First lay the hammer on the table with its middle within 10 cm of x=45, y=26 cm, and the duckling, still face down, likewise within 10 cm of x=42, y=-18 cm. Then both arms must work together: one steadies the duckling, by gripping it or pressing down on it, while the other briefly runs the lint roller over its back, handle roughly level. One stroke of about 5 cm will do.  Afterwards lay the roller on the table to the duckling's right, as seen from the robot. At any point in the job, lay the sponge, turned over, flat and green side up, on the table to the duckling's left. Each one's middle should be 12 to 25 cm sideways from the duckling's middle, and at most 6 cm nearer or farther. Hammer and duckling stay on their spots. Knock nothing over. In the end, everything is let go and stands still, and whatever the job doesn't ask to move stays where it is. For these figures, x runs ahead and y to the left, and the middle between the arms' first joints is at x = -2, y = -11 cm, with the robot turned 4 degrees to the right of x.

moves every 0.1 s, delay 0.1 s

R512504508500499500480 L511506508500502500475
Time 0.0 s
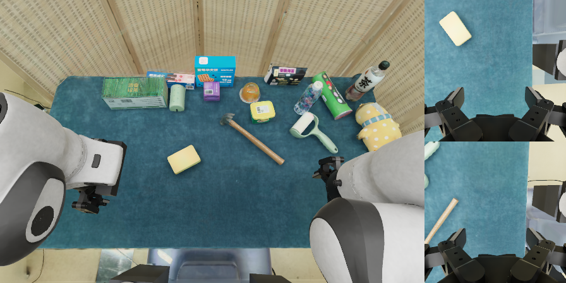C569 R564637268499600501497501400085e560551150 L443634276500600501492501400085e434551158

R524508516500498500480 L521513517500504500475
R532511522500498499484 L529518523500505500479
R520507515500498499492 L518511516499503500488
R517505513 L517508514500503500500
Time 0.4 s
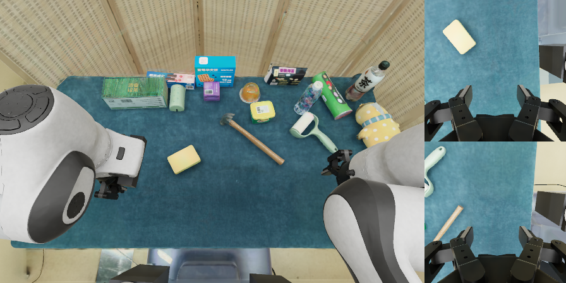C569 R573640274499600501499501400065e560548157 L451639282499600501487501401062e434548166

R523506515500498500500 L521509517500504499500
R532510521500498500500 L529517522500506499500
R521508515 L518513516499503500500
R517505513501498499500 L516509514500503500500
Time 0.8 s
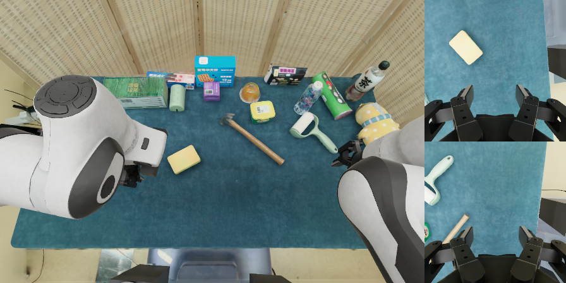C569 R582643280499600501501501400065e562546166 L459644288500600500481500402060e435545176

R522506514501497499500 L520509516500504500500
R531510520 L528516522500505500500
R522508515 L519513517
R518505515500498499500 L516509515500503500500
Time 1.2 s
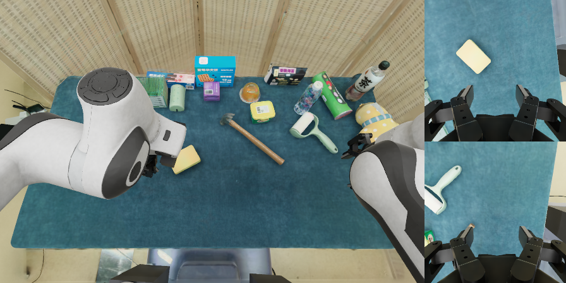C569 R592646286500600502503502400065e564544175 L468649295500600500475500403060e438544187

R521506515500497499500 L520509516500505500500
R531511520 L528516522500506500500
R522509515500498500500 L519514516500503500500
R518505514 L515510515500502500500
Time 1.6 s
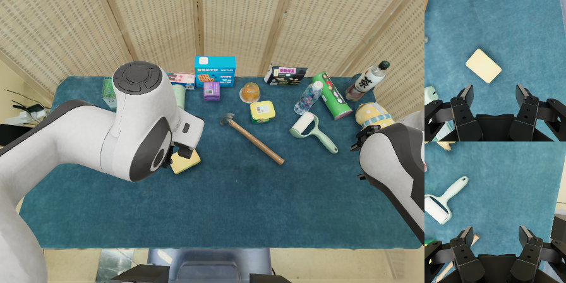C569 R601650293501600502506502400065e566543185 L476654302500600500469500405060e441544198

R521505515501498500500 L519509516500504500500
R530510520500498499500 L528516522500506500500
R520509515 L518513516500504500500
R517506514500498500500 L515510515500503500500
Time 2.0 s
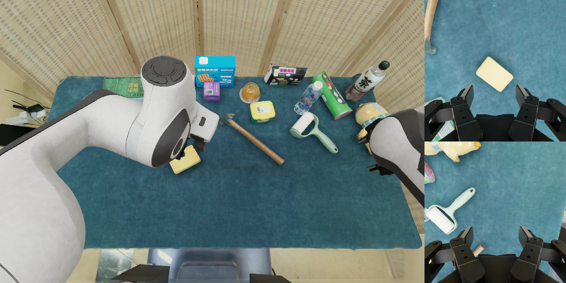C569 R610652299502600502508502400065e568544194 L485659309500600500463500407060e444545209

R522505516 L519509517500504501500
R531510521500498500500 L528516522500505500500
R520510515 L520514516
R517506514501498500500 L515510515500503500500
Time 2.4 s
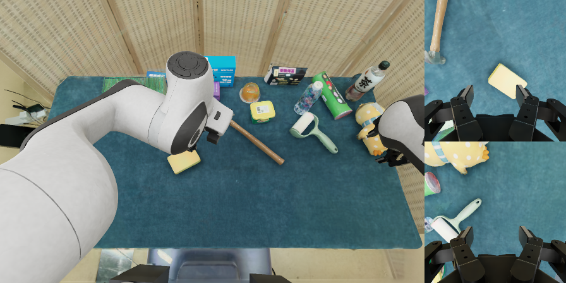C569 R620656305502600502511502401065e570546204 L493664315500600500458500409060e447548219

R521505515501498500500 L519509517500505501500
R531510520500498500500 L528516522499505501500
R520510515 L518513515
R517506515500498500500 L515510515500503500500
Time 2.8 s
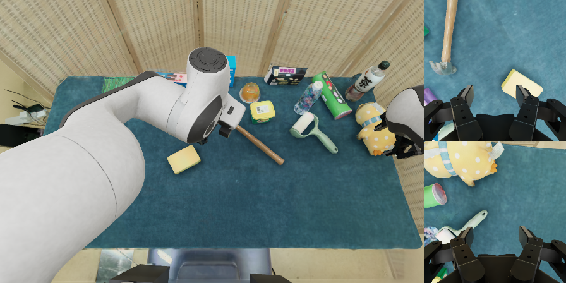C569 R629659311502600503513503401065e573549214 L501669322500600500453500412060e451553228

R521504515 L519509517500505500500
R531509520500498500500 L528516522500505500500
R521510514 L519514515500503500500
R517506515500498500500 L516509514500503500500
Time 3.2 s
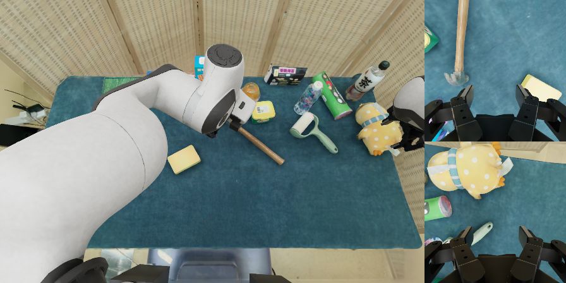C569 R638662318503600503516503401065e576554222 L509674329500600500447500415060e454559237

R520505516501497500500 L519509517500505500500
R530509520 L528517522499505501500
R521510513 L519515515499503501500
R518506514500498500500 L516509515500503501500
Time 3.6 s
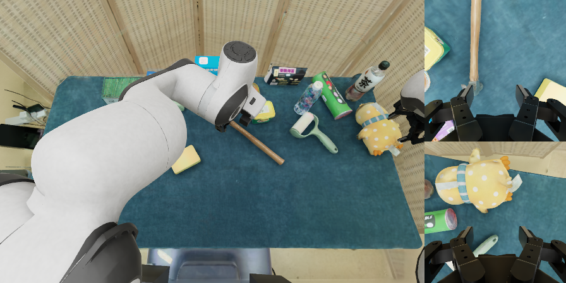C569 R647665324503600504518503402065e580560230 L518679336500600500442500418060e459566245

R520505517 L518507518500504500500
R530510521500498500500 L527516522500505500500
R521510514 L519516515500504500500
R518506515500498500500 L506504506
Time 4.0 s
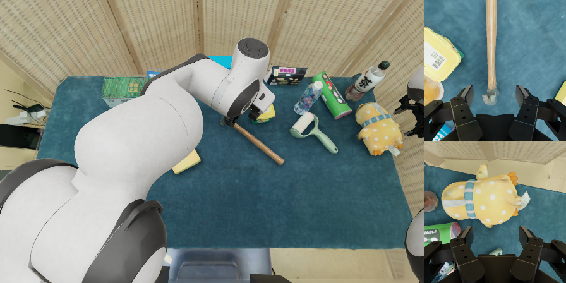C569 R656668330504600504521503402065e585567237 L526684342500600500438500422060e463574251

R521504516500497500500 L497495500
R528509520 L498497499
R520510514 L500503499
R514505512501498500500 L500502500
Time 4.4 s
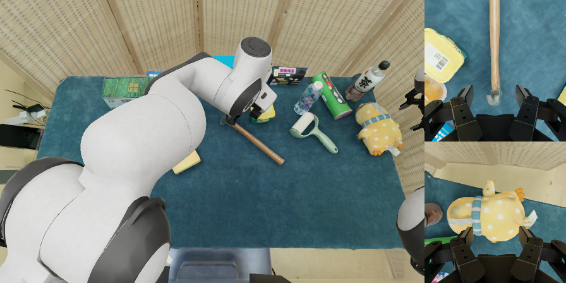C569 R665671337504600504523503403065e591575243 L526684343500600500437500422060e464575252

R512501510
R515504510
R512506508
R508504508
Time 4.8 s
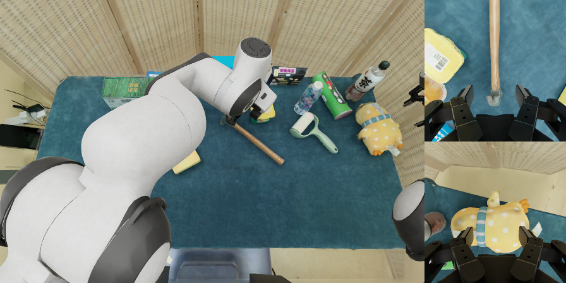C569 R671673340504600505525504403065e595582246 L526684343500600500437500422060e464576252

R506501506500499500500
R506502504
R506503504
R506503505
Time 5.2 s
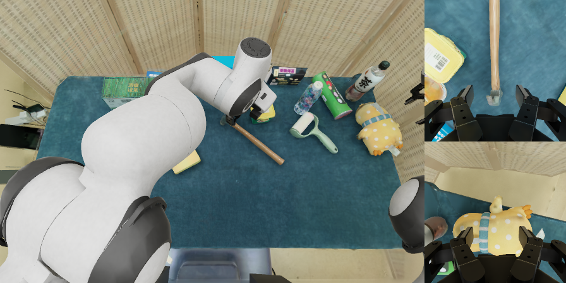C569 R673674343504600505525504403065e597586247 L526684343500600500437500422060e464576252

R506502505500499500500
R504502503
hold
hold
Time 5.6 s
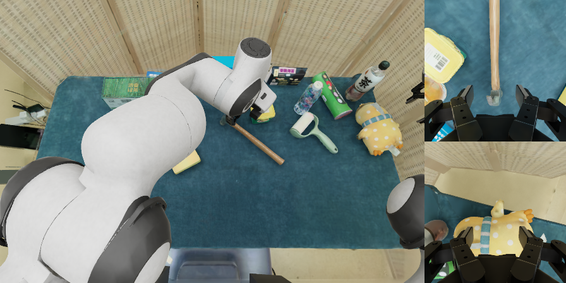C569 R675674344505600505526504404065e598589248 L526684343500600500437500422060e464576252

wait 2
L500515500
L500529500
L500527500
L500521500
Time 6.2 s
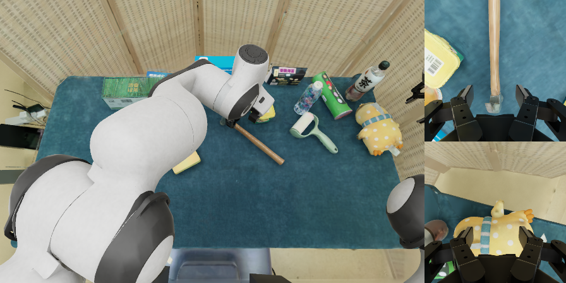C569 R675674344504600505526504404065e598589248 L526691343501600499437500422060e464578254

L499513500
L499518500
L500514501
L500508501
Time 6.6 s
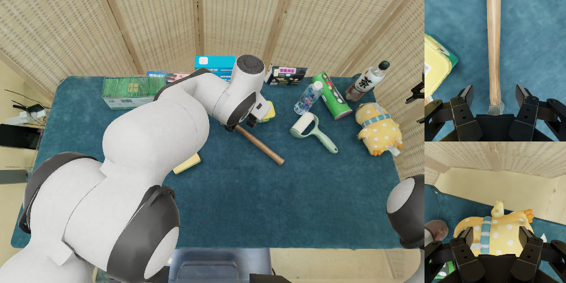C569 R675675344504600505526504404065e599589248 L526699343501600500437500422060e465582256

L500505500
L499509499
L499510500
L499507501
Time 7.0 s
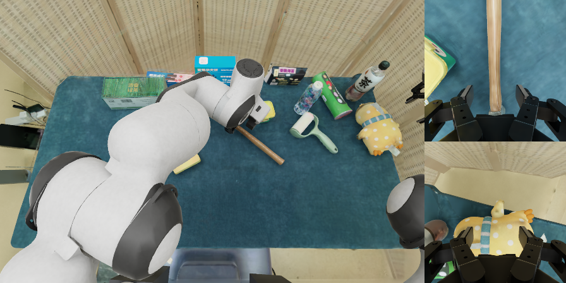C569 R675675344504600505526504404065e599589248 L526702343501600500437500422060e466584257

L500506501
L500507500
L500507500
L500503501
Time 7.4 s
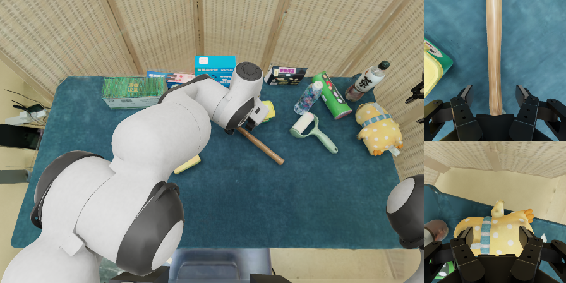C569 R675675344504600505526504404065e599589248 L526705343501600500437500422060e466585258

hold
hold
hold
hold
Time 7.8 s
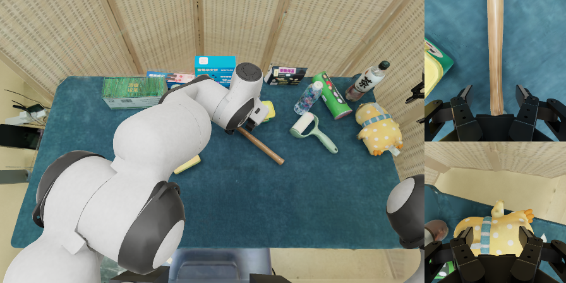C569 R675675344504600505526504404065e599589248 L526705343501600500437500422060e466586258

hold
hold
hold
hold
L500500499500500500460
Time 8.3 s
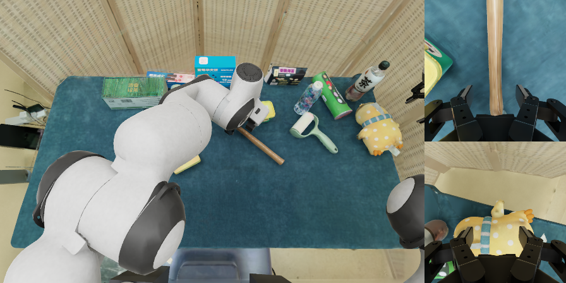C569 R675675344504600505526504404065e599589248 L526705343500600500437500422060e467586258

L500500499500500500460
L499500500500500500460
L499499500500500500460
L500499500500500500461
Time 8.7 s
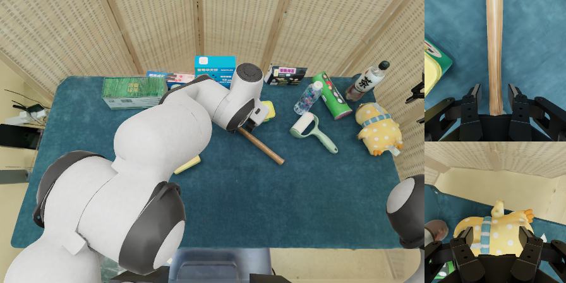C569 R675675344504600505526504404065e599589248 L526705343500600500437500422034e467586258

L500500499499500500470
L500501499499500500479
L500501500500500500484
L501501500500500500484
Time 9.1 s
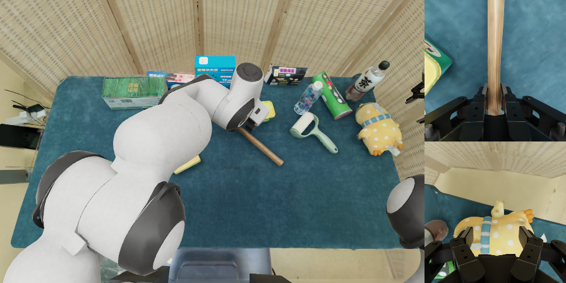C569 R675675344504600505526504404065e599589248 L526705343500600500437500422016e467585257

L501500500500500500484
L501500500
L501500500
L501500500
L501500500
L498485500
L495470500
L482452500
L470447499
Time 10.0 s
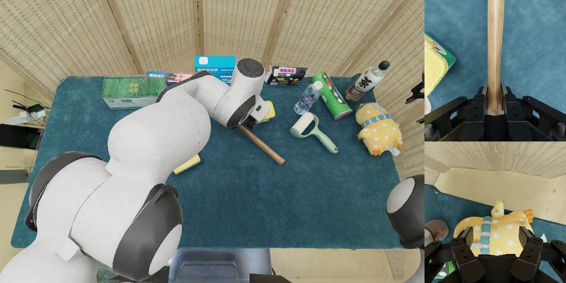C569 R675675344504600505526504404065e599589248 L525698343500600500437500422016e465582256

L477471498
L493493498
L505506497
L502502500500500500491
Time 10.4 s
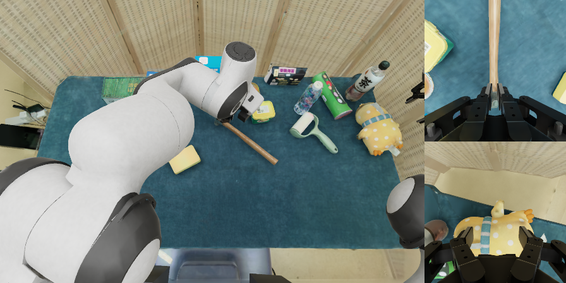C569 R675675344504600505526504404065e599589248 L519688343500600500437499422005e461574252

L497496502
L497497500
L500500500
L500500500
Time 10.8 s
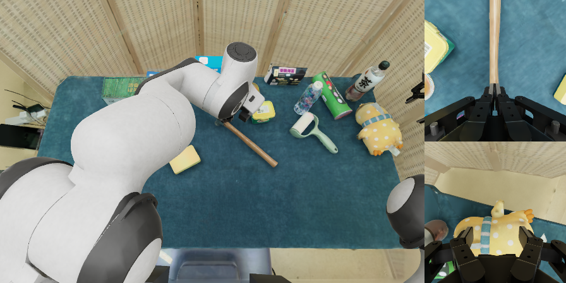C569 R675675344504600505526504404065e599589248 L519688343500600500437499422001e461574252

hold
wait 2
L502501500500501500540
L503502499500502500540
L504503498500502500540
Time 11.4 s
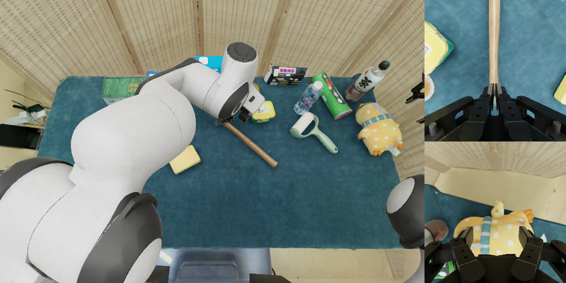C569 R675675344504600505526504404065e599589248 L519688343500600500436499423009e461574252

L504504499500502500540
L503516500501501500539
L503525500501501500530
L503527500500500500521
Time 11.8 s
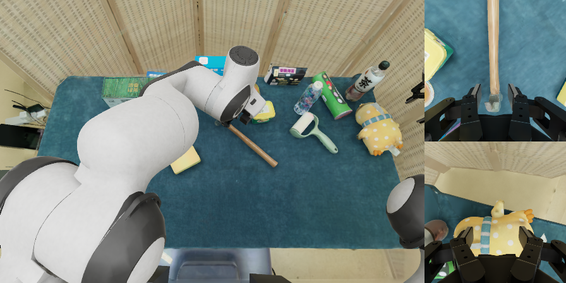C569 R675675344504600505526504404065e599589248 L520692342500600500434500425043e462576253

L502519501500500500513
L500511502501500500505
L500511501
L500512500
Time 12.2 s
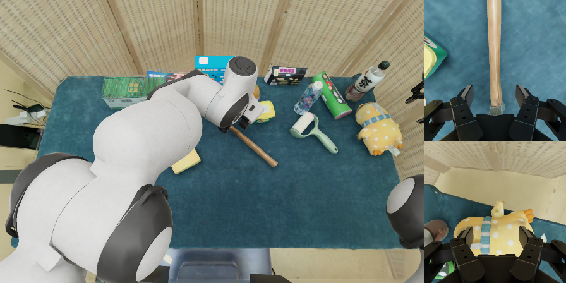C569 R675675344504600505526504404065e599589248 L521699342500600500434500425060e463580255

L500509501
L500507501
L500507501
L501509501
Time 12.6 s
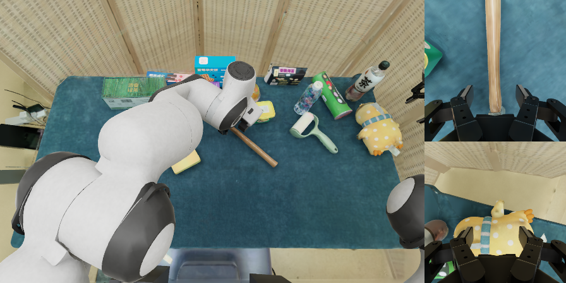C569 R675675344504600505526504404065e599589248 L521703342500600500434500425060e464581256

L500508502
L500504502
hold
hold
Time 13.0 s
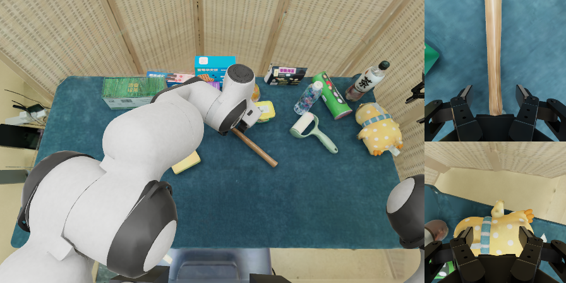C569 R675675344504600505526504404065e599589248 L521705342500600500434500425060e464583257

hold
hold
hold
L500500500500500500460
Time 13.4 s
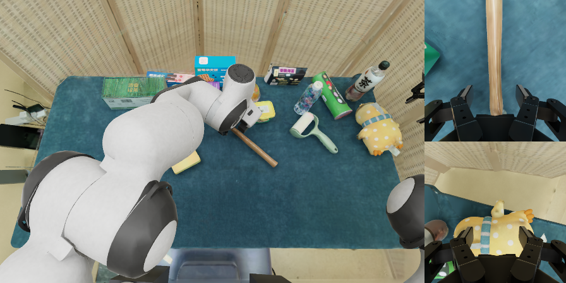C569 R675675344504600505526504404065e599589248 L521705342500600500434500425060e464583257

L500500500500500500460
L500500500500500500460
L500500500500500500460
L500500500500500500461
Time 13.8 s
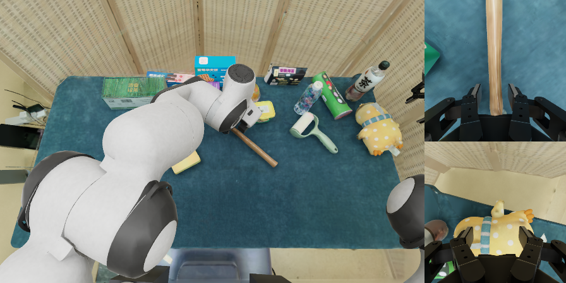C569 R675675344504600505526504404065e599589248 L521705342500600500434500425034e464583257

L500500500500500500470
L500500500500500500480
L500500500500500500484
L500500500500500500484
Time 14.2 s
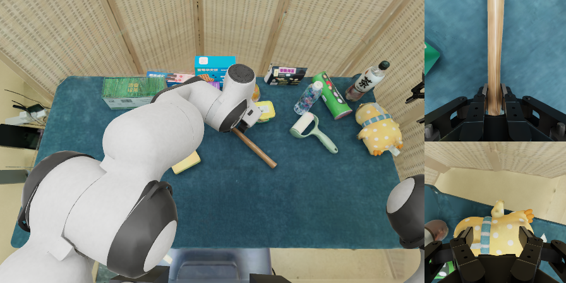C569 R675675344504600505526504404065e599589248 L521705342500600500434500425016e464582257

L500500500500500500484
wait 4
L499484499
L497469499
L483452499
L471449498
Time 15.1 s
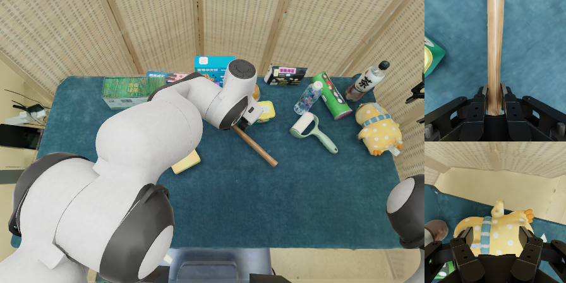C569 R675675344504600505526504404065e599589248 L520698342499600501434500425016e463579255

L478472498
L495493497
L507505497
L503501500
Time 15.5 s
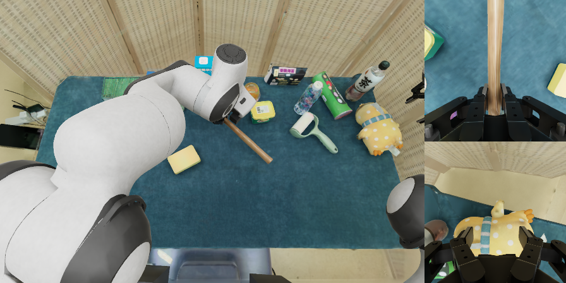C569 R675675344504600505526504404065e599589248 L513688342500600500434500425016e458571251

L498495503
L499496501
hold
hold
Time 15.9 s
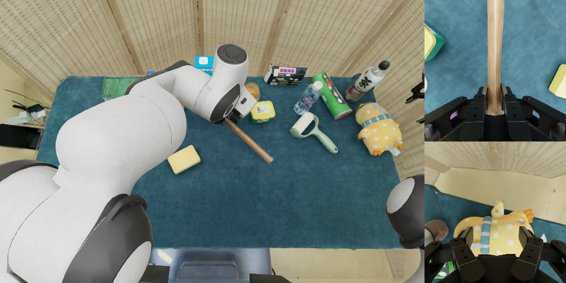C569 R675675344504600505526504404065e599589248 L513688342500600500434500425016e458572251

hold
hold
L485500497
L471500494
L461499492
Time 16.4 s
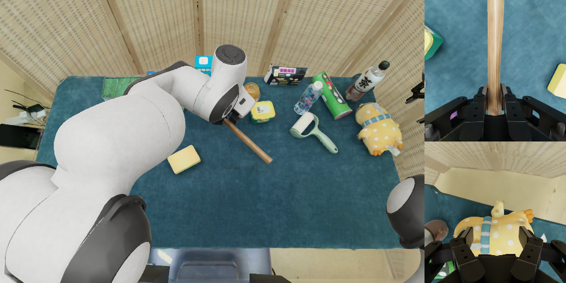C569 R675675344504600505526504404065e599589248 L510688341499600500434500425016e457571250

L463499492
L468500491
L467500491
L465499492
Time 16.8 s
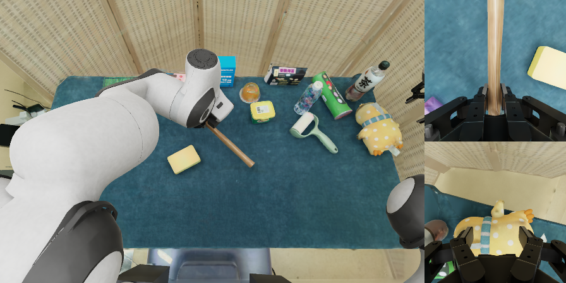C569 R675675344504600505526504404065e599589248 L495688338500600500434500425016e451565246

L465499492
L467500492
L467500492
L466500492
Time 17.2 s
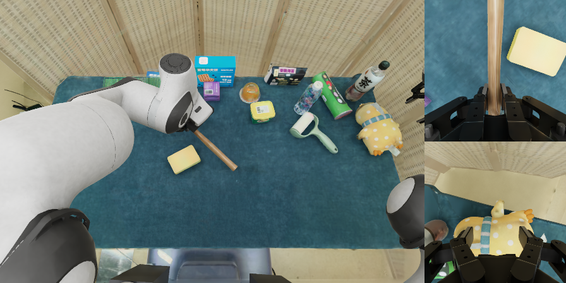C569 R675675344504600505526504404065e599589248 L480688335500600500434500425016e446561242

L465499492
L466500492
L467499492
L467499492
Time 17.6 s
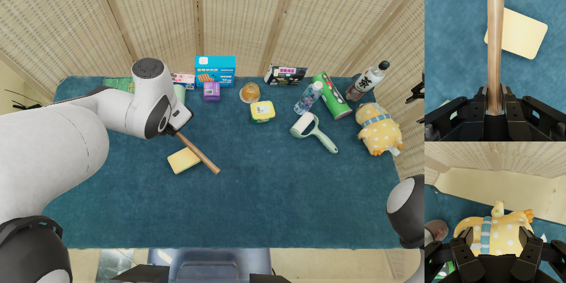C569 R675675344504600505526504404065e599589248 L465688332500600500434500425016e442557239

L466499492
L466500493
L466500493
L467500492
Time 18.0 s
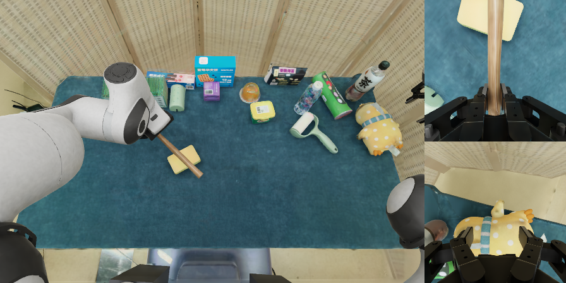C569 R675675344504600505526504404065e599589248 L451688329500600500434500425016e438555235

L467499492
L466499492
L466499493
L466500492
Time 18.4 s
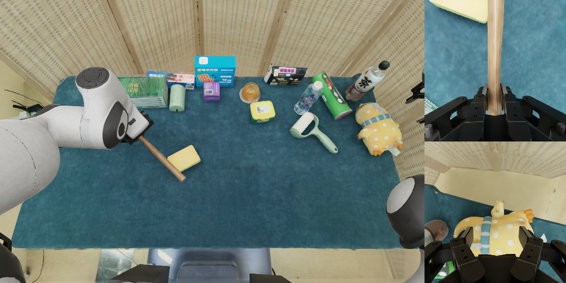C569 R675675344504600505526504404065e599589248 L436688325500600500434500425016e434554233

L467500492
L466500493
L466499493
L466499493
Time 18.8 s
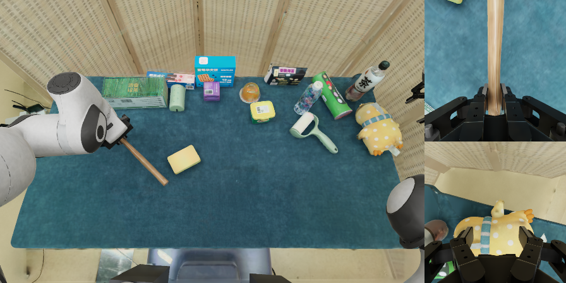C569 R675675344504600505526504404065e599589248 L421688322500600500434500425016e431553231

L467499492
L467500493
L466500493
L467504493
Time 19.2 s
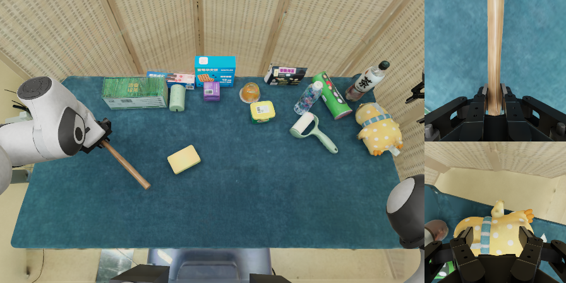C569 R675675344504600505526504404065e599589248 L407688319500600500434500425016e427553230

L467508493
L469511494
L480519498
L491522501
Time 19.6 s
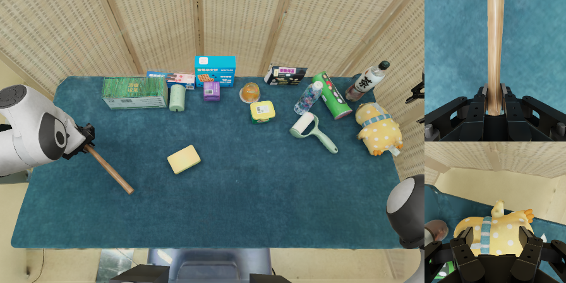C569 R675675344504600505526504404065e599589248 L393691316500600500434500425016e423554231

L499523502
L498517501
L497508501
L498507501
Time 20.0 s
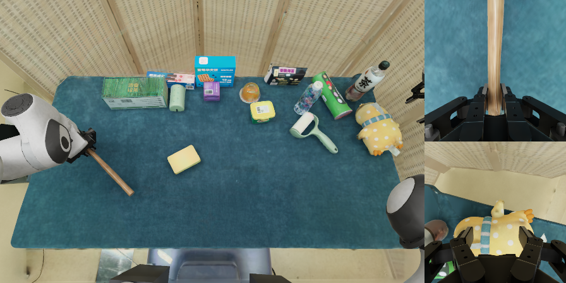C569 R675675344504600505526504404065e599589248 L392699315500600500434500425016e421557236

L500509501
L500510501
L500509501
L500507501
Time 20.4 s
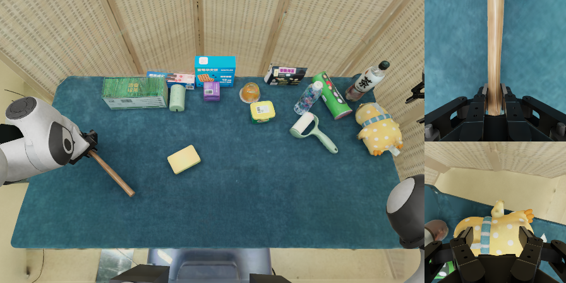C569 R675675344504600505526504404065e599589248 L392702315500600500434500425016e420559238

L500507501
L500507501
L500504502
hold
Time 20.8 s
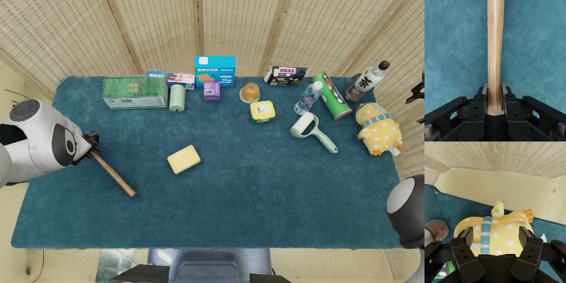C569 R675675344504600505526504404065e599589248 L392705315500600500434500425016e419560239

hold
hold
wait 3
L500499500500500500540
L500499500500500500540
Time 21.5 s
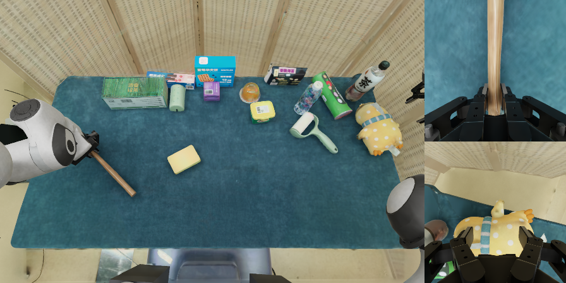C569 R675675344504600505526504404065e599589248 L392705316500600500434500425016e419560240

L500499500500500500540
L500500498499500500540
L500500498499500500540
L500499499500500500540
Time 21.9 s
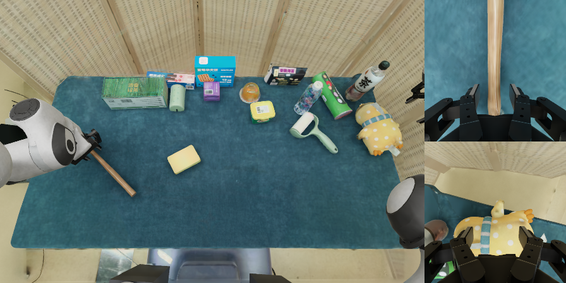C569 R675675344504600505526504404065e599589248 L392705316500600500434500425047e419560240

L500499500500500500534
L500500500500500500525
L500501499500500500517
L500501500500500500509
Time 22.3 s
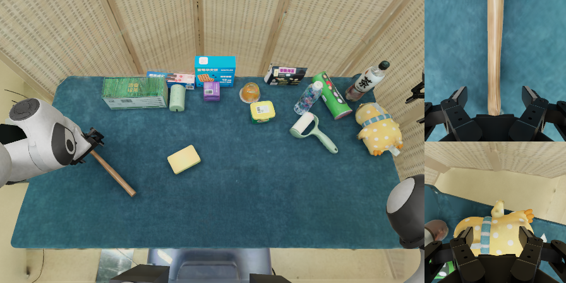C569 R675675344504600505526504404065e599589248 L392705316500600500434500425081e419560239

hold
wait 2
L499476500
L500452500
L501442498499495496500
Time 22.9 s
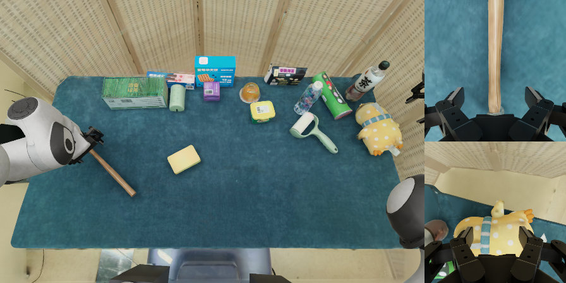C569 R675675344504600505526504404065e599589248 L392700316500600500434500425085e420558237

L502454496498489492500
L508478497498486489500
L515485498499485488500
L530492495499486488500
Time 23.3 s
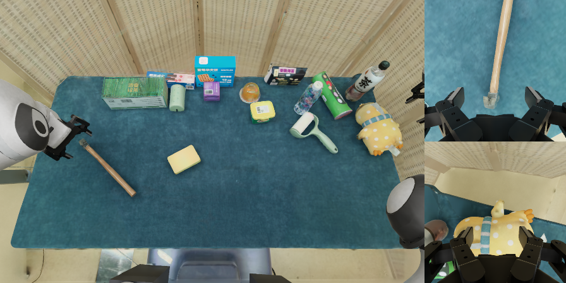C569 R675675344504600505526504404065e599589248 L393683315511599499448505415085e423552227

L535499492499487489500
L527504493499491493500
L526505494500490493500
L530505494500487491500
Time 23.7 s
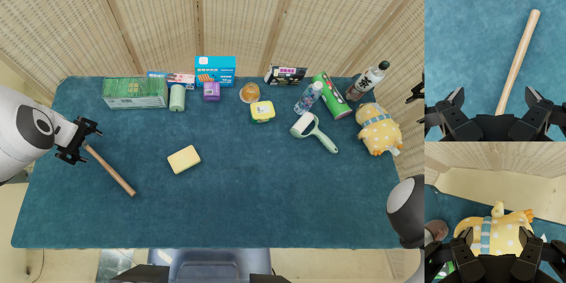C569 R675675344504600505526504404065e599589248 L405683313524597501465510407085e424551225

L527505493500491492500
L526505495500490493500
L529504495499487491500
L527505494499491492500
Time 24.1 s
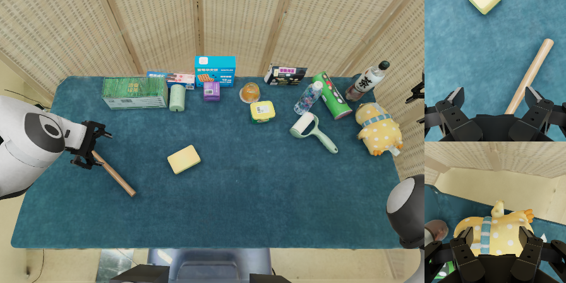C569 R675675344504600505526504404065e599589248 L416686311535593505482512402085e426550224

L526505494500491493500
L529505495500487491500
L527505493500490492500
L526505494500491493500
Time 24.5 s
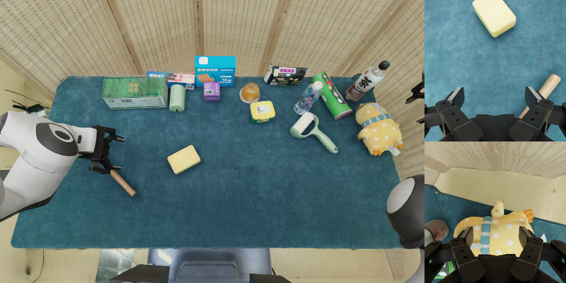C569 R675675344504600505526504404065e599589248 L428688308545589510499512401085e427550224

L529504496500488491500
L527505494500490493500
L526506494500490494500
L529504496499488491500
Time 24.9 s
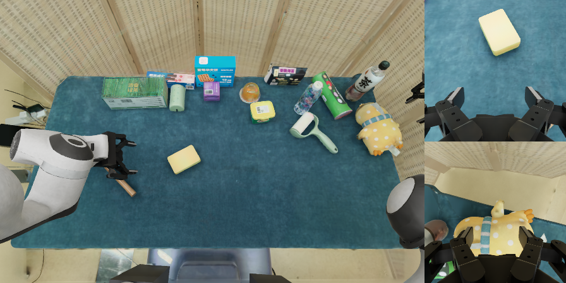C569 R675675344504600505526504404065e599589248 L439691306552584517515510402085e429550224

L526504495500491492500
L525506494500491493500
L523505497500489493500
L526506494500491493500
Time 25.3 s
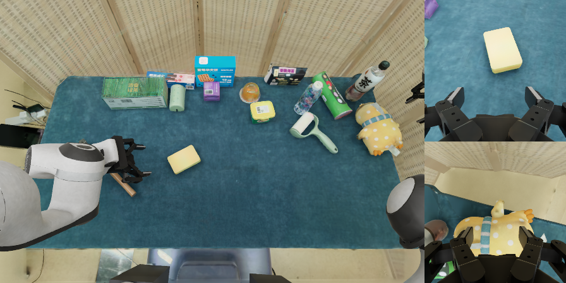C569 R675675344504600505526504404065e599589248 L449693305558577524531506405085e430550225

L515504497500495497500
L510501500500495497500
L510502499500495496500
L514503497500495496500
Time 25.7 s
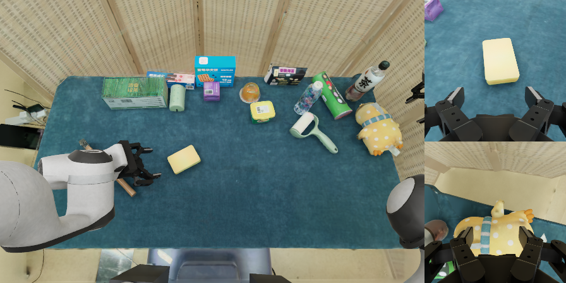C569 R675675344504600505526504404065e599589248 L455694303561574529540503408085e431550226

L511503498500496497500
L509501499501497498500
L508502499500497498500
L508502498500497498500
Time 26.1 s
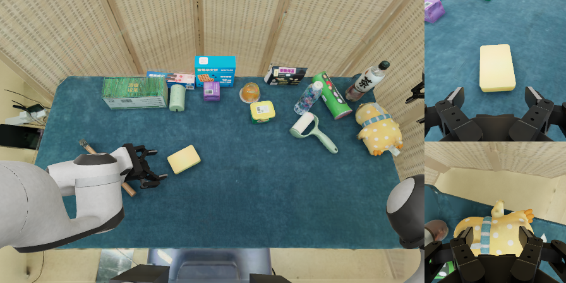C569 R675675344504600505526504404065e599589248 L460695303562571532545501411085e432551227

L508501499500497498500
L507501499500498498500
L504501499
hold
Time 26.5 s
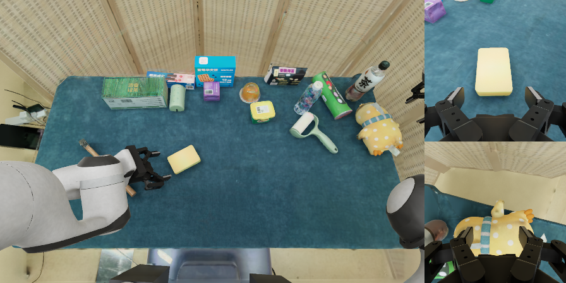C569 R675675344504600505526504404065e599589248 L462696302563570534548499412085e432551227

hold
hold
L509510507
L516518512501499500500
L516518511
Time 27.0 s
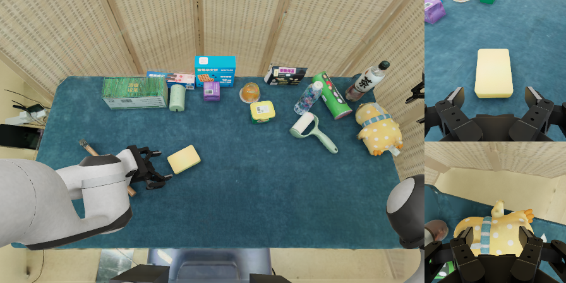C569 R675675344504600505526504404065e599589248 L464698303563569535548500413085e432552229

L512513508
L509508506
L511512506
L507509504
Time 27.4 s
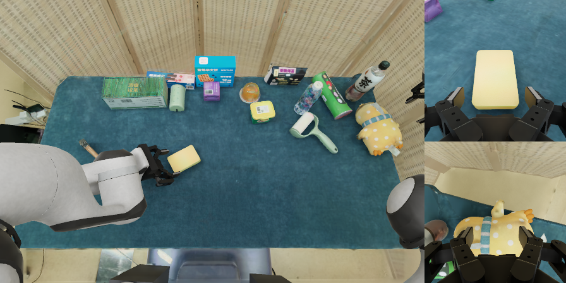C569 R675675344504600505526504404065e599589248 L470703306563570535549500413085e432556237

L504505504
L504504502
L506506503
L506507503
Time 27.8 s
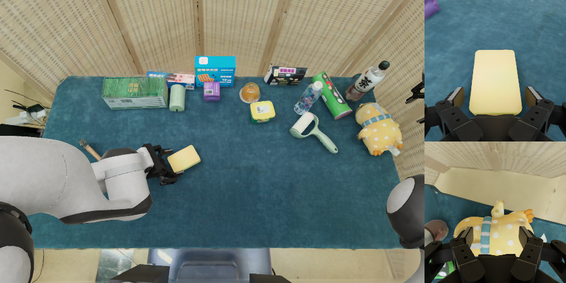C569 R675675344504600505526504404065e599589248 L472706308563570535549500413085e432559241

L505505504
L505505503
L505505502
L503503501
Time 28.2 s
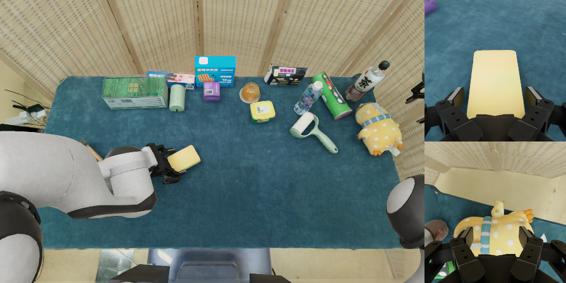C569 R675675344504600505526504404065e599589248 L474708309563570535549500413085e432561243

hold
hold
hold
hold
L500499500500500500460
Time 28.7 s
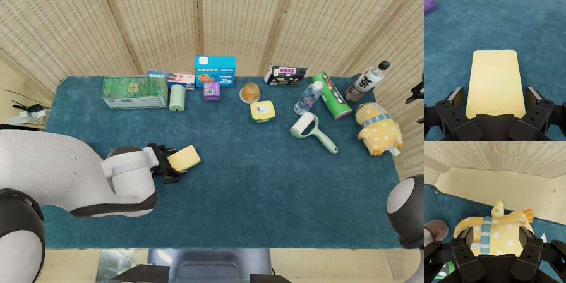C569 R675675344504600505526504404065e599589248 L474709309563570535549500413085e432561244

L500499500500500500460
L500499500500500500460
L500500500500500500460
L500500499500500500460
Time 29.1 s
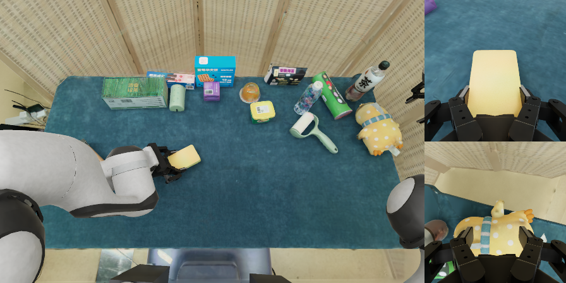C569 R675675344504600505526504404065e599589248 L474708309562570535549500413061e432561244

L501501499500500500460
L501501499500500500460
L500501499500500500460
L500501500
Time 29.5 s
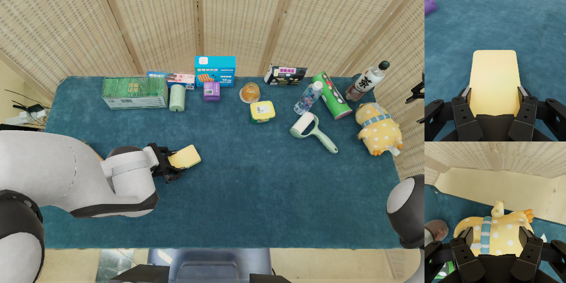C569 R675675344504600505526504404065e599589248 L474708309562570535549500413058e433560243

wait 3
L499492499496502507490
L498482499493504513490
L498478498490504518490
L500482498491504516490
L498489498491504516490
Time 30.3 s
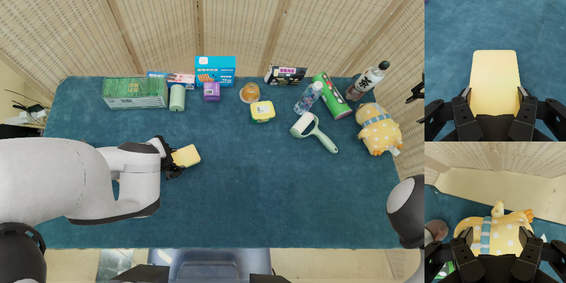C569 R675675344504600505526504404065e599589248 L474703309550583525544501410058e438556237

L497488499492504517490
L498485499493504518490
L498487498493503515490
L497491499495501511490
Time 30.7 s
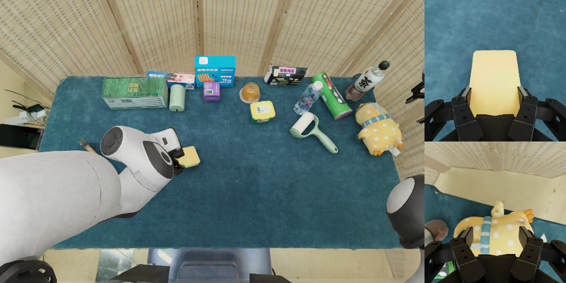C569 R675675344504600505526504404065e599589248 L474699308531594513538501408058e444553232

L497492500495502513490
L497491499494503516490
L499489499493503519490
L498487501494503518490
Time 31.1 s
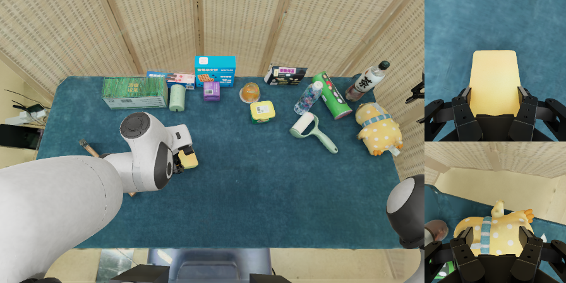C569 R675675344504600505526504404065e599589248 L473697307512599504534500406058e447552229

L497491500495504518490
L498493500495504519490
L500495502495503519490
L499495502496503519490
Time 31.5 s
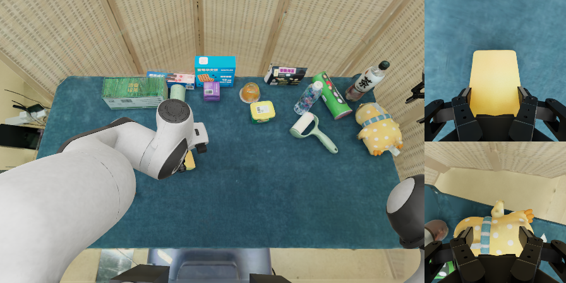C569 R675675344504600505526504404065e599589248 L473694306486599495528500404058e452553228

L498495502496503518490
L498496501497503518490
L499497502497503519490
L500498502498503519490
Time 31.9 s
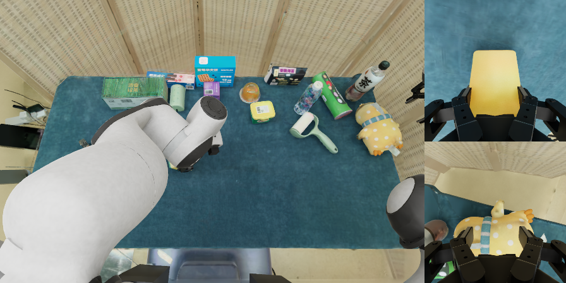C569 R675675344504600505526504404065e599589248 L473693306461591490522499402058e459557232

L500499502498503519490
L499499502498504518490
L499500502498504519490
L500499502499503519490
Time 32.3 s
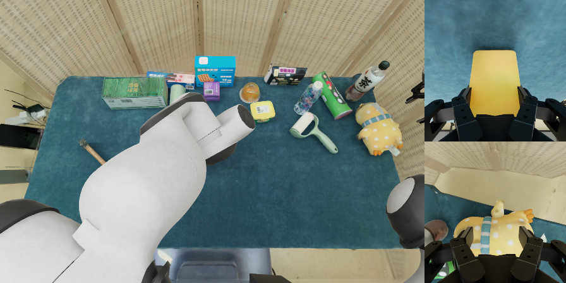C569 R675675344504600505526504404065e599589248 L473694305437577489516499401058e468564236

L501500503500501511490
L500502504
L496501504
L497501502
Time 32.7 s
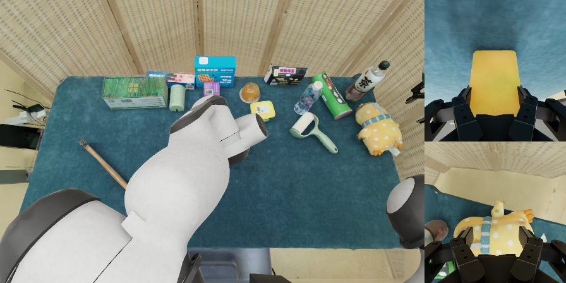C569 R675675344504600505526504404065e599589248 L473695306427568490514499401058e475569238

hold
hold
hold
L500500500501500500527
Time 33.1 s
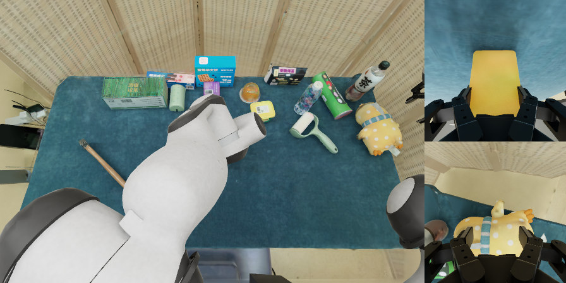C569 R675675344504600505526504404065e599589248 L473696306428568490514500401058e474569239

L500499501501500500527
L500499501501500500527
L499497501501500500520
L499497501501500492512
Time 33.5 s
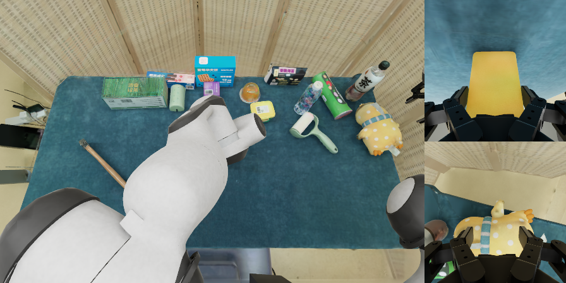C569 R675675344504600505526504404065e599589248 L473696306428568490514500401077e474568238

L499498501502500484500
L497498499502500479500
L496498498503500480500
L501501497503500481500
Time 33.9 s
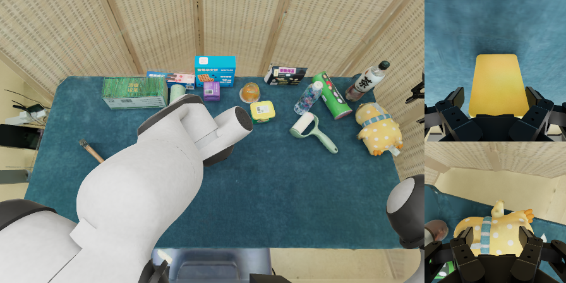C569 R675675344504600505526504404065e599589248 L473696307444583493514500401085e466562235

L501501498502500481500
L499500499502500480500
L499499499502500480500
L500499497502500480500
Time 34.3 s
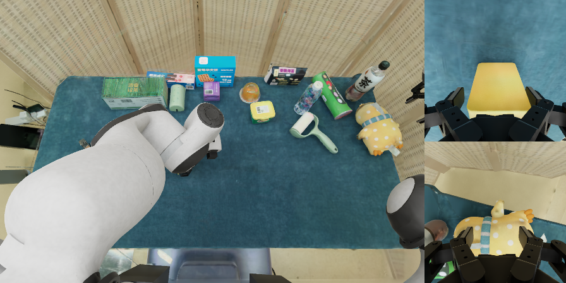C569 R675675344504600505526504404065e599589248 L473696307470595496514501401085e456556231

L502500498502500480500
L501500499503501480500
L500499499503501480500
L501498498502500480500
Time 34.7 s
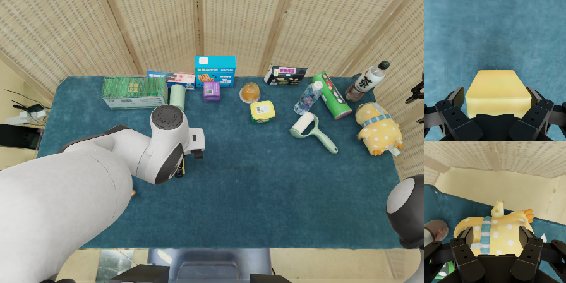C569 R675675344504600505526504404065e599589248 L473697306497600500514501401085e449553229

L502498499502500480500
L502499500502501480500
L502499499503501479500
L502498500503500479500
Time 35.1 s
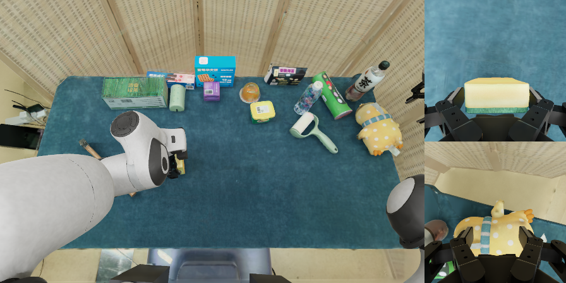C569 R675675344504600505526504404065e599589248 L473697306525597503514500401085e443552229

L502498501503500479500
L503498502503501480500
L502498503503501480500
L501499502503500480500
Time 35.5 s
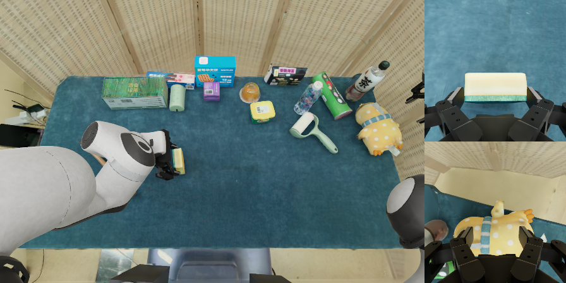C569 R675675344504600505526504404065e599589248 L473696306552585507514499401085e437553231

L501498502504500480500
L501498502503500488500
L501499502501500496500
L504497502
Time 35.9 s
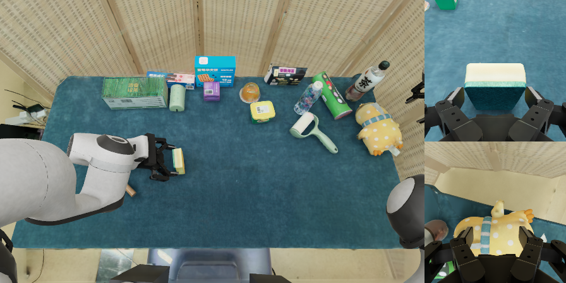C569 R675675344504600505526504404065e599589248 L472697306569572510514500401085e432555235

L503498501
hold
L500498501
L500498500
hold
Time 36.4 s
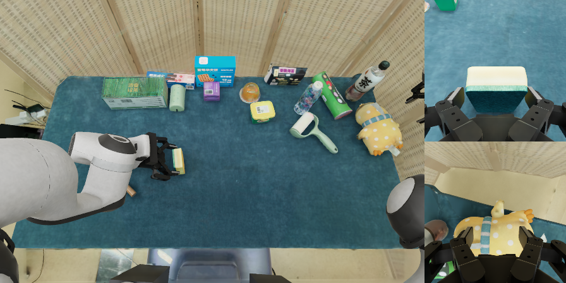C569 R675675344504600505526504404065e599589248 L473696306568572510514500401085e432555235

hold
hold
hold
L500500500500500500460
L500500500500500500460
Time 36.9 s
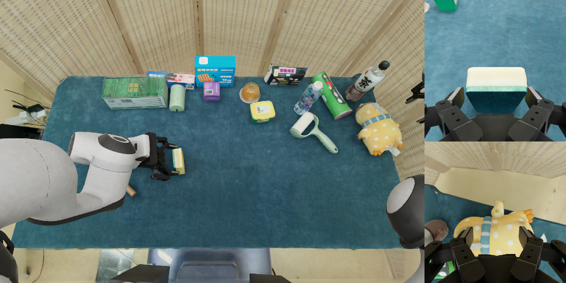C569 R675675344504600505526504404065e599589248 L473696306569572510514500401083e432555234

L500500500500500500460
L500500500500500500460
L500500500500500500460
L500500500500500500460
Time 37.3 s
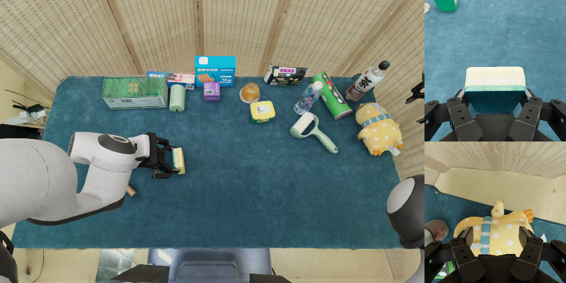C569 R675675344504600505526504404065e599589248 L473696306569572510514500401066e432555234

L500500500500500500460
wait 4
L500494500499500508490
L501488499498500516490
L503487498497500521490
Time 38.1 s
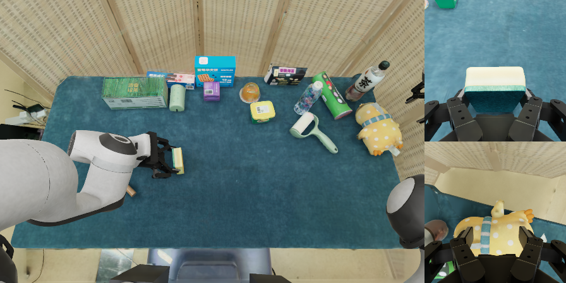C569 R675675344504600505526504404065e599589248 L472695306563577509514500401066e433554233

L504494496497500519490
L498502498497500519490
L498502500497500519490
L501499499497500519490
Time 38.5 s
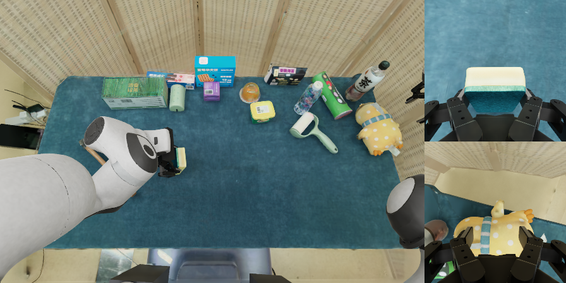C569 R675675344504600505526504404065e599589248 L474693305540592505514500401066e440550226

L500501498497500519490
L497503499497500519490
L498504500498500519490
L499505501498500519490
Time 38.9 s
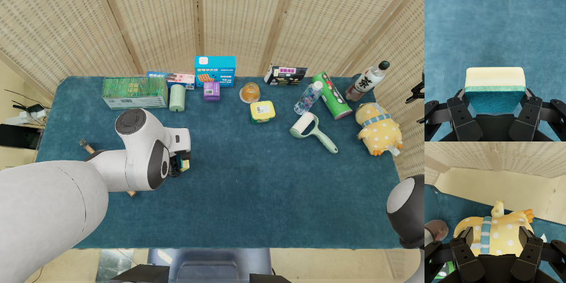C569 R675675344504600505526504404065e599589248 L474693304514599501513499401066e444550225

L500507501498500520490
L500508501497500520490
L500508501497500520490
L500509502498500519490
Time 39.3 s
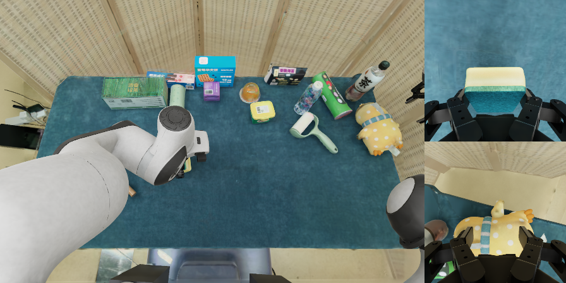C569 R675675344504600505526504404065e599589248 L474696303486599497513499401066e449553228

L500509502498500519490
L500511501498500519490
L500511501498500519490
L500513501498500519490
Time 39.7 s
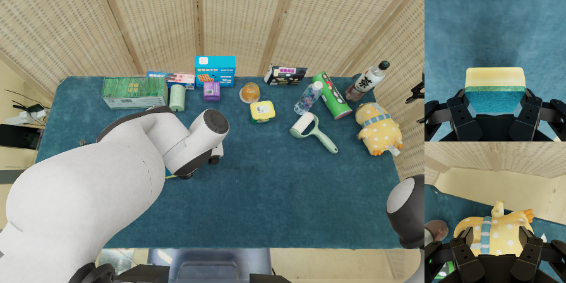C569 R675675344504600505526504404065e599589248 L473699303459591493513498401066e457558235

L500513501498500519490
L501512502498500517490
L501509502499500513490
L499507502499500510490
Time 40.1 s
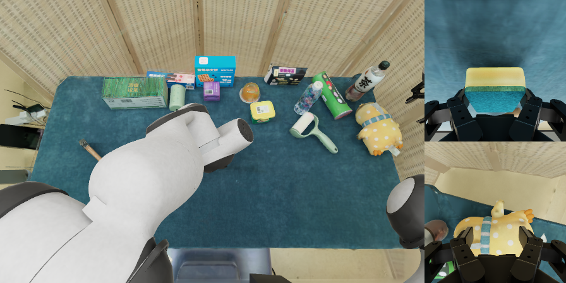C569 R675675344504600505526504404065e599589248 L473705302438578490514499401066e467567241

L499504501499500507490
L501505501499500503490
L502506501
L500507501
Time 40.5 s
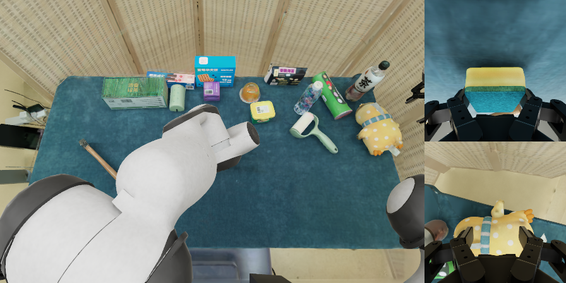C569 R675675344504600505526504404065e599589248 L473706302432572490514499401066e471571244

L500508501
L501505501
L501501501
hold
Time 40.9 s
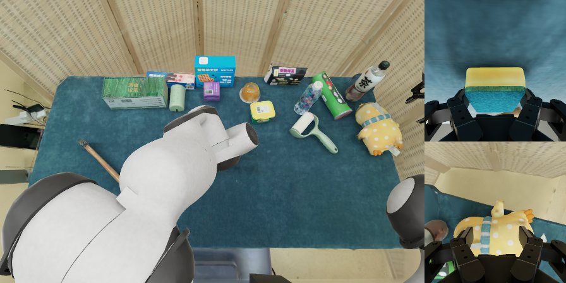C569 R675675344504600505526504404065e599589248 L473708302432572489514498401066e471572244

hold
hold
L500500500500500500519
L500499500500500500519
L500499500500500500519
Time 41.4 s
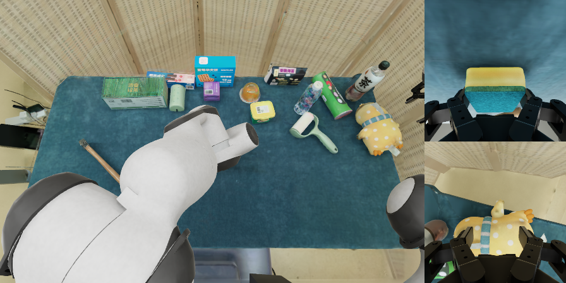C569 R675675344504600505526504404065e599589248 L473708302432572490514499401069e471572244

L501499500500500500513
hold
hold
hold
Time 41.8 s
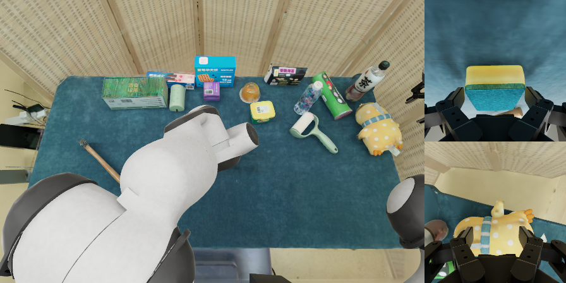C569 R675675344504600505526504404065e599590249 L473708302432572490514499401085e471571244

R505513500 L504486501
R511526501500501500500 L509471503500501499500
R514532502501502500500 L511464503
R510531504 L502472503497505493500
R505528504 L493482504494509488500
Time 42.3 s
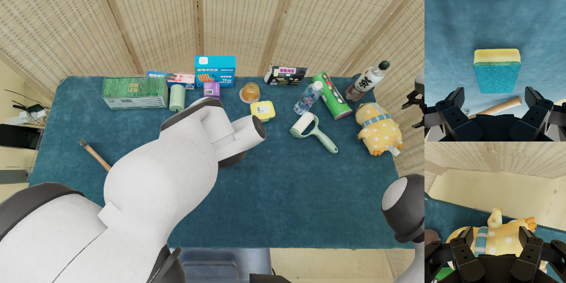C569 R679685344505600505525504403065e601596250 L476697304433574491511498401085e468566239

R502531505 L486482506494510485500
R503533504 L485477506494511486500
R502531504 L489479505494511486500
R502529504 L489482505494511486500
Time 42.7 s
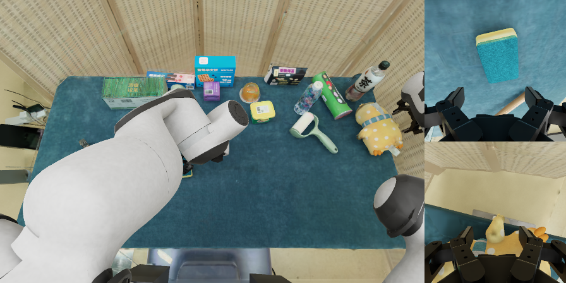C569 R680698345505600505525504403065e603604252 L472688307448585493494488401085e458557233

R501517503 L487481506493511485500
R501504502 L488480505493510486500
R500495501 L490481505494509487500
R499497501 L492484505496508489500
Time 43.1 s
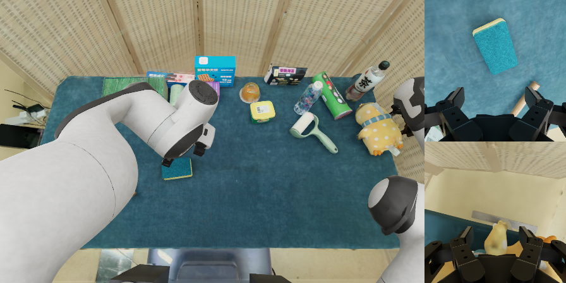C569 R681704345505600506525504403065e605609252 L466680310465593491476482405085e450552226

L494489503497507491500
L496494500498504495500
L498495500498503496500
L498495501498503496500
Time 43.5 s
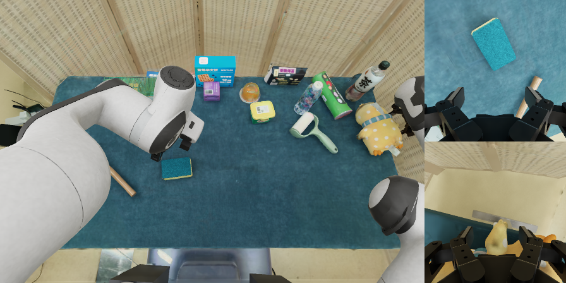C569 R681704346505600506525505403065e605609252 L464675311475596490466482408085e446550223

L496493502498503496500
L495493502498503496500
L498494501498503496500
L497494502498503496500
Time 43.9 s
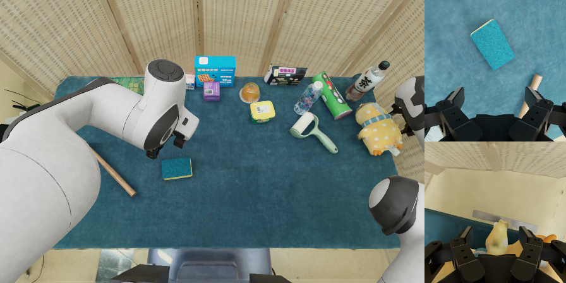C569 R681704346505600506525505403065e605609252 L463673312480597489460482410085e445549222

L496494501498502497500
L498497501
hold
hold
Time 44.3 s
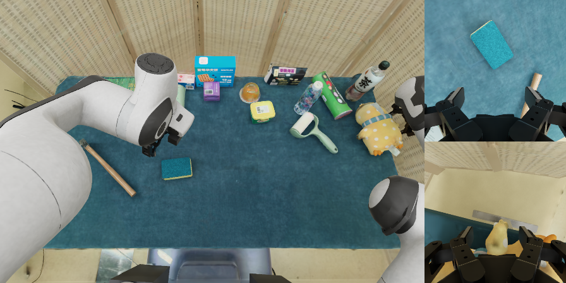C569 R681704346504600506525505403065e605609252 L462671313484598487458481411085e444549221

hold
R500500500500500500460
R500500500500500500460
R500500500500500500460
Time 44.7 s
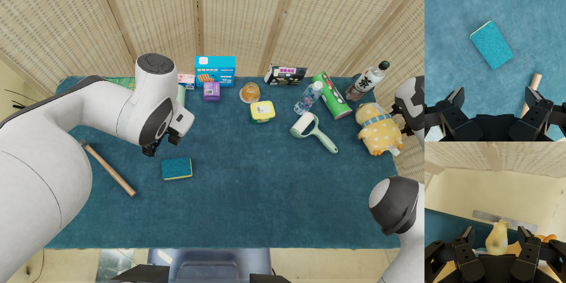C569 R681704346504600506525505403057e605609252 L462671312484598487457481411085e444549221

R500500500500500500460
R500500500500500500460
R500500500500500500465
R500500500500500500472
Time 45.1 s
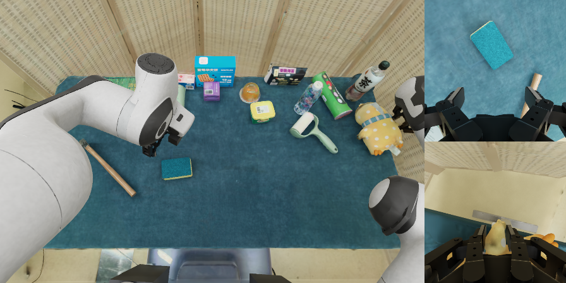C569 R681704346504600506525505403028e605609252 L462671312484598487458481411085e444549221

R500500500500500500473
R500500500500500500473
R500500500500500500473
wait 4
R499488495
R498475491
R495466486
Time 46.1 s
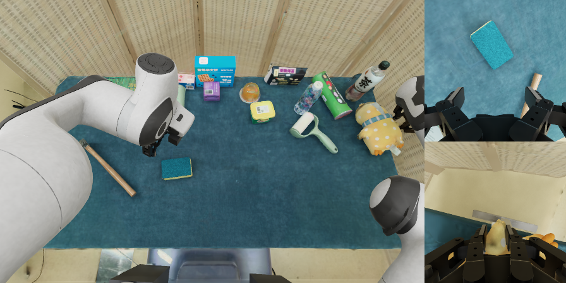C569 R681702345504600506524505403026e604606252 L462671313483598487458481411085e444549222

R494468484
R489475476
R487475470
R487481471
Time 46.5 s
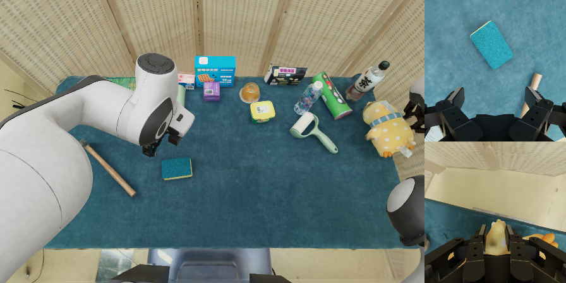C569 R678689338504600506524505403026e601591248 L462671313483598487458481411085e444549222

R490489479
R494498487
R495498490
R496494491
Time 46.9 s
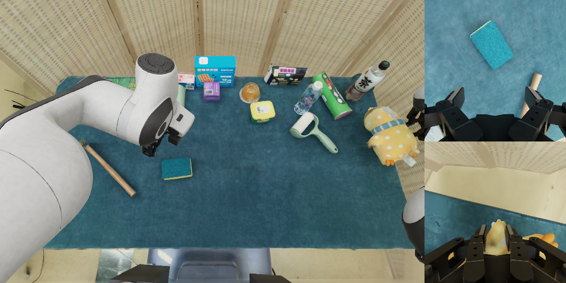C569 R674685330504600506524505403026e597580243 L462671313483598487458481411085e444549222

R496495491
R497497492
R497497492
R497496493
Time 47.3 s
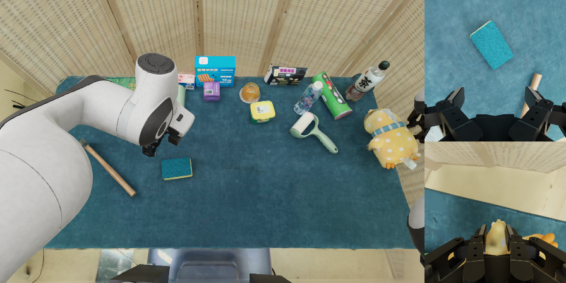C569 R673684327504600506524505403026e596577242 L462671313483598487458481411085e444549222

R497497494
R498498496
R499499498
R500499498
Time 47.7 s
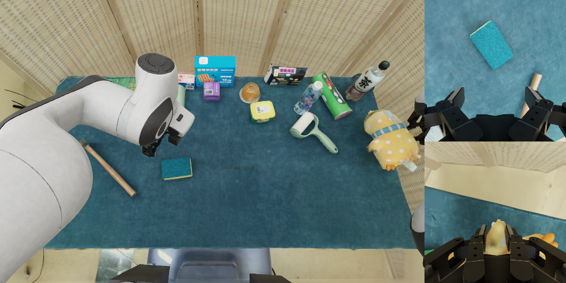C569 R672683326504600506524505403026e595575241 L462671313483598487458481411085e444549222

R500499499
R500498499
hold
hold
hold
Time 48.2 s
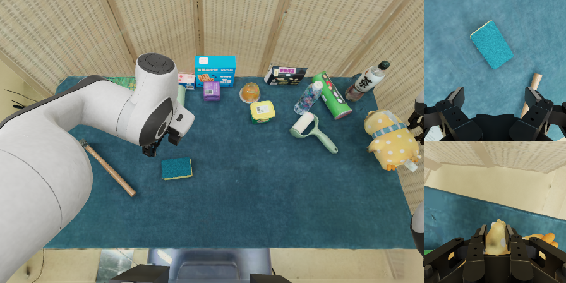C569 R672682326504600506525505403026e594575240 L462671313483598487458481411085e444549222

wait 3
R486500498500499500490
R471500496500498500490
R460500495500497500490
R474500497
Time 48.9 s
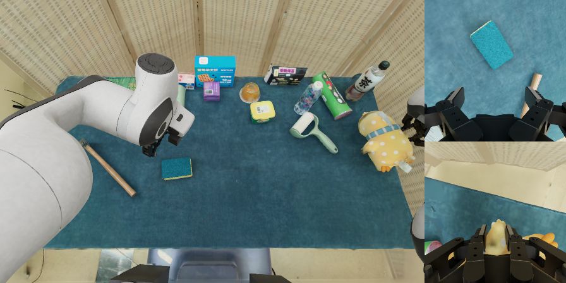C569 R664682325504600506527504404026e591571239 L462671313483598487458481411085e444549222

R478500496501499500490
R474500496501498500490
R461500495500497500490
R473499497
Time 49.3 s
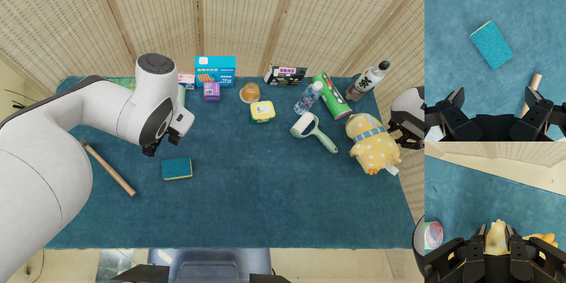C569 R653682323504600506530505405026e586566236 L462671313483598487458481411085e444549222

R478500496500499500490
R476500495500498500490
R463500495500497500490
R473499498
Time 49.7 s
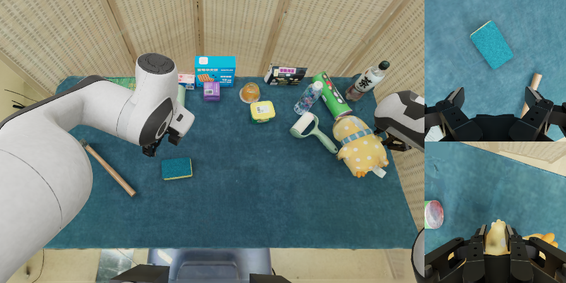C569 R641682322504600506532505405026e582562233 L462671313483598487458481411085e444549222

R478500496501498500490
R475500495500498500490
R462500495500497500490
R473499498
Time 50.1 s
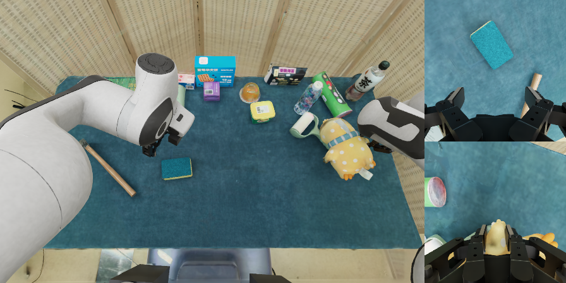C569 R629682320503600506535505407026e578558229 L462671313483598487458481411085e444549222

R478499497501499500490
R476500495500498500490
R462499495500497500490
R473499497
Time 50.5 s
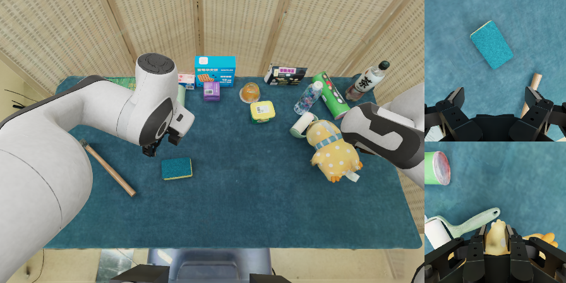C569 R617682319503600507538505408026e574555226 L462671313483598487458481411085e444549222

R479500497500499499490
R476500496500498500490
R462500496500497500490
R473499497
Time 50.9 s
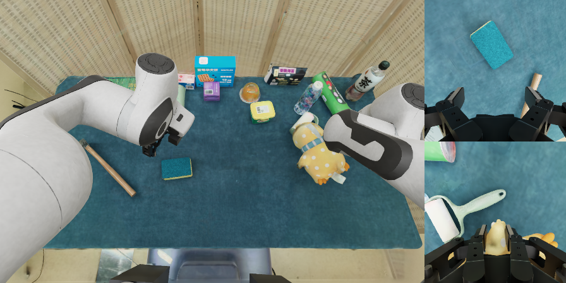C569 R606682317503600506541504409026e571553223 L462671313483598487458481411085e444549222

R479499496500499500490
R475500496500498500490
R462499496501497500490
R473499498
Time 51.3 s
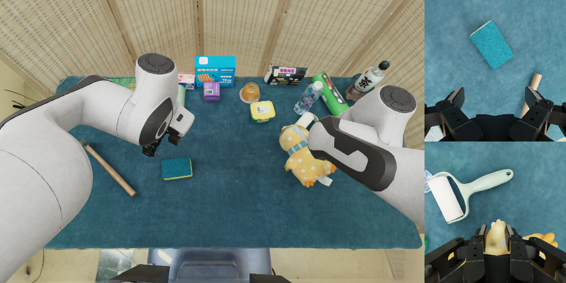C569 R594682316503600507544505410026e568551220 L462671313483598487458481411085e444549222

R479500497500499500490
R476500496500498500490
R462499495500497500490
R473499496
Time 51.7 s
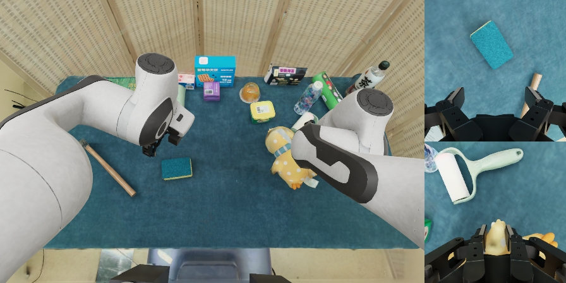C569 R582682314503600507547505412026e565550218 L462671313483598487458481411085e444549222

R479499497500499500490
R476500498500498500490
R462500496500497500490
R474499497
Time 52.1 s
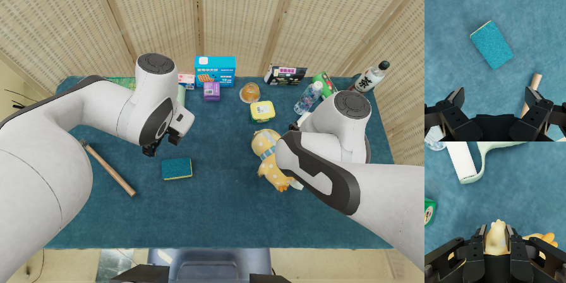C569 R570682313503600507549505413026e563549216 L462671313483598487458481411085e444549222

R479499497500499500490
R476499497500498499490
R462500495500497500490
R474499496
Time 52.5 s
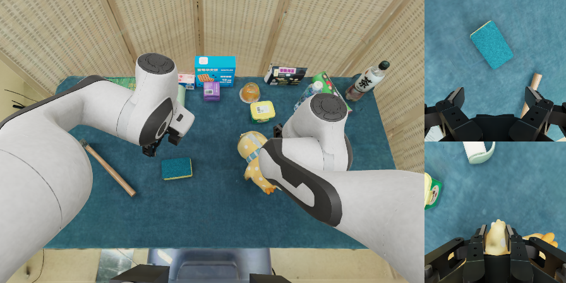C569 R558682311503600507552505415026e560549214 L462671313483598487458481411085e444549222

R480500498
R474500498500499500490
R460501496500497500490
R474501497
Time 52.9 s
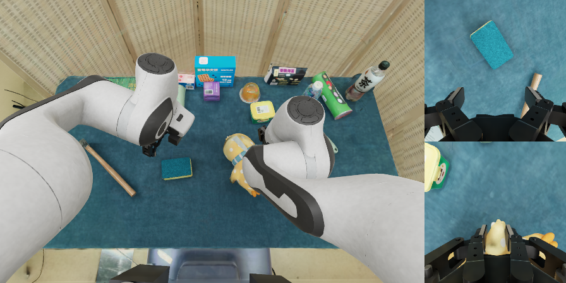C569 R546682310502600507554505416026e558548214 L462671313483598487458481411085e444549222

R482507498500499500490
R478513499500498500490
R464517497500497500490
R478510499
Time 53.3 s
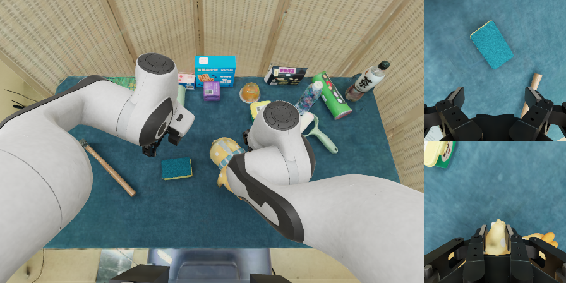C569 R535685308502600507557505418026e555549216 L462671313483598487458481411085e444549222

R496515502
R503521503
R497528501
R495521501
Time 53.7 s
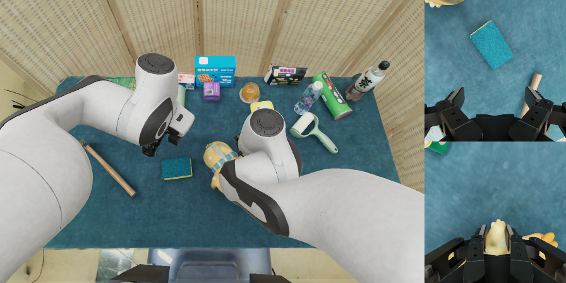C569 R532693308502600507557505418026e553552221 L462671313483598487458481411085e444549222

R498508502
R501507502
R500509502
R500511501
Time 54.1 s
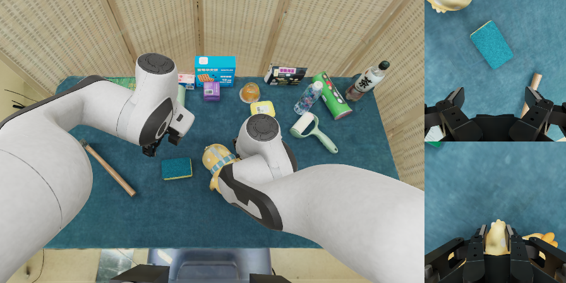C569 R531697308502600507557505418026e552554225 L462671313483598487458481411085e444549222

R499509502
R500507502
R500508502
R500509501
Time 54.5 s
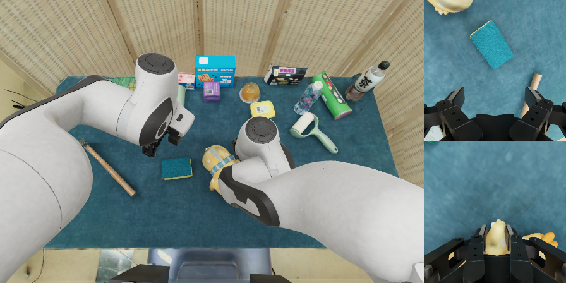C569 R531701308502600507557505418026e552556227 L462671313483598487458481411085e444549222

R500506501
R499502501
hold
hold
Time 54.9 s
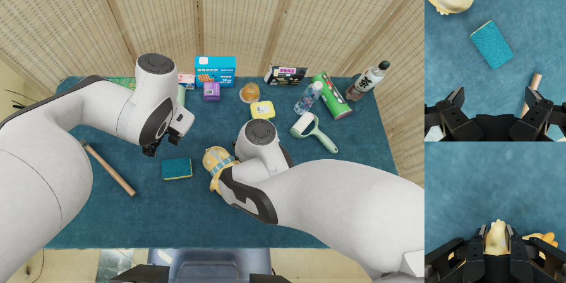C569 R531703308502600507557505418026e551557229 L462671313483598487458481411085e444549222

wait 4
R500500501500500500534
R500499501500500500534
R500499500500500500534
R501500499500500500526
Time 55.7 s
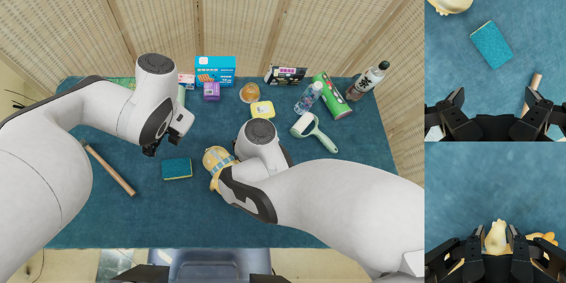C569 R531702308502600508557505418038e551557229 L462671313483598487458481411085e444549222

R501500499500500500518
R500500499500500500509
hold
hold
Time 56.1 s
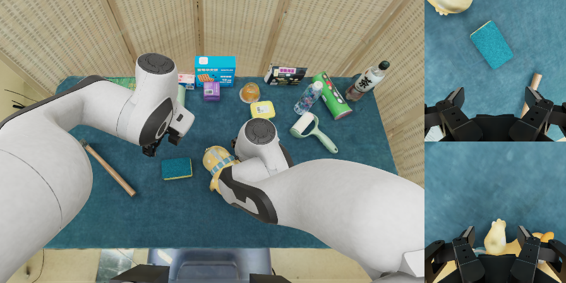C569 R531703308502600508557505418060e552556228 L462671313483598487458481411085e444549222

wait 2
R502478500
R504457500500501500500
R509448499499509500500
R512459498498516501500
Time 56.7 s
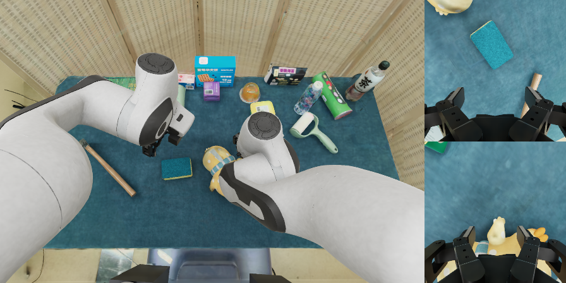C569 R532691309503600508555506416060e553552222 L462671313483598487458481411085e444549222

R521478501498518501500
R528484506499517501500
R533491508499516501500
R532498509499514501500
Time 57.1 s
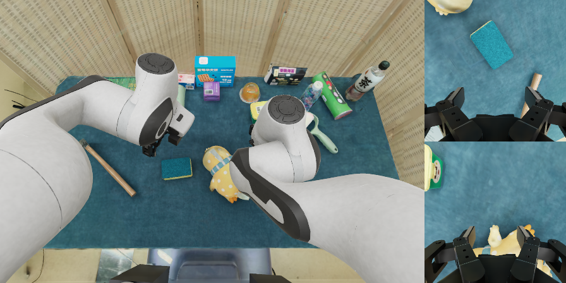C569 R542681310503600506531505405060e556549214 L462671313483598487458481411085e444549222

R526502507499511501500
R527502509499511501500
R529501509499513501500
R526501509499511501500
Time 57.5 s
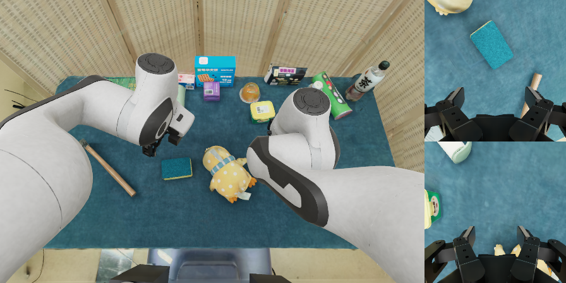C569 R555681313503600505513504401060e559549215 L462671313483598487458481411085e444549222

R526503508499511501500
R526503509499513501500
R527502509499511501500
R527501509499511501500
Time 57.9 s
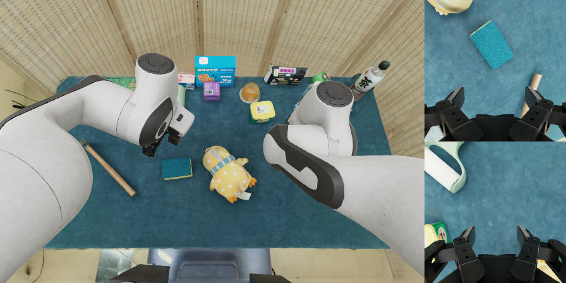C569 R567681316503600503494504400060e561550218 L462671313483598487458481411085e444549222

R527502509499513502500
R526502508500511501500
R528503509499511501500
R526502509499513501500
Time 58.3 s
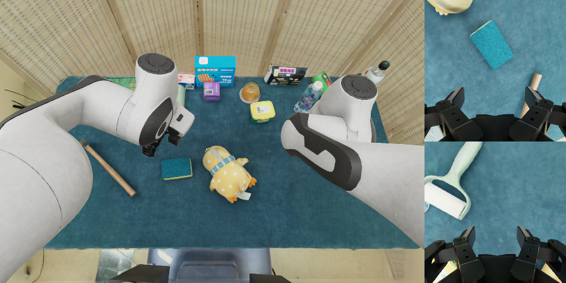C569 R579682319502600503477503403060e563552222 L462671313483598487458481411085e444549222

R526502510499511501500
R528502509499511501500
R527502509499513501500
R525502509500511501500
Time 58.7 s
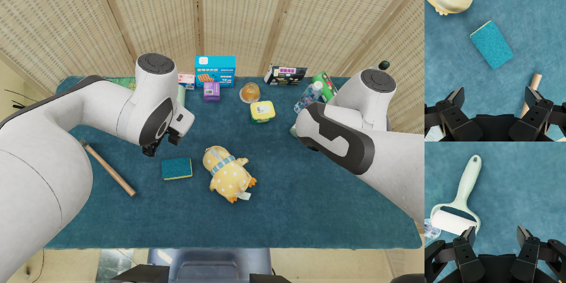C569 R590682323502600501459502409060e566554226 L462671313483598487458481411085e444549222

R527502509500511501500
R524502508499512502500
R526502509499510501500
R514502507499505501500
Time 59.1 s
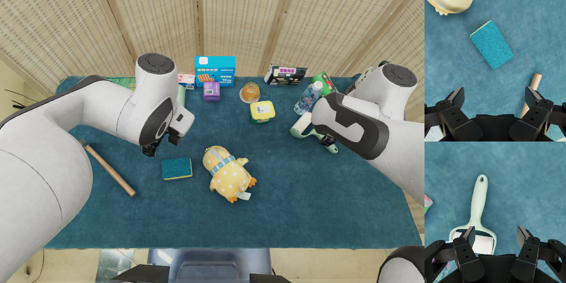C569 R602683326501600501444501417060e568557230 L462671313483598487458481411085e444549222

R508502505500504501500
R509501504500506501500
R514501505500506501500
R511502504499504501500
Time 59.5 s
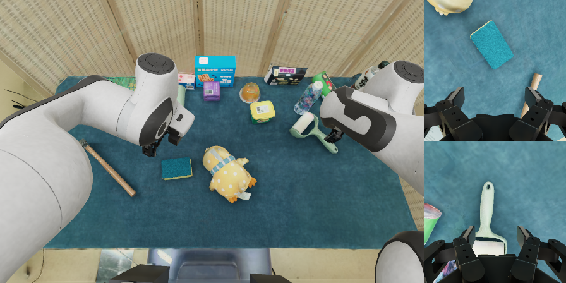C569 R607683328501600501437501422060e570559232 L462671313483598487458481411085e444549222

R506501504499503501500
R506501503499503500500
R507501503500503500500
R506501503500503501500
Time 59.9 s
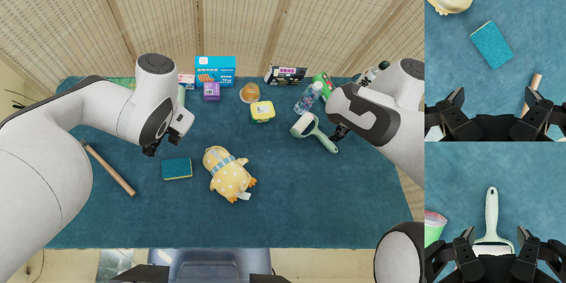C569 R611683329501600500434500425060e571560234 L462671313483598487458481411085e444549222

R506501503500503501500
R504501502
R501501502
R498501502
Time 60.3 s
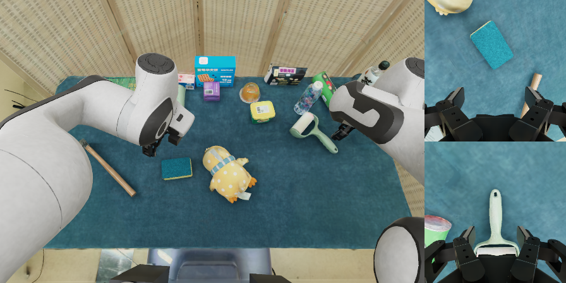C569 R613683329500600500431500427060e572561235 L462671313483598487458481411085e444549222

R499501501
hold
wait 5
R500515501
R500530501500499500500
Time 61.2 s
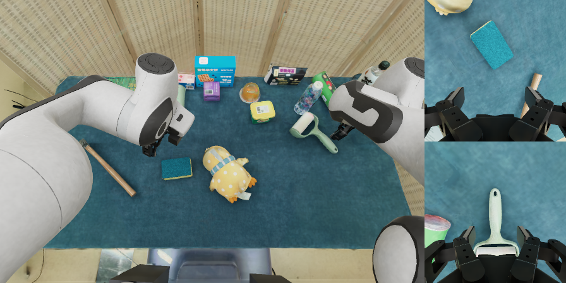C569 R612684330500600500431499427060e572562236 L462671313483598487458481411085e444549222

R500535502
R500529502
R499520502
R500519501
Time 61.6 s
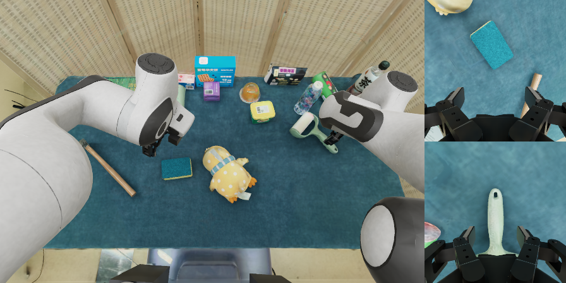C569 R612697330500600499432499427060e573567241 L462671313483598487458481411085e444549222

R500514501
R500510501
R499508501
R500511501
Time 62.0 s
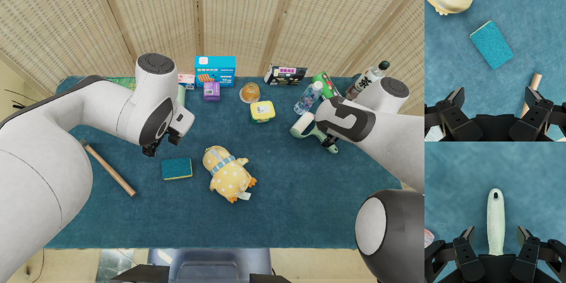C569 R612702330500600499432499427060e573569244 L462671313483598487458481411085e444549222

R500510501
R500507501
R500506501
R500507501
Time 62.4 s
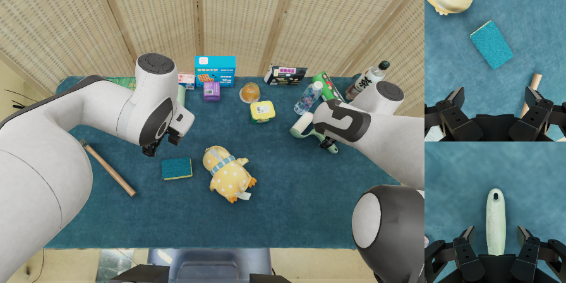C569 R612706330500600499432499427060e574571246 L462671313483598487458481411085e444549222

R500508501
R499505501
R499501501
hold
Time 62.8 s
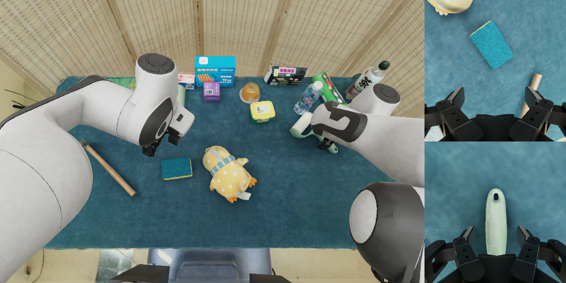C569 R612709330500600499432499427060e574573247 L462671313483598487458481411085e444549222

hold
hold
hold
R500499499500499500460
R500500499500499500460
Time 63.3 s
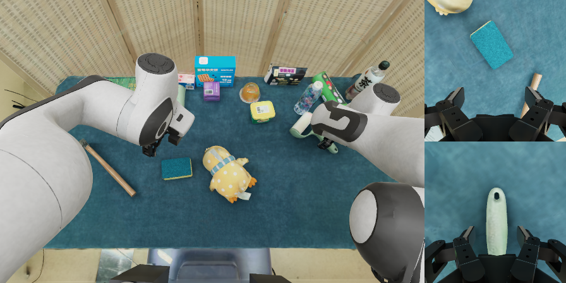C569 R612708330500600500432500427058e574573247 L462671313483598487458481411085e444549222

R500500499500500500460
R500500500500500500460
R500500501500500500461
R500500500500500500470
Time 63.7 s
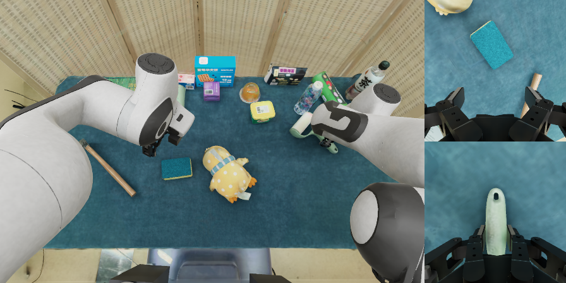C569 R612708330500600500432499426028e574573246 L462671313483598487458481411085e444549222

R500500500500500500474
R500500500500500500474
R500500500500500500474
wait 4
R500486495
R500471490
R497456480
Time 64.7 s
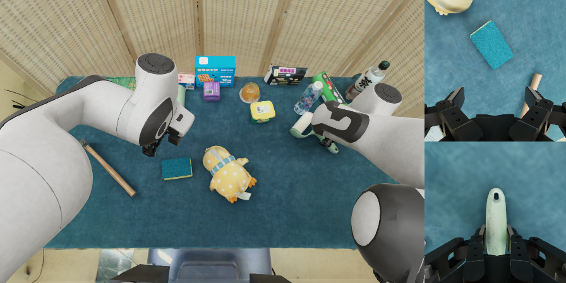C569 R612705329500600500432500426026e574570244 L462671313483598487458481411085e444549222

R494455473
R490459467
R489459464
R493475478
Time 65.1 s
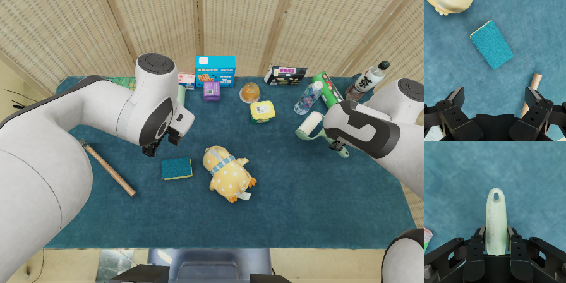C569 R610687318499600500432500426026e571558231 L462671313483598487458481411085e444549222

R498492492
R501506503
R501504503
R499497501
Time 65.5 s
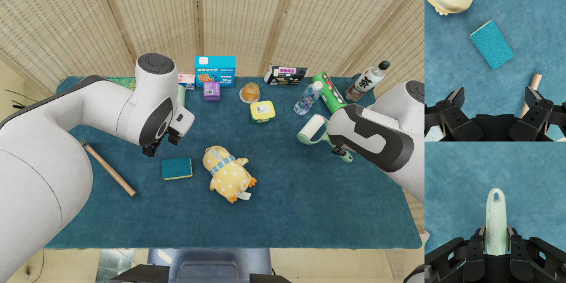C569 R609684315500600499432499426026e570554225 L462671313483598487458481411085e444549222

hold
hold
hold
hold
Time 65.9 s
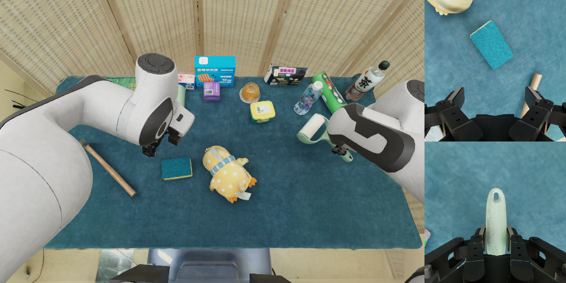C569 R609683315500600500432499426026e570554225 L462671313483598487458481411085e444549222

hold
R489497491499501499490 L509503500498503496460
R478493482499502499490 L518505501497506493460
R471490475498502498490 L523506503496507491464
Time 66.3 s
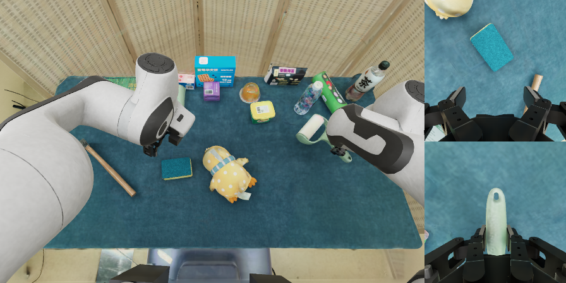C569 R606683313500600499431499427026e569553223 L464672312486598486454481413076e444549222

R474489476499502498490 L521506504496507491473
R476491477498503498490 L521505503496506491482
R474491477498503498490 L521505502496506491491
R474490477498502498490 L522505502496507491500
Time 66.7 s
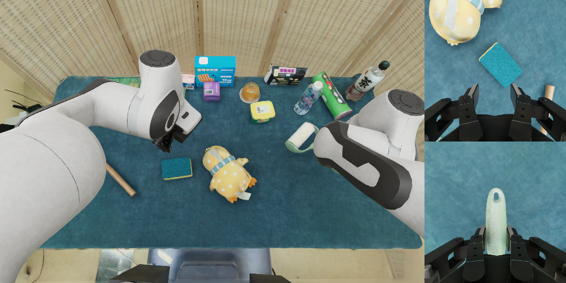C569 R594679303502600497429499430026e567548212 L473674314497598482444483419045e446551227

R475490477498502498490 L521505503496507491500
R475491477498502498490 L520505503496506491500
R474491478498502497490 L522505503496506491500
R473491477498503498490 L522505502496507491500
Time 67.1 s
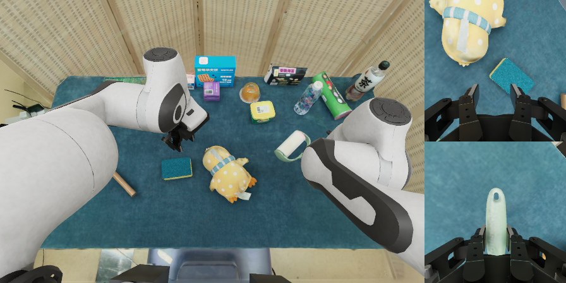C569 R583675294504600494426499432026e565545201 L482677314508597476434487426045e447554232

R475491477498503498490 L522505503496507491500
R475491478499502498490 L521505503495506491500
R473493479499502497490 L521505503496506491500
R471494479498503498490 L521505503496507491500
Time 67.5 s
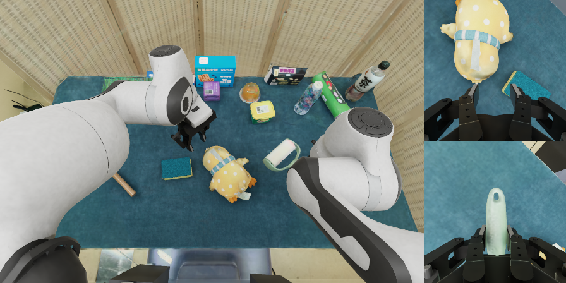C569 R572671285506599491424499435026e564544191 L491679315517594469426492433045e448558237

R471496481498503498490 L521505502496507491500
R471496483498502498490 L521504503496507491500
R470498482498502498490 L521505504496506491500
R469499483498503498490 L513502502497503495500
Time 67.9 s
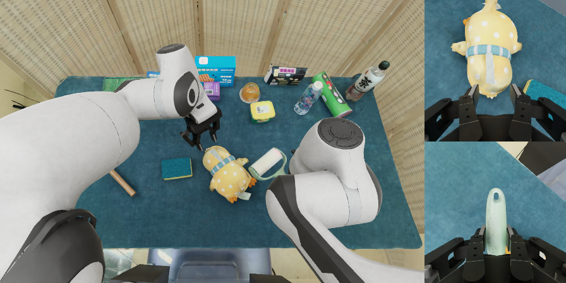C569 R560670277508599488422499438026e563543184 L500681316525589462419498441045e448562243

R469500485499503498490 L504500501
R471501487499502498490 L498498500
R482501491 L499498499
R487501494499502500490
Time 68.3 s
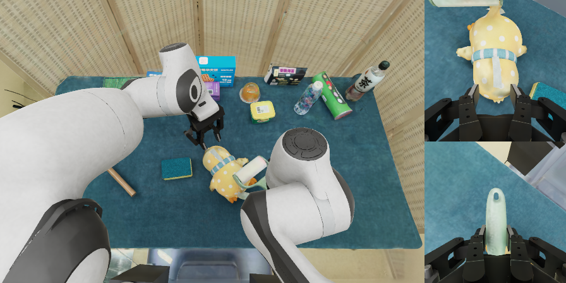C569 R547670271510599486420500440026e562543181 L502682317527588460418500443045e449564246

R487501495
R483501494499501499490
R486502495
R492502497499501499490
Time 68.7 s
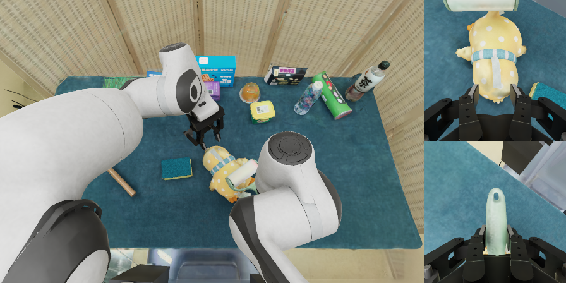C569 R541671269510598485419500442026e561543181 L502682317527588460418499443045e449564246

R494501498
R493501498
R492500497499501499490
R493501497
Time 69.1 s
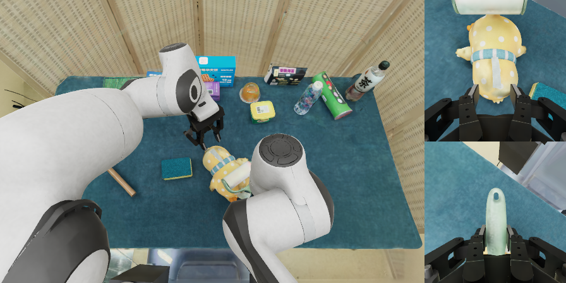C569 R539671267510598484418500443026e561543182 L502682317527588460418499443045e449564246

R494501498
R497500500
hold
hold
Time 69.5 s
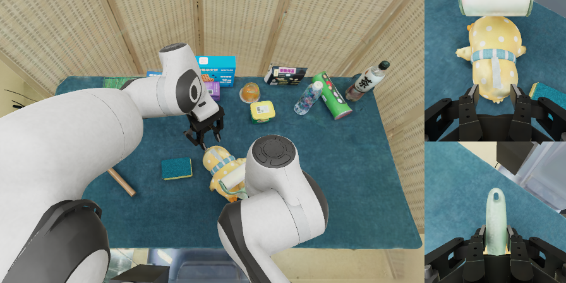C569 R537672267511598484418500443026e560543182 L502682317527588460418499443045e449564246

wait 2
R505505500500498499490 L504512492500498500500
R509510500500496499490 L508524484500496500500
R508511500500496500490 L509524484501497499500
R504510500 L507518490
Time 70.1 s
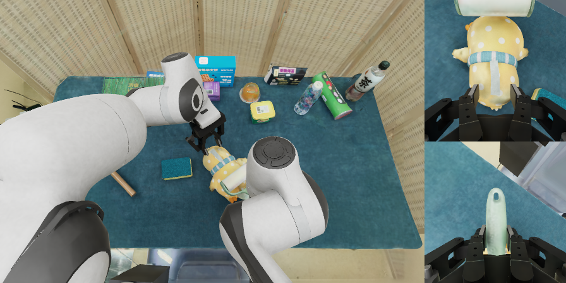C569 R539674266512598484420500440026e560543183 L504687313528588461420499440045e449564246

R501509501 L506514494
R501512500 L504512495
R501514500 L503508498
R500512502 L501504498
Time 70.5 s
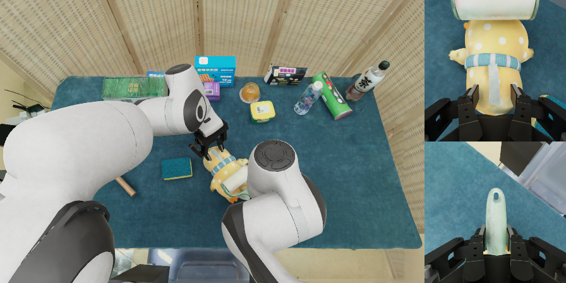C569 R539678266511598483420499440026e559543187 L505692311529588462420500440045e450564246

R499511504 L501503498
R495508508 L501503498
R492506512 L501503498
R490503514 L501503498
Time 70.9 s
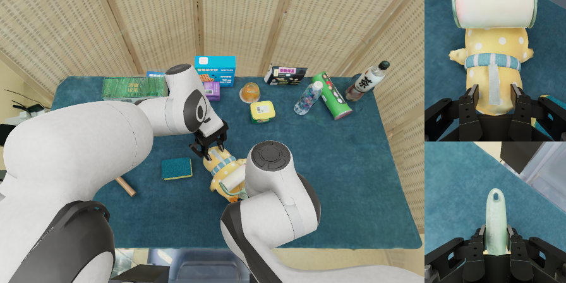C569 R538682269511598484420499440026e558544192 L505692311529588462420500440045e450564246

R490503513 L501503499
R490503513 L501503499
R490502513 L501503499
R492502512 L501503499
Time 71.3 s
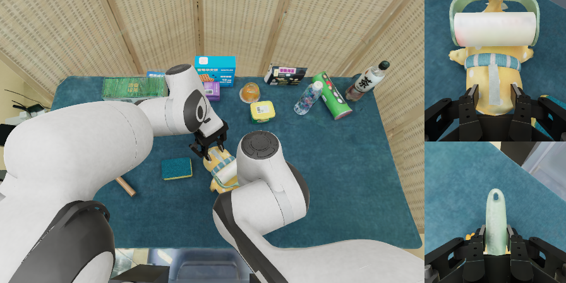C569 R533682274511598484420499440026e556544198 L505692310529588462420500440045e450564246

R493502510 L501503499
R494502508 L501503499
R497502504 L501503499
R498501503 L501503499
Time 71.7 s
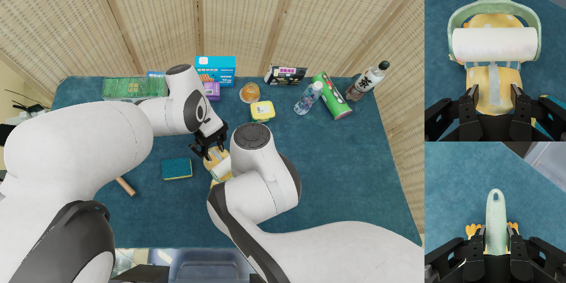C569 R530683278511598484420499440026e555545202 L505692310529588462420500440045e450564246

R497501503 L501503499
R496501506 L501503499
R496502506 L501503499
R497502505 L501503499
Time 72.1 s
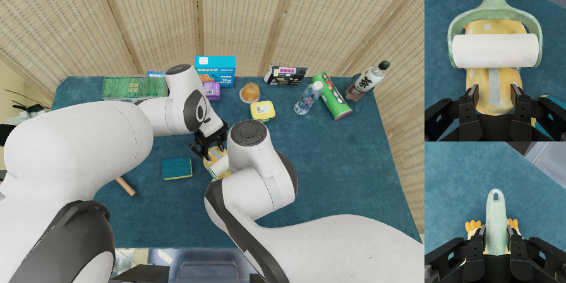C569 R529683280511598484420499440026e554546204 L505692310529588462420500440045e450564246

R498501503 L501503499
L501503499
L501503499
L501503499
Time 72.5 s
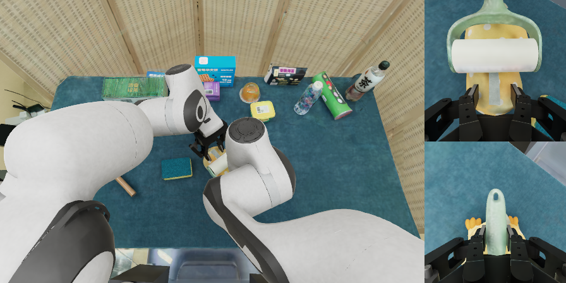C569 R528683281511598484420499440026e554546205 L505692310529588462420500440045e450565246

L501503499
L501503499
L501503499
L501503499
R504486500 L501503499
R508471501501500501490 L501503499
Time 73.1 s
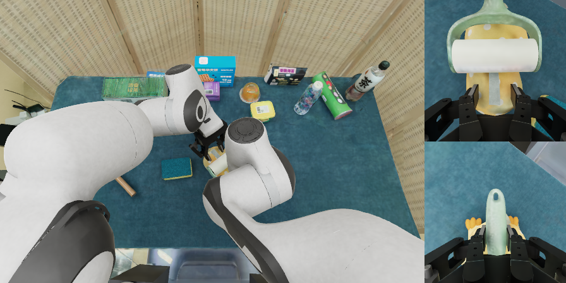C569 R528683281512598484420500440026e554546204 L505692310529588462420500440045e450564246

R511461501502500501490 L501503499
R521476502502500502490 L496490504
R531495503 L491478509
R537502506501500502490 L487469513
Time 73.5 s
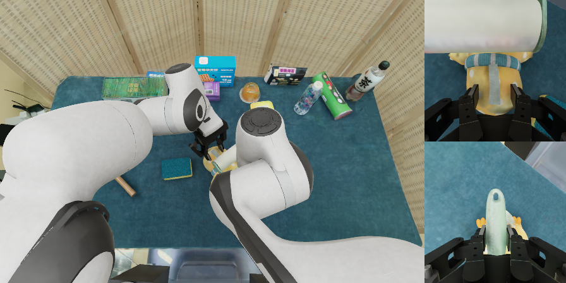C569 R535672282511598486420500440026e557544195 L505690311529588462420500440045e449564246

R535500508 L481471510
R532500507502500502490 L478478506
R535503506502500501490 L475480505
R536504507503500501490 L472481503
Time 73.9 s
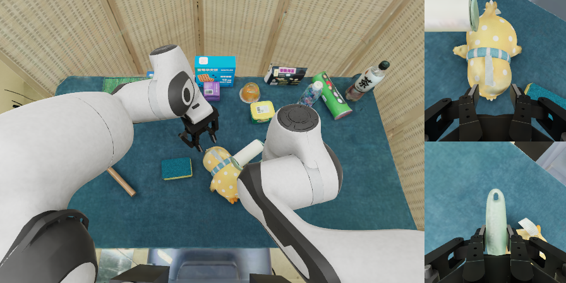C569 R549673285509599488420500440026e559544196 L497679315529588462420500440045e446561242

R534504507502499501490 L470484500
R533505507502499502490 L469488498
R533512507 L468488498
R530518507502500501490 L468485499
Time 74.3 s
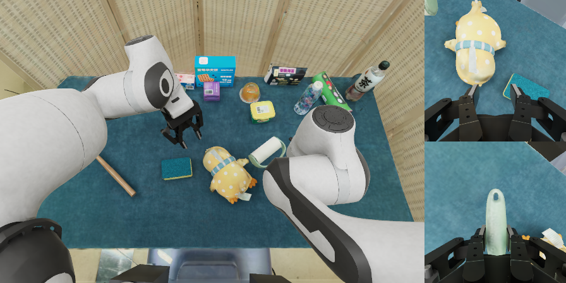C569 R564676288507599490420500440026e562544198 L485673316529588462420500440045e443557238

R525521506 L469486499
R517525505 L469487499
R510529503 L468487499
R505531502 L470486499
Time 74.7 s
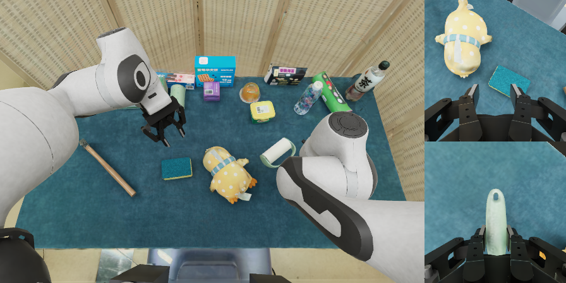C569 R573685290507599491420500440026e563546206 L472668315529588462420500440045e439555235

R504530502 L483491499
R503525501 L497498499
R500522501 L503501499
R500518501
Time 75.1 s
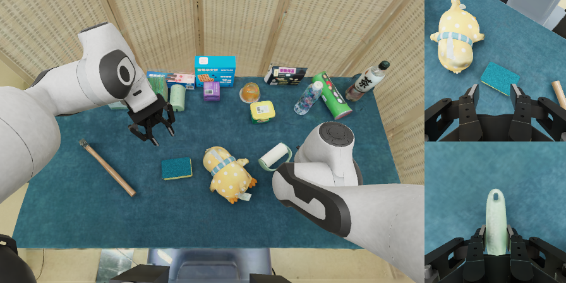C569 R574698290507599491420500440026e563550217 L466665315529588462420500440045e438554233

R500510502 L499499501
R500508502
R500508501
R500509501
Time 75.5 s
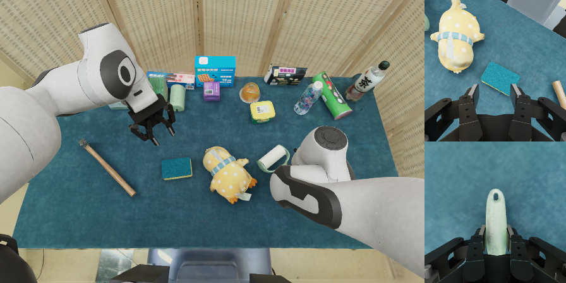C569 R574703290507599491420500440026e563552222 L466665315529588462420500440045e438554233

R500507501
R500505501
R500506501
R500507501
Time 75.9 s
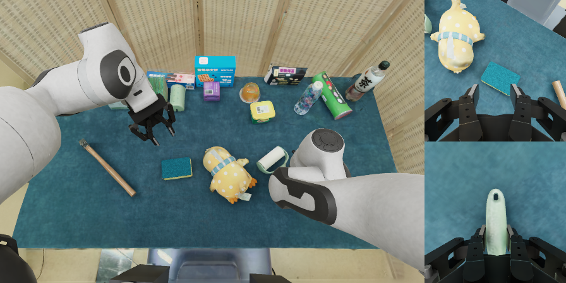C569 R574706290507599491420500440026e563553225 L466665315529588462420500440045e438554233

R500505501
hold
hold
hold
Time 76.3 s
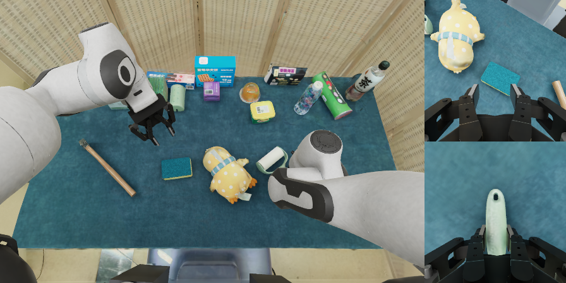C569 R574708290507599491420500440026e563554226 L466665315529588462420500440045e438554233

hold
R500499500500500501540 L500500500500499500540
R500499500500500501540 L500500500500499500540
R500498500500500501540 L500500500500500500537
R500497501500500500540 L500501500500500500528
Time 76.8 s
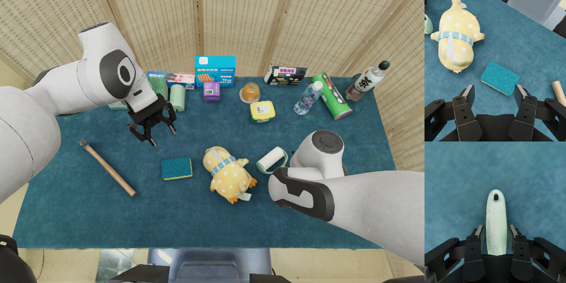C569 R574708290506599491420500440039e563554226 L466665315529588462420500439061e438554233

R500485500500500500540 L500501500500500500520
R501472500500500500534 L500500500500500500511
R503463499500500500525
R505464498500500500517
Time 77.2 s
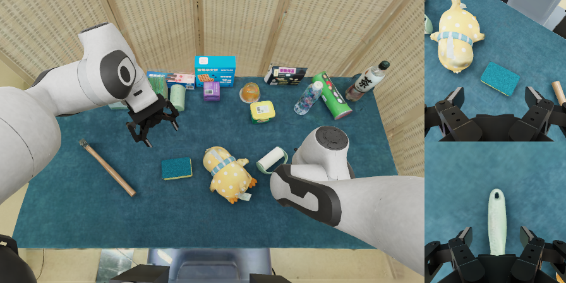C569 R574701291506600492420500440072e563552221 L466665315529588462420500439085e438554233

R508467497499499500509
R510468498
R510471498
R505484499
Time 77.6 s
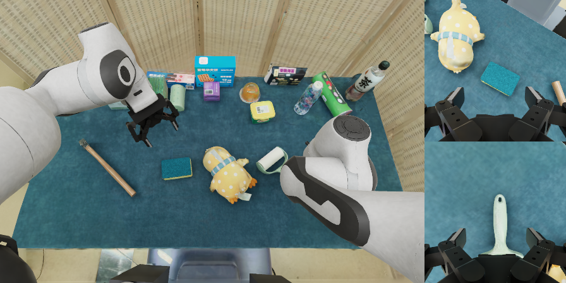C569 R577687291506600492420499440085e564547209 L466665315529588462420500439085e438554233

R504488498
R505488499
R506484499
R505487499
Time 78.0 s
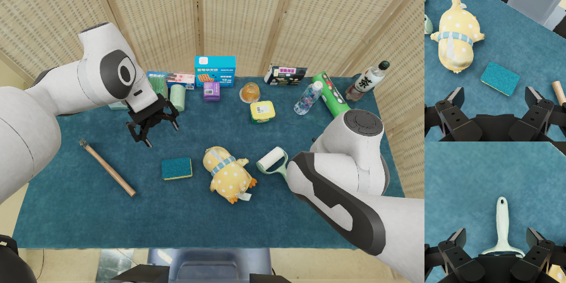C569 R579682291506600492420499440085e564546205 L466665315529588462420500440085e438554233

R503491499
R504492499
R504491499
R504492498
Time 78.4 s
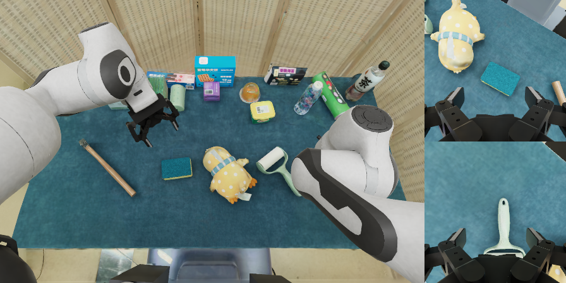C569 R581678291506599492420499440085e564545202 L466665315529588462420500440085e438554233

R503492499
R502494499
R501496499
hold
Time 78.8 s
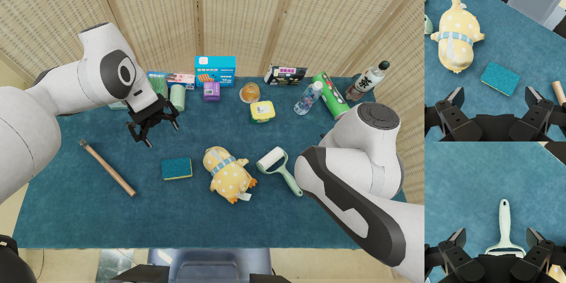C569 R581676291506599492420499440085e564545200 L466665315529588462420500440085e438554233

hold
hold
hold
hold
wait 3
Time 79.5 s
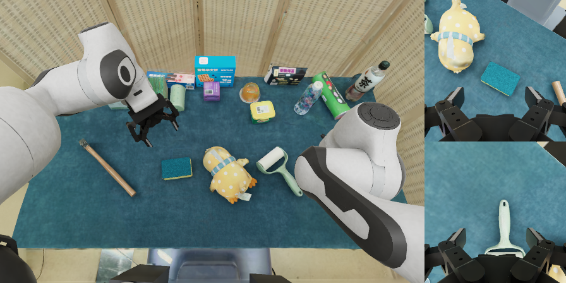C569 R582675291506599491420499439085e564545200 L466665315529588462420500440085e438554233

hold
hold
hold
hold
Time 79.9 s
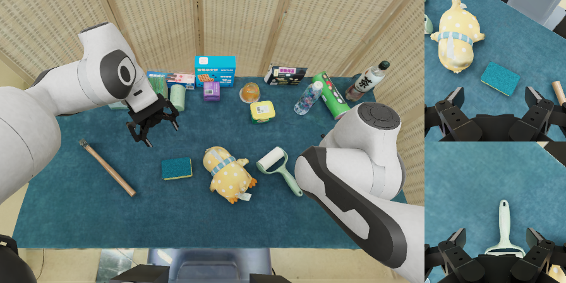C569 R582675291506599491420499439085e564545200 L466665315529588462420500440085e438554233

hold
hold
hold
hold
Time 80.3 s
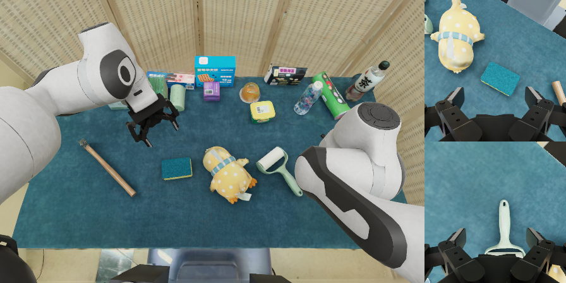C569 R582675291506599491420499439085e564545200 L466665315529588462420500440085e438554233

done
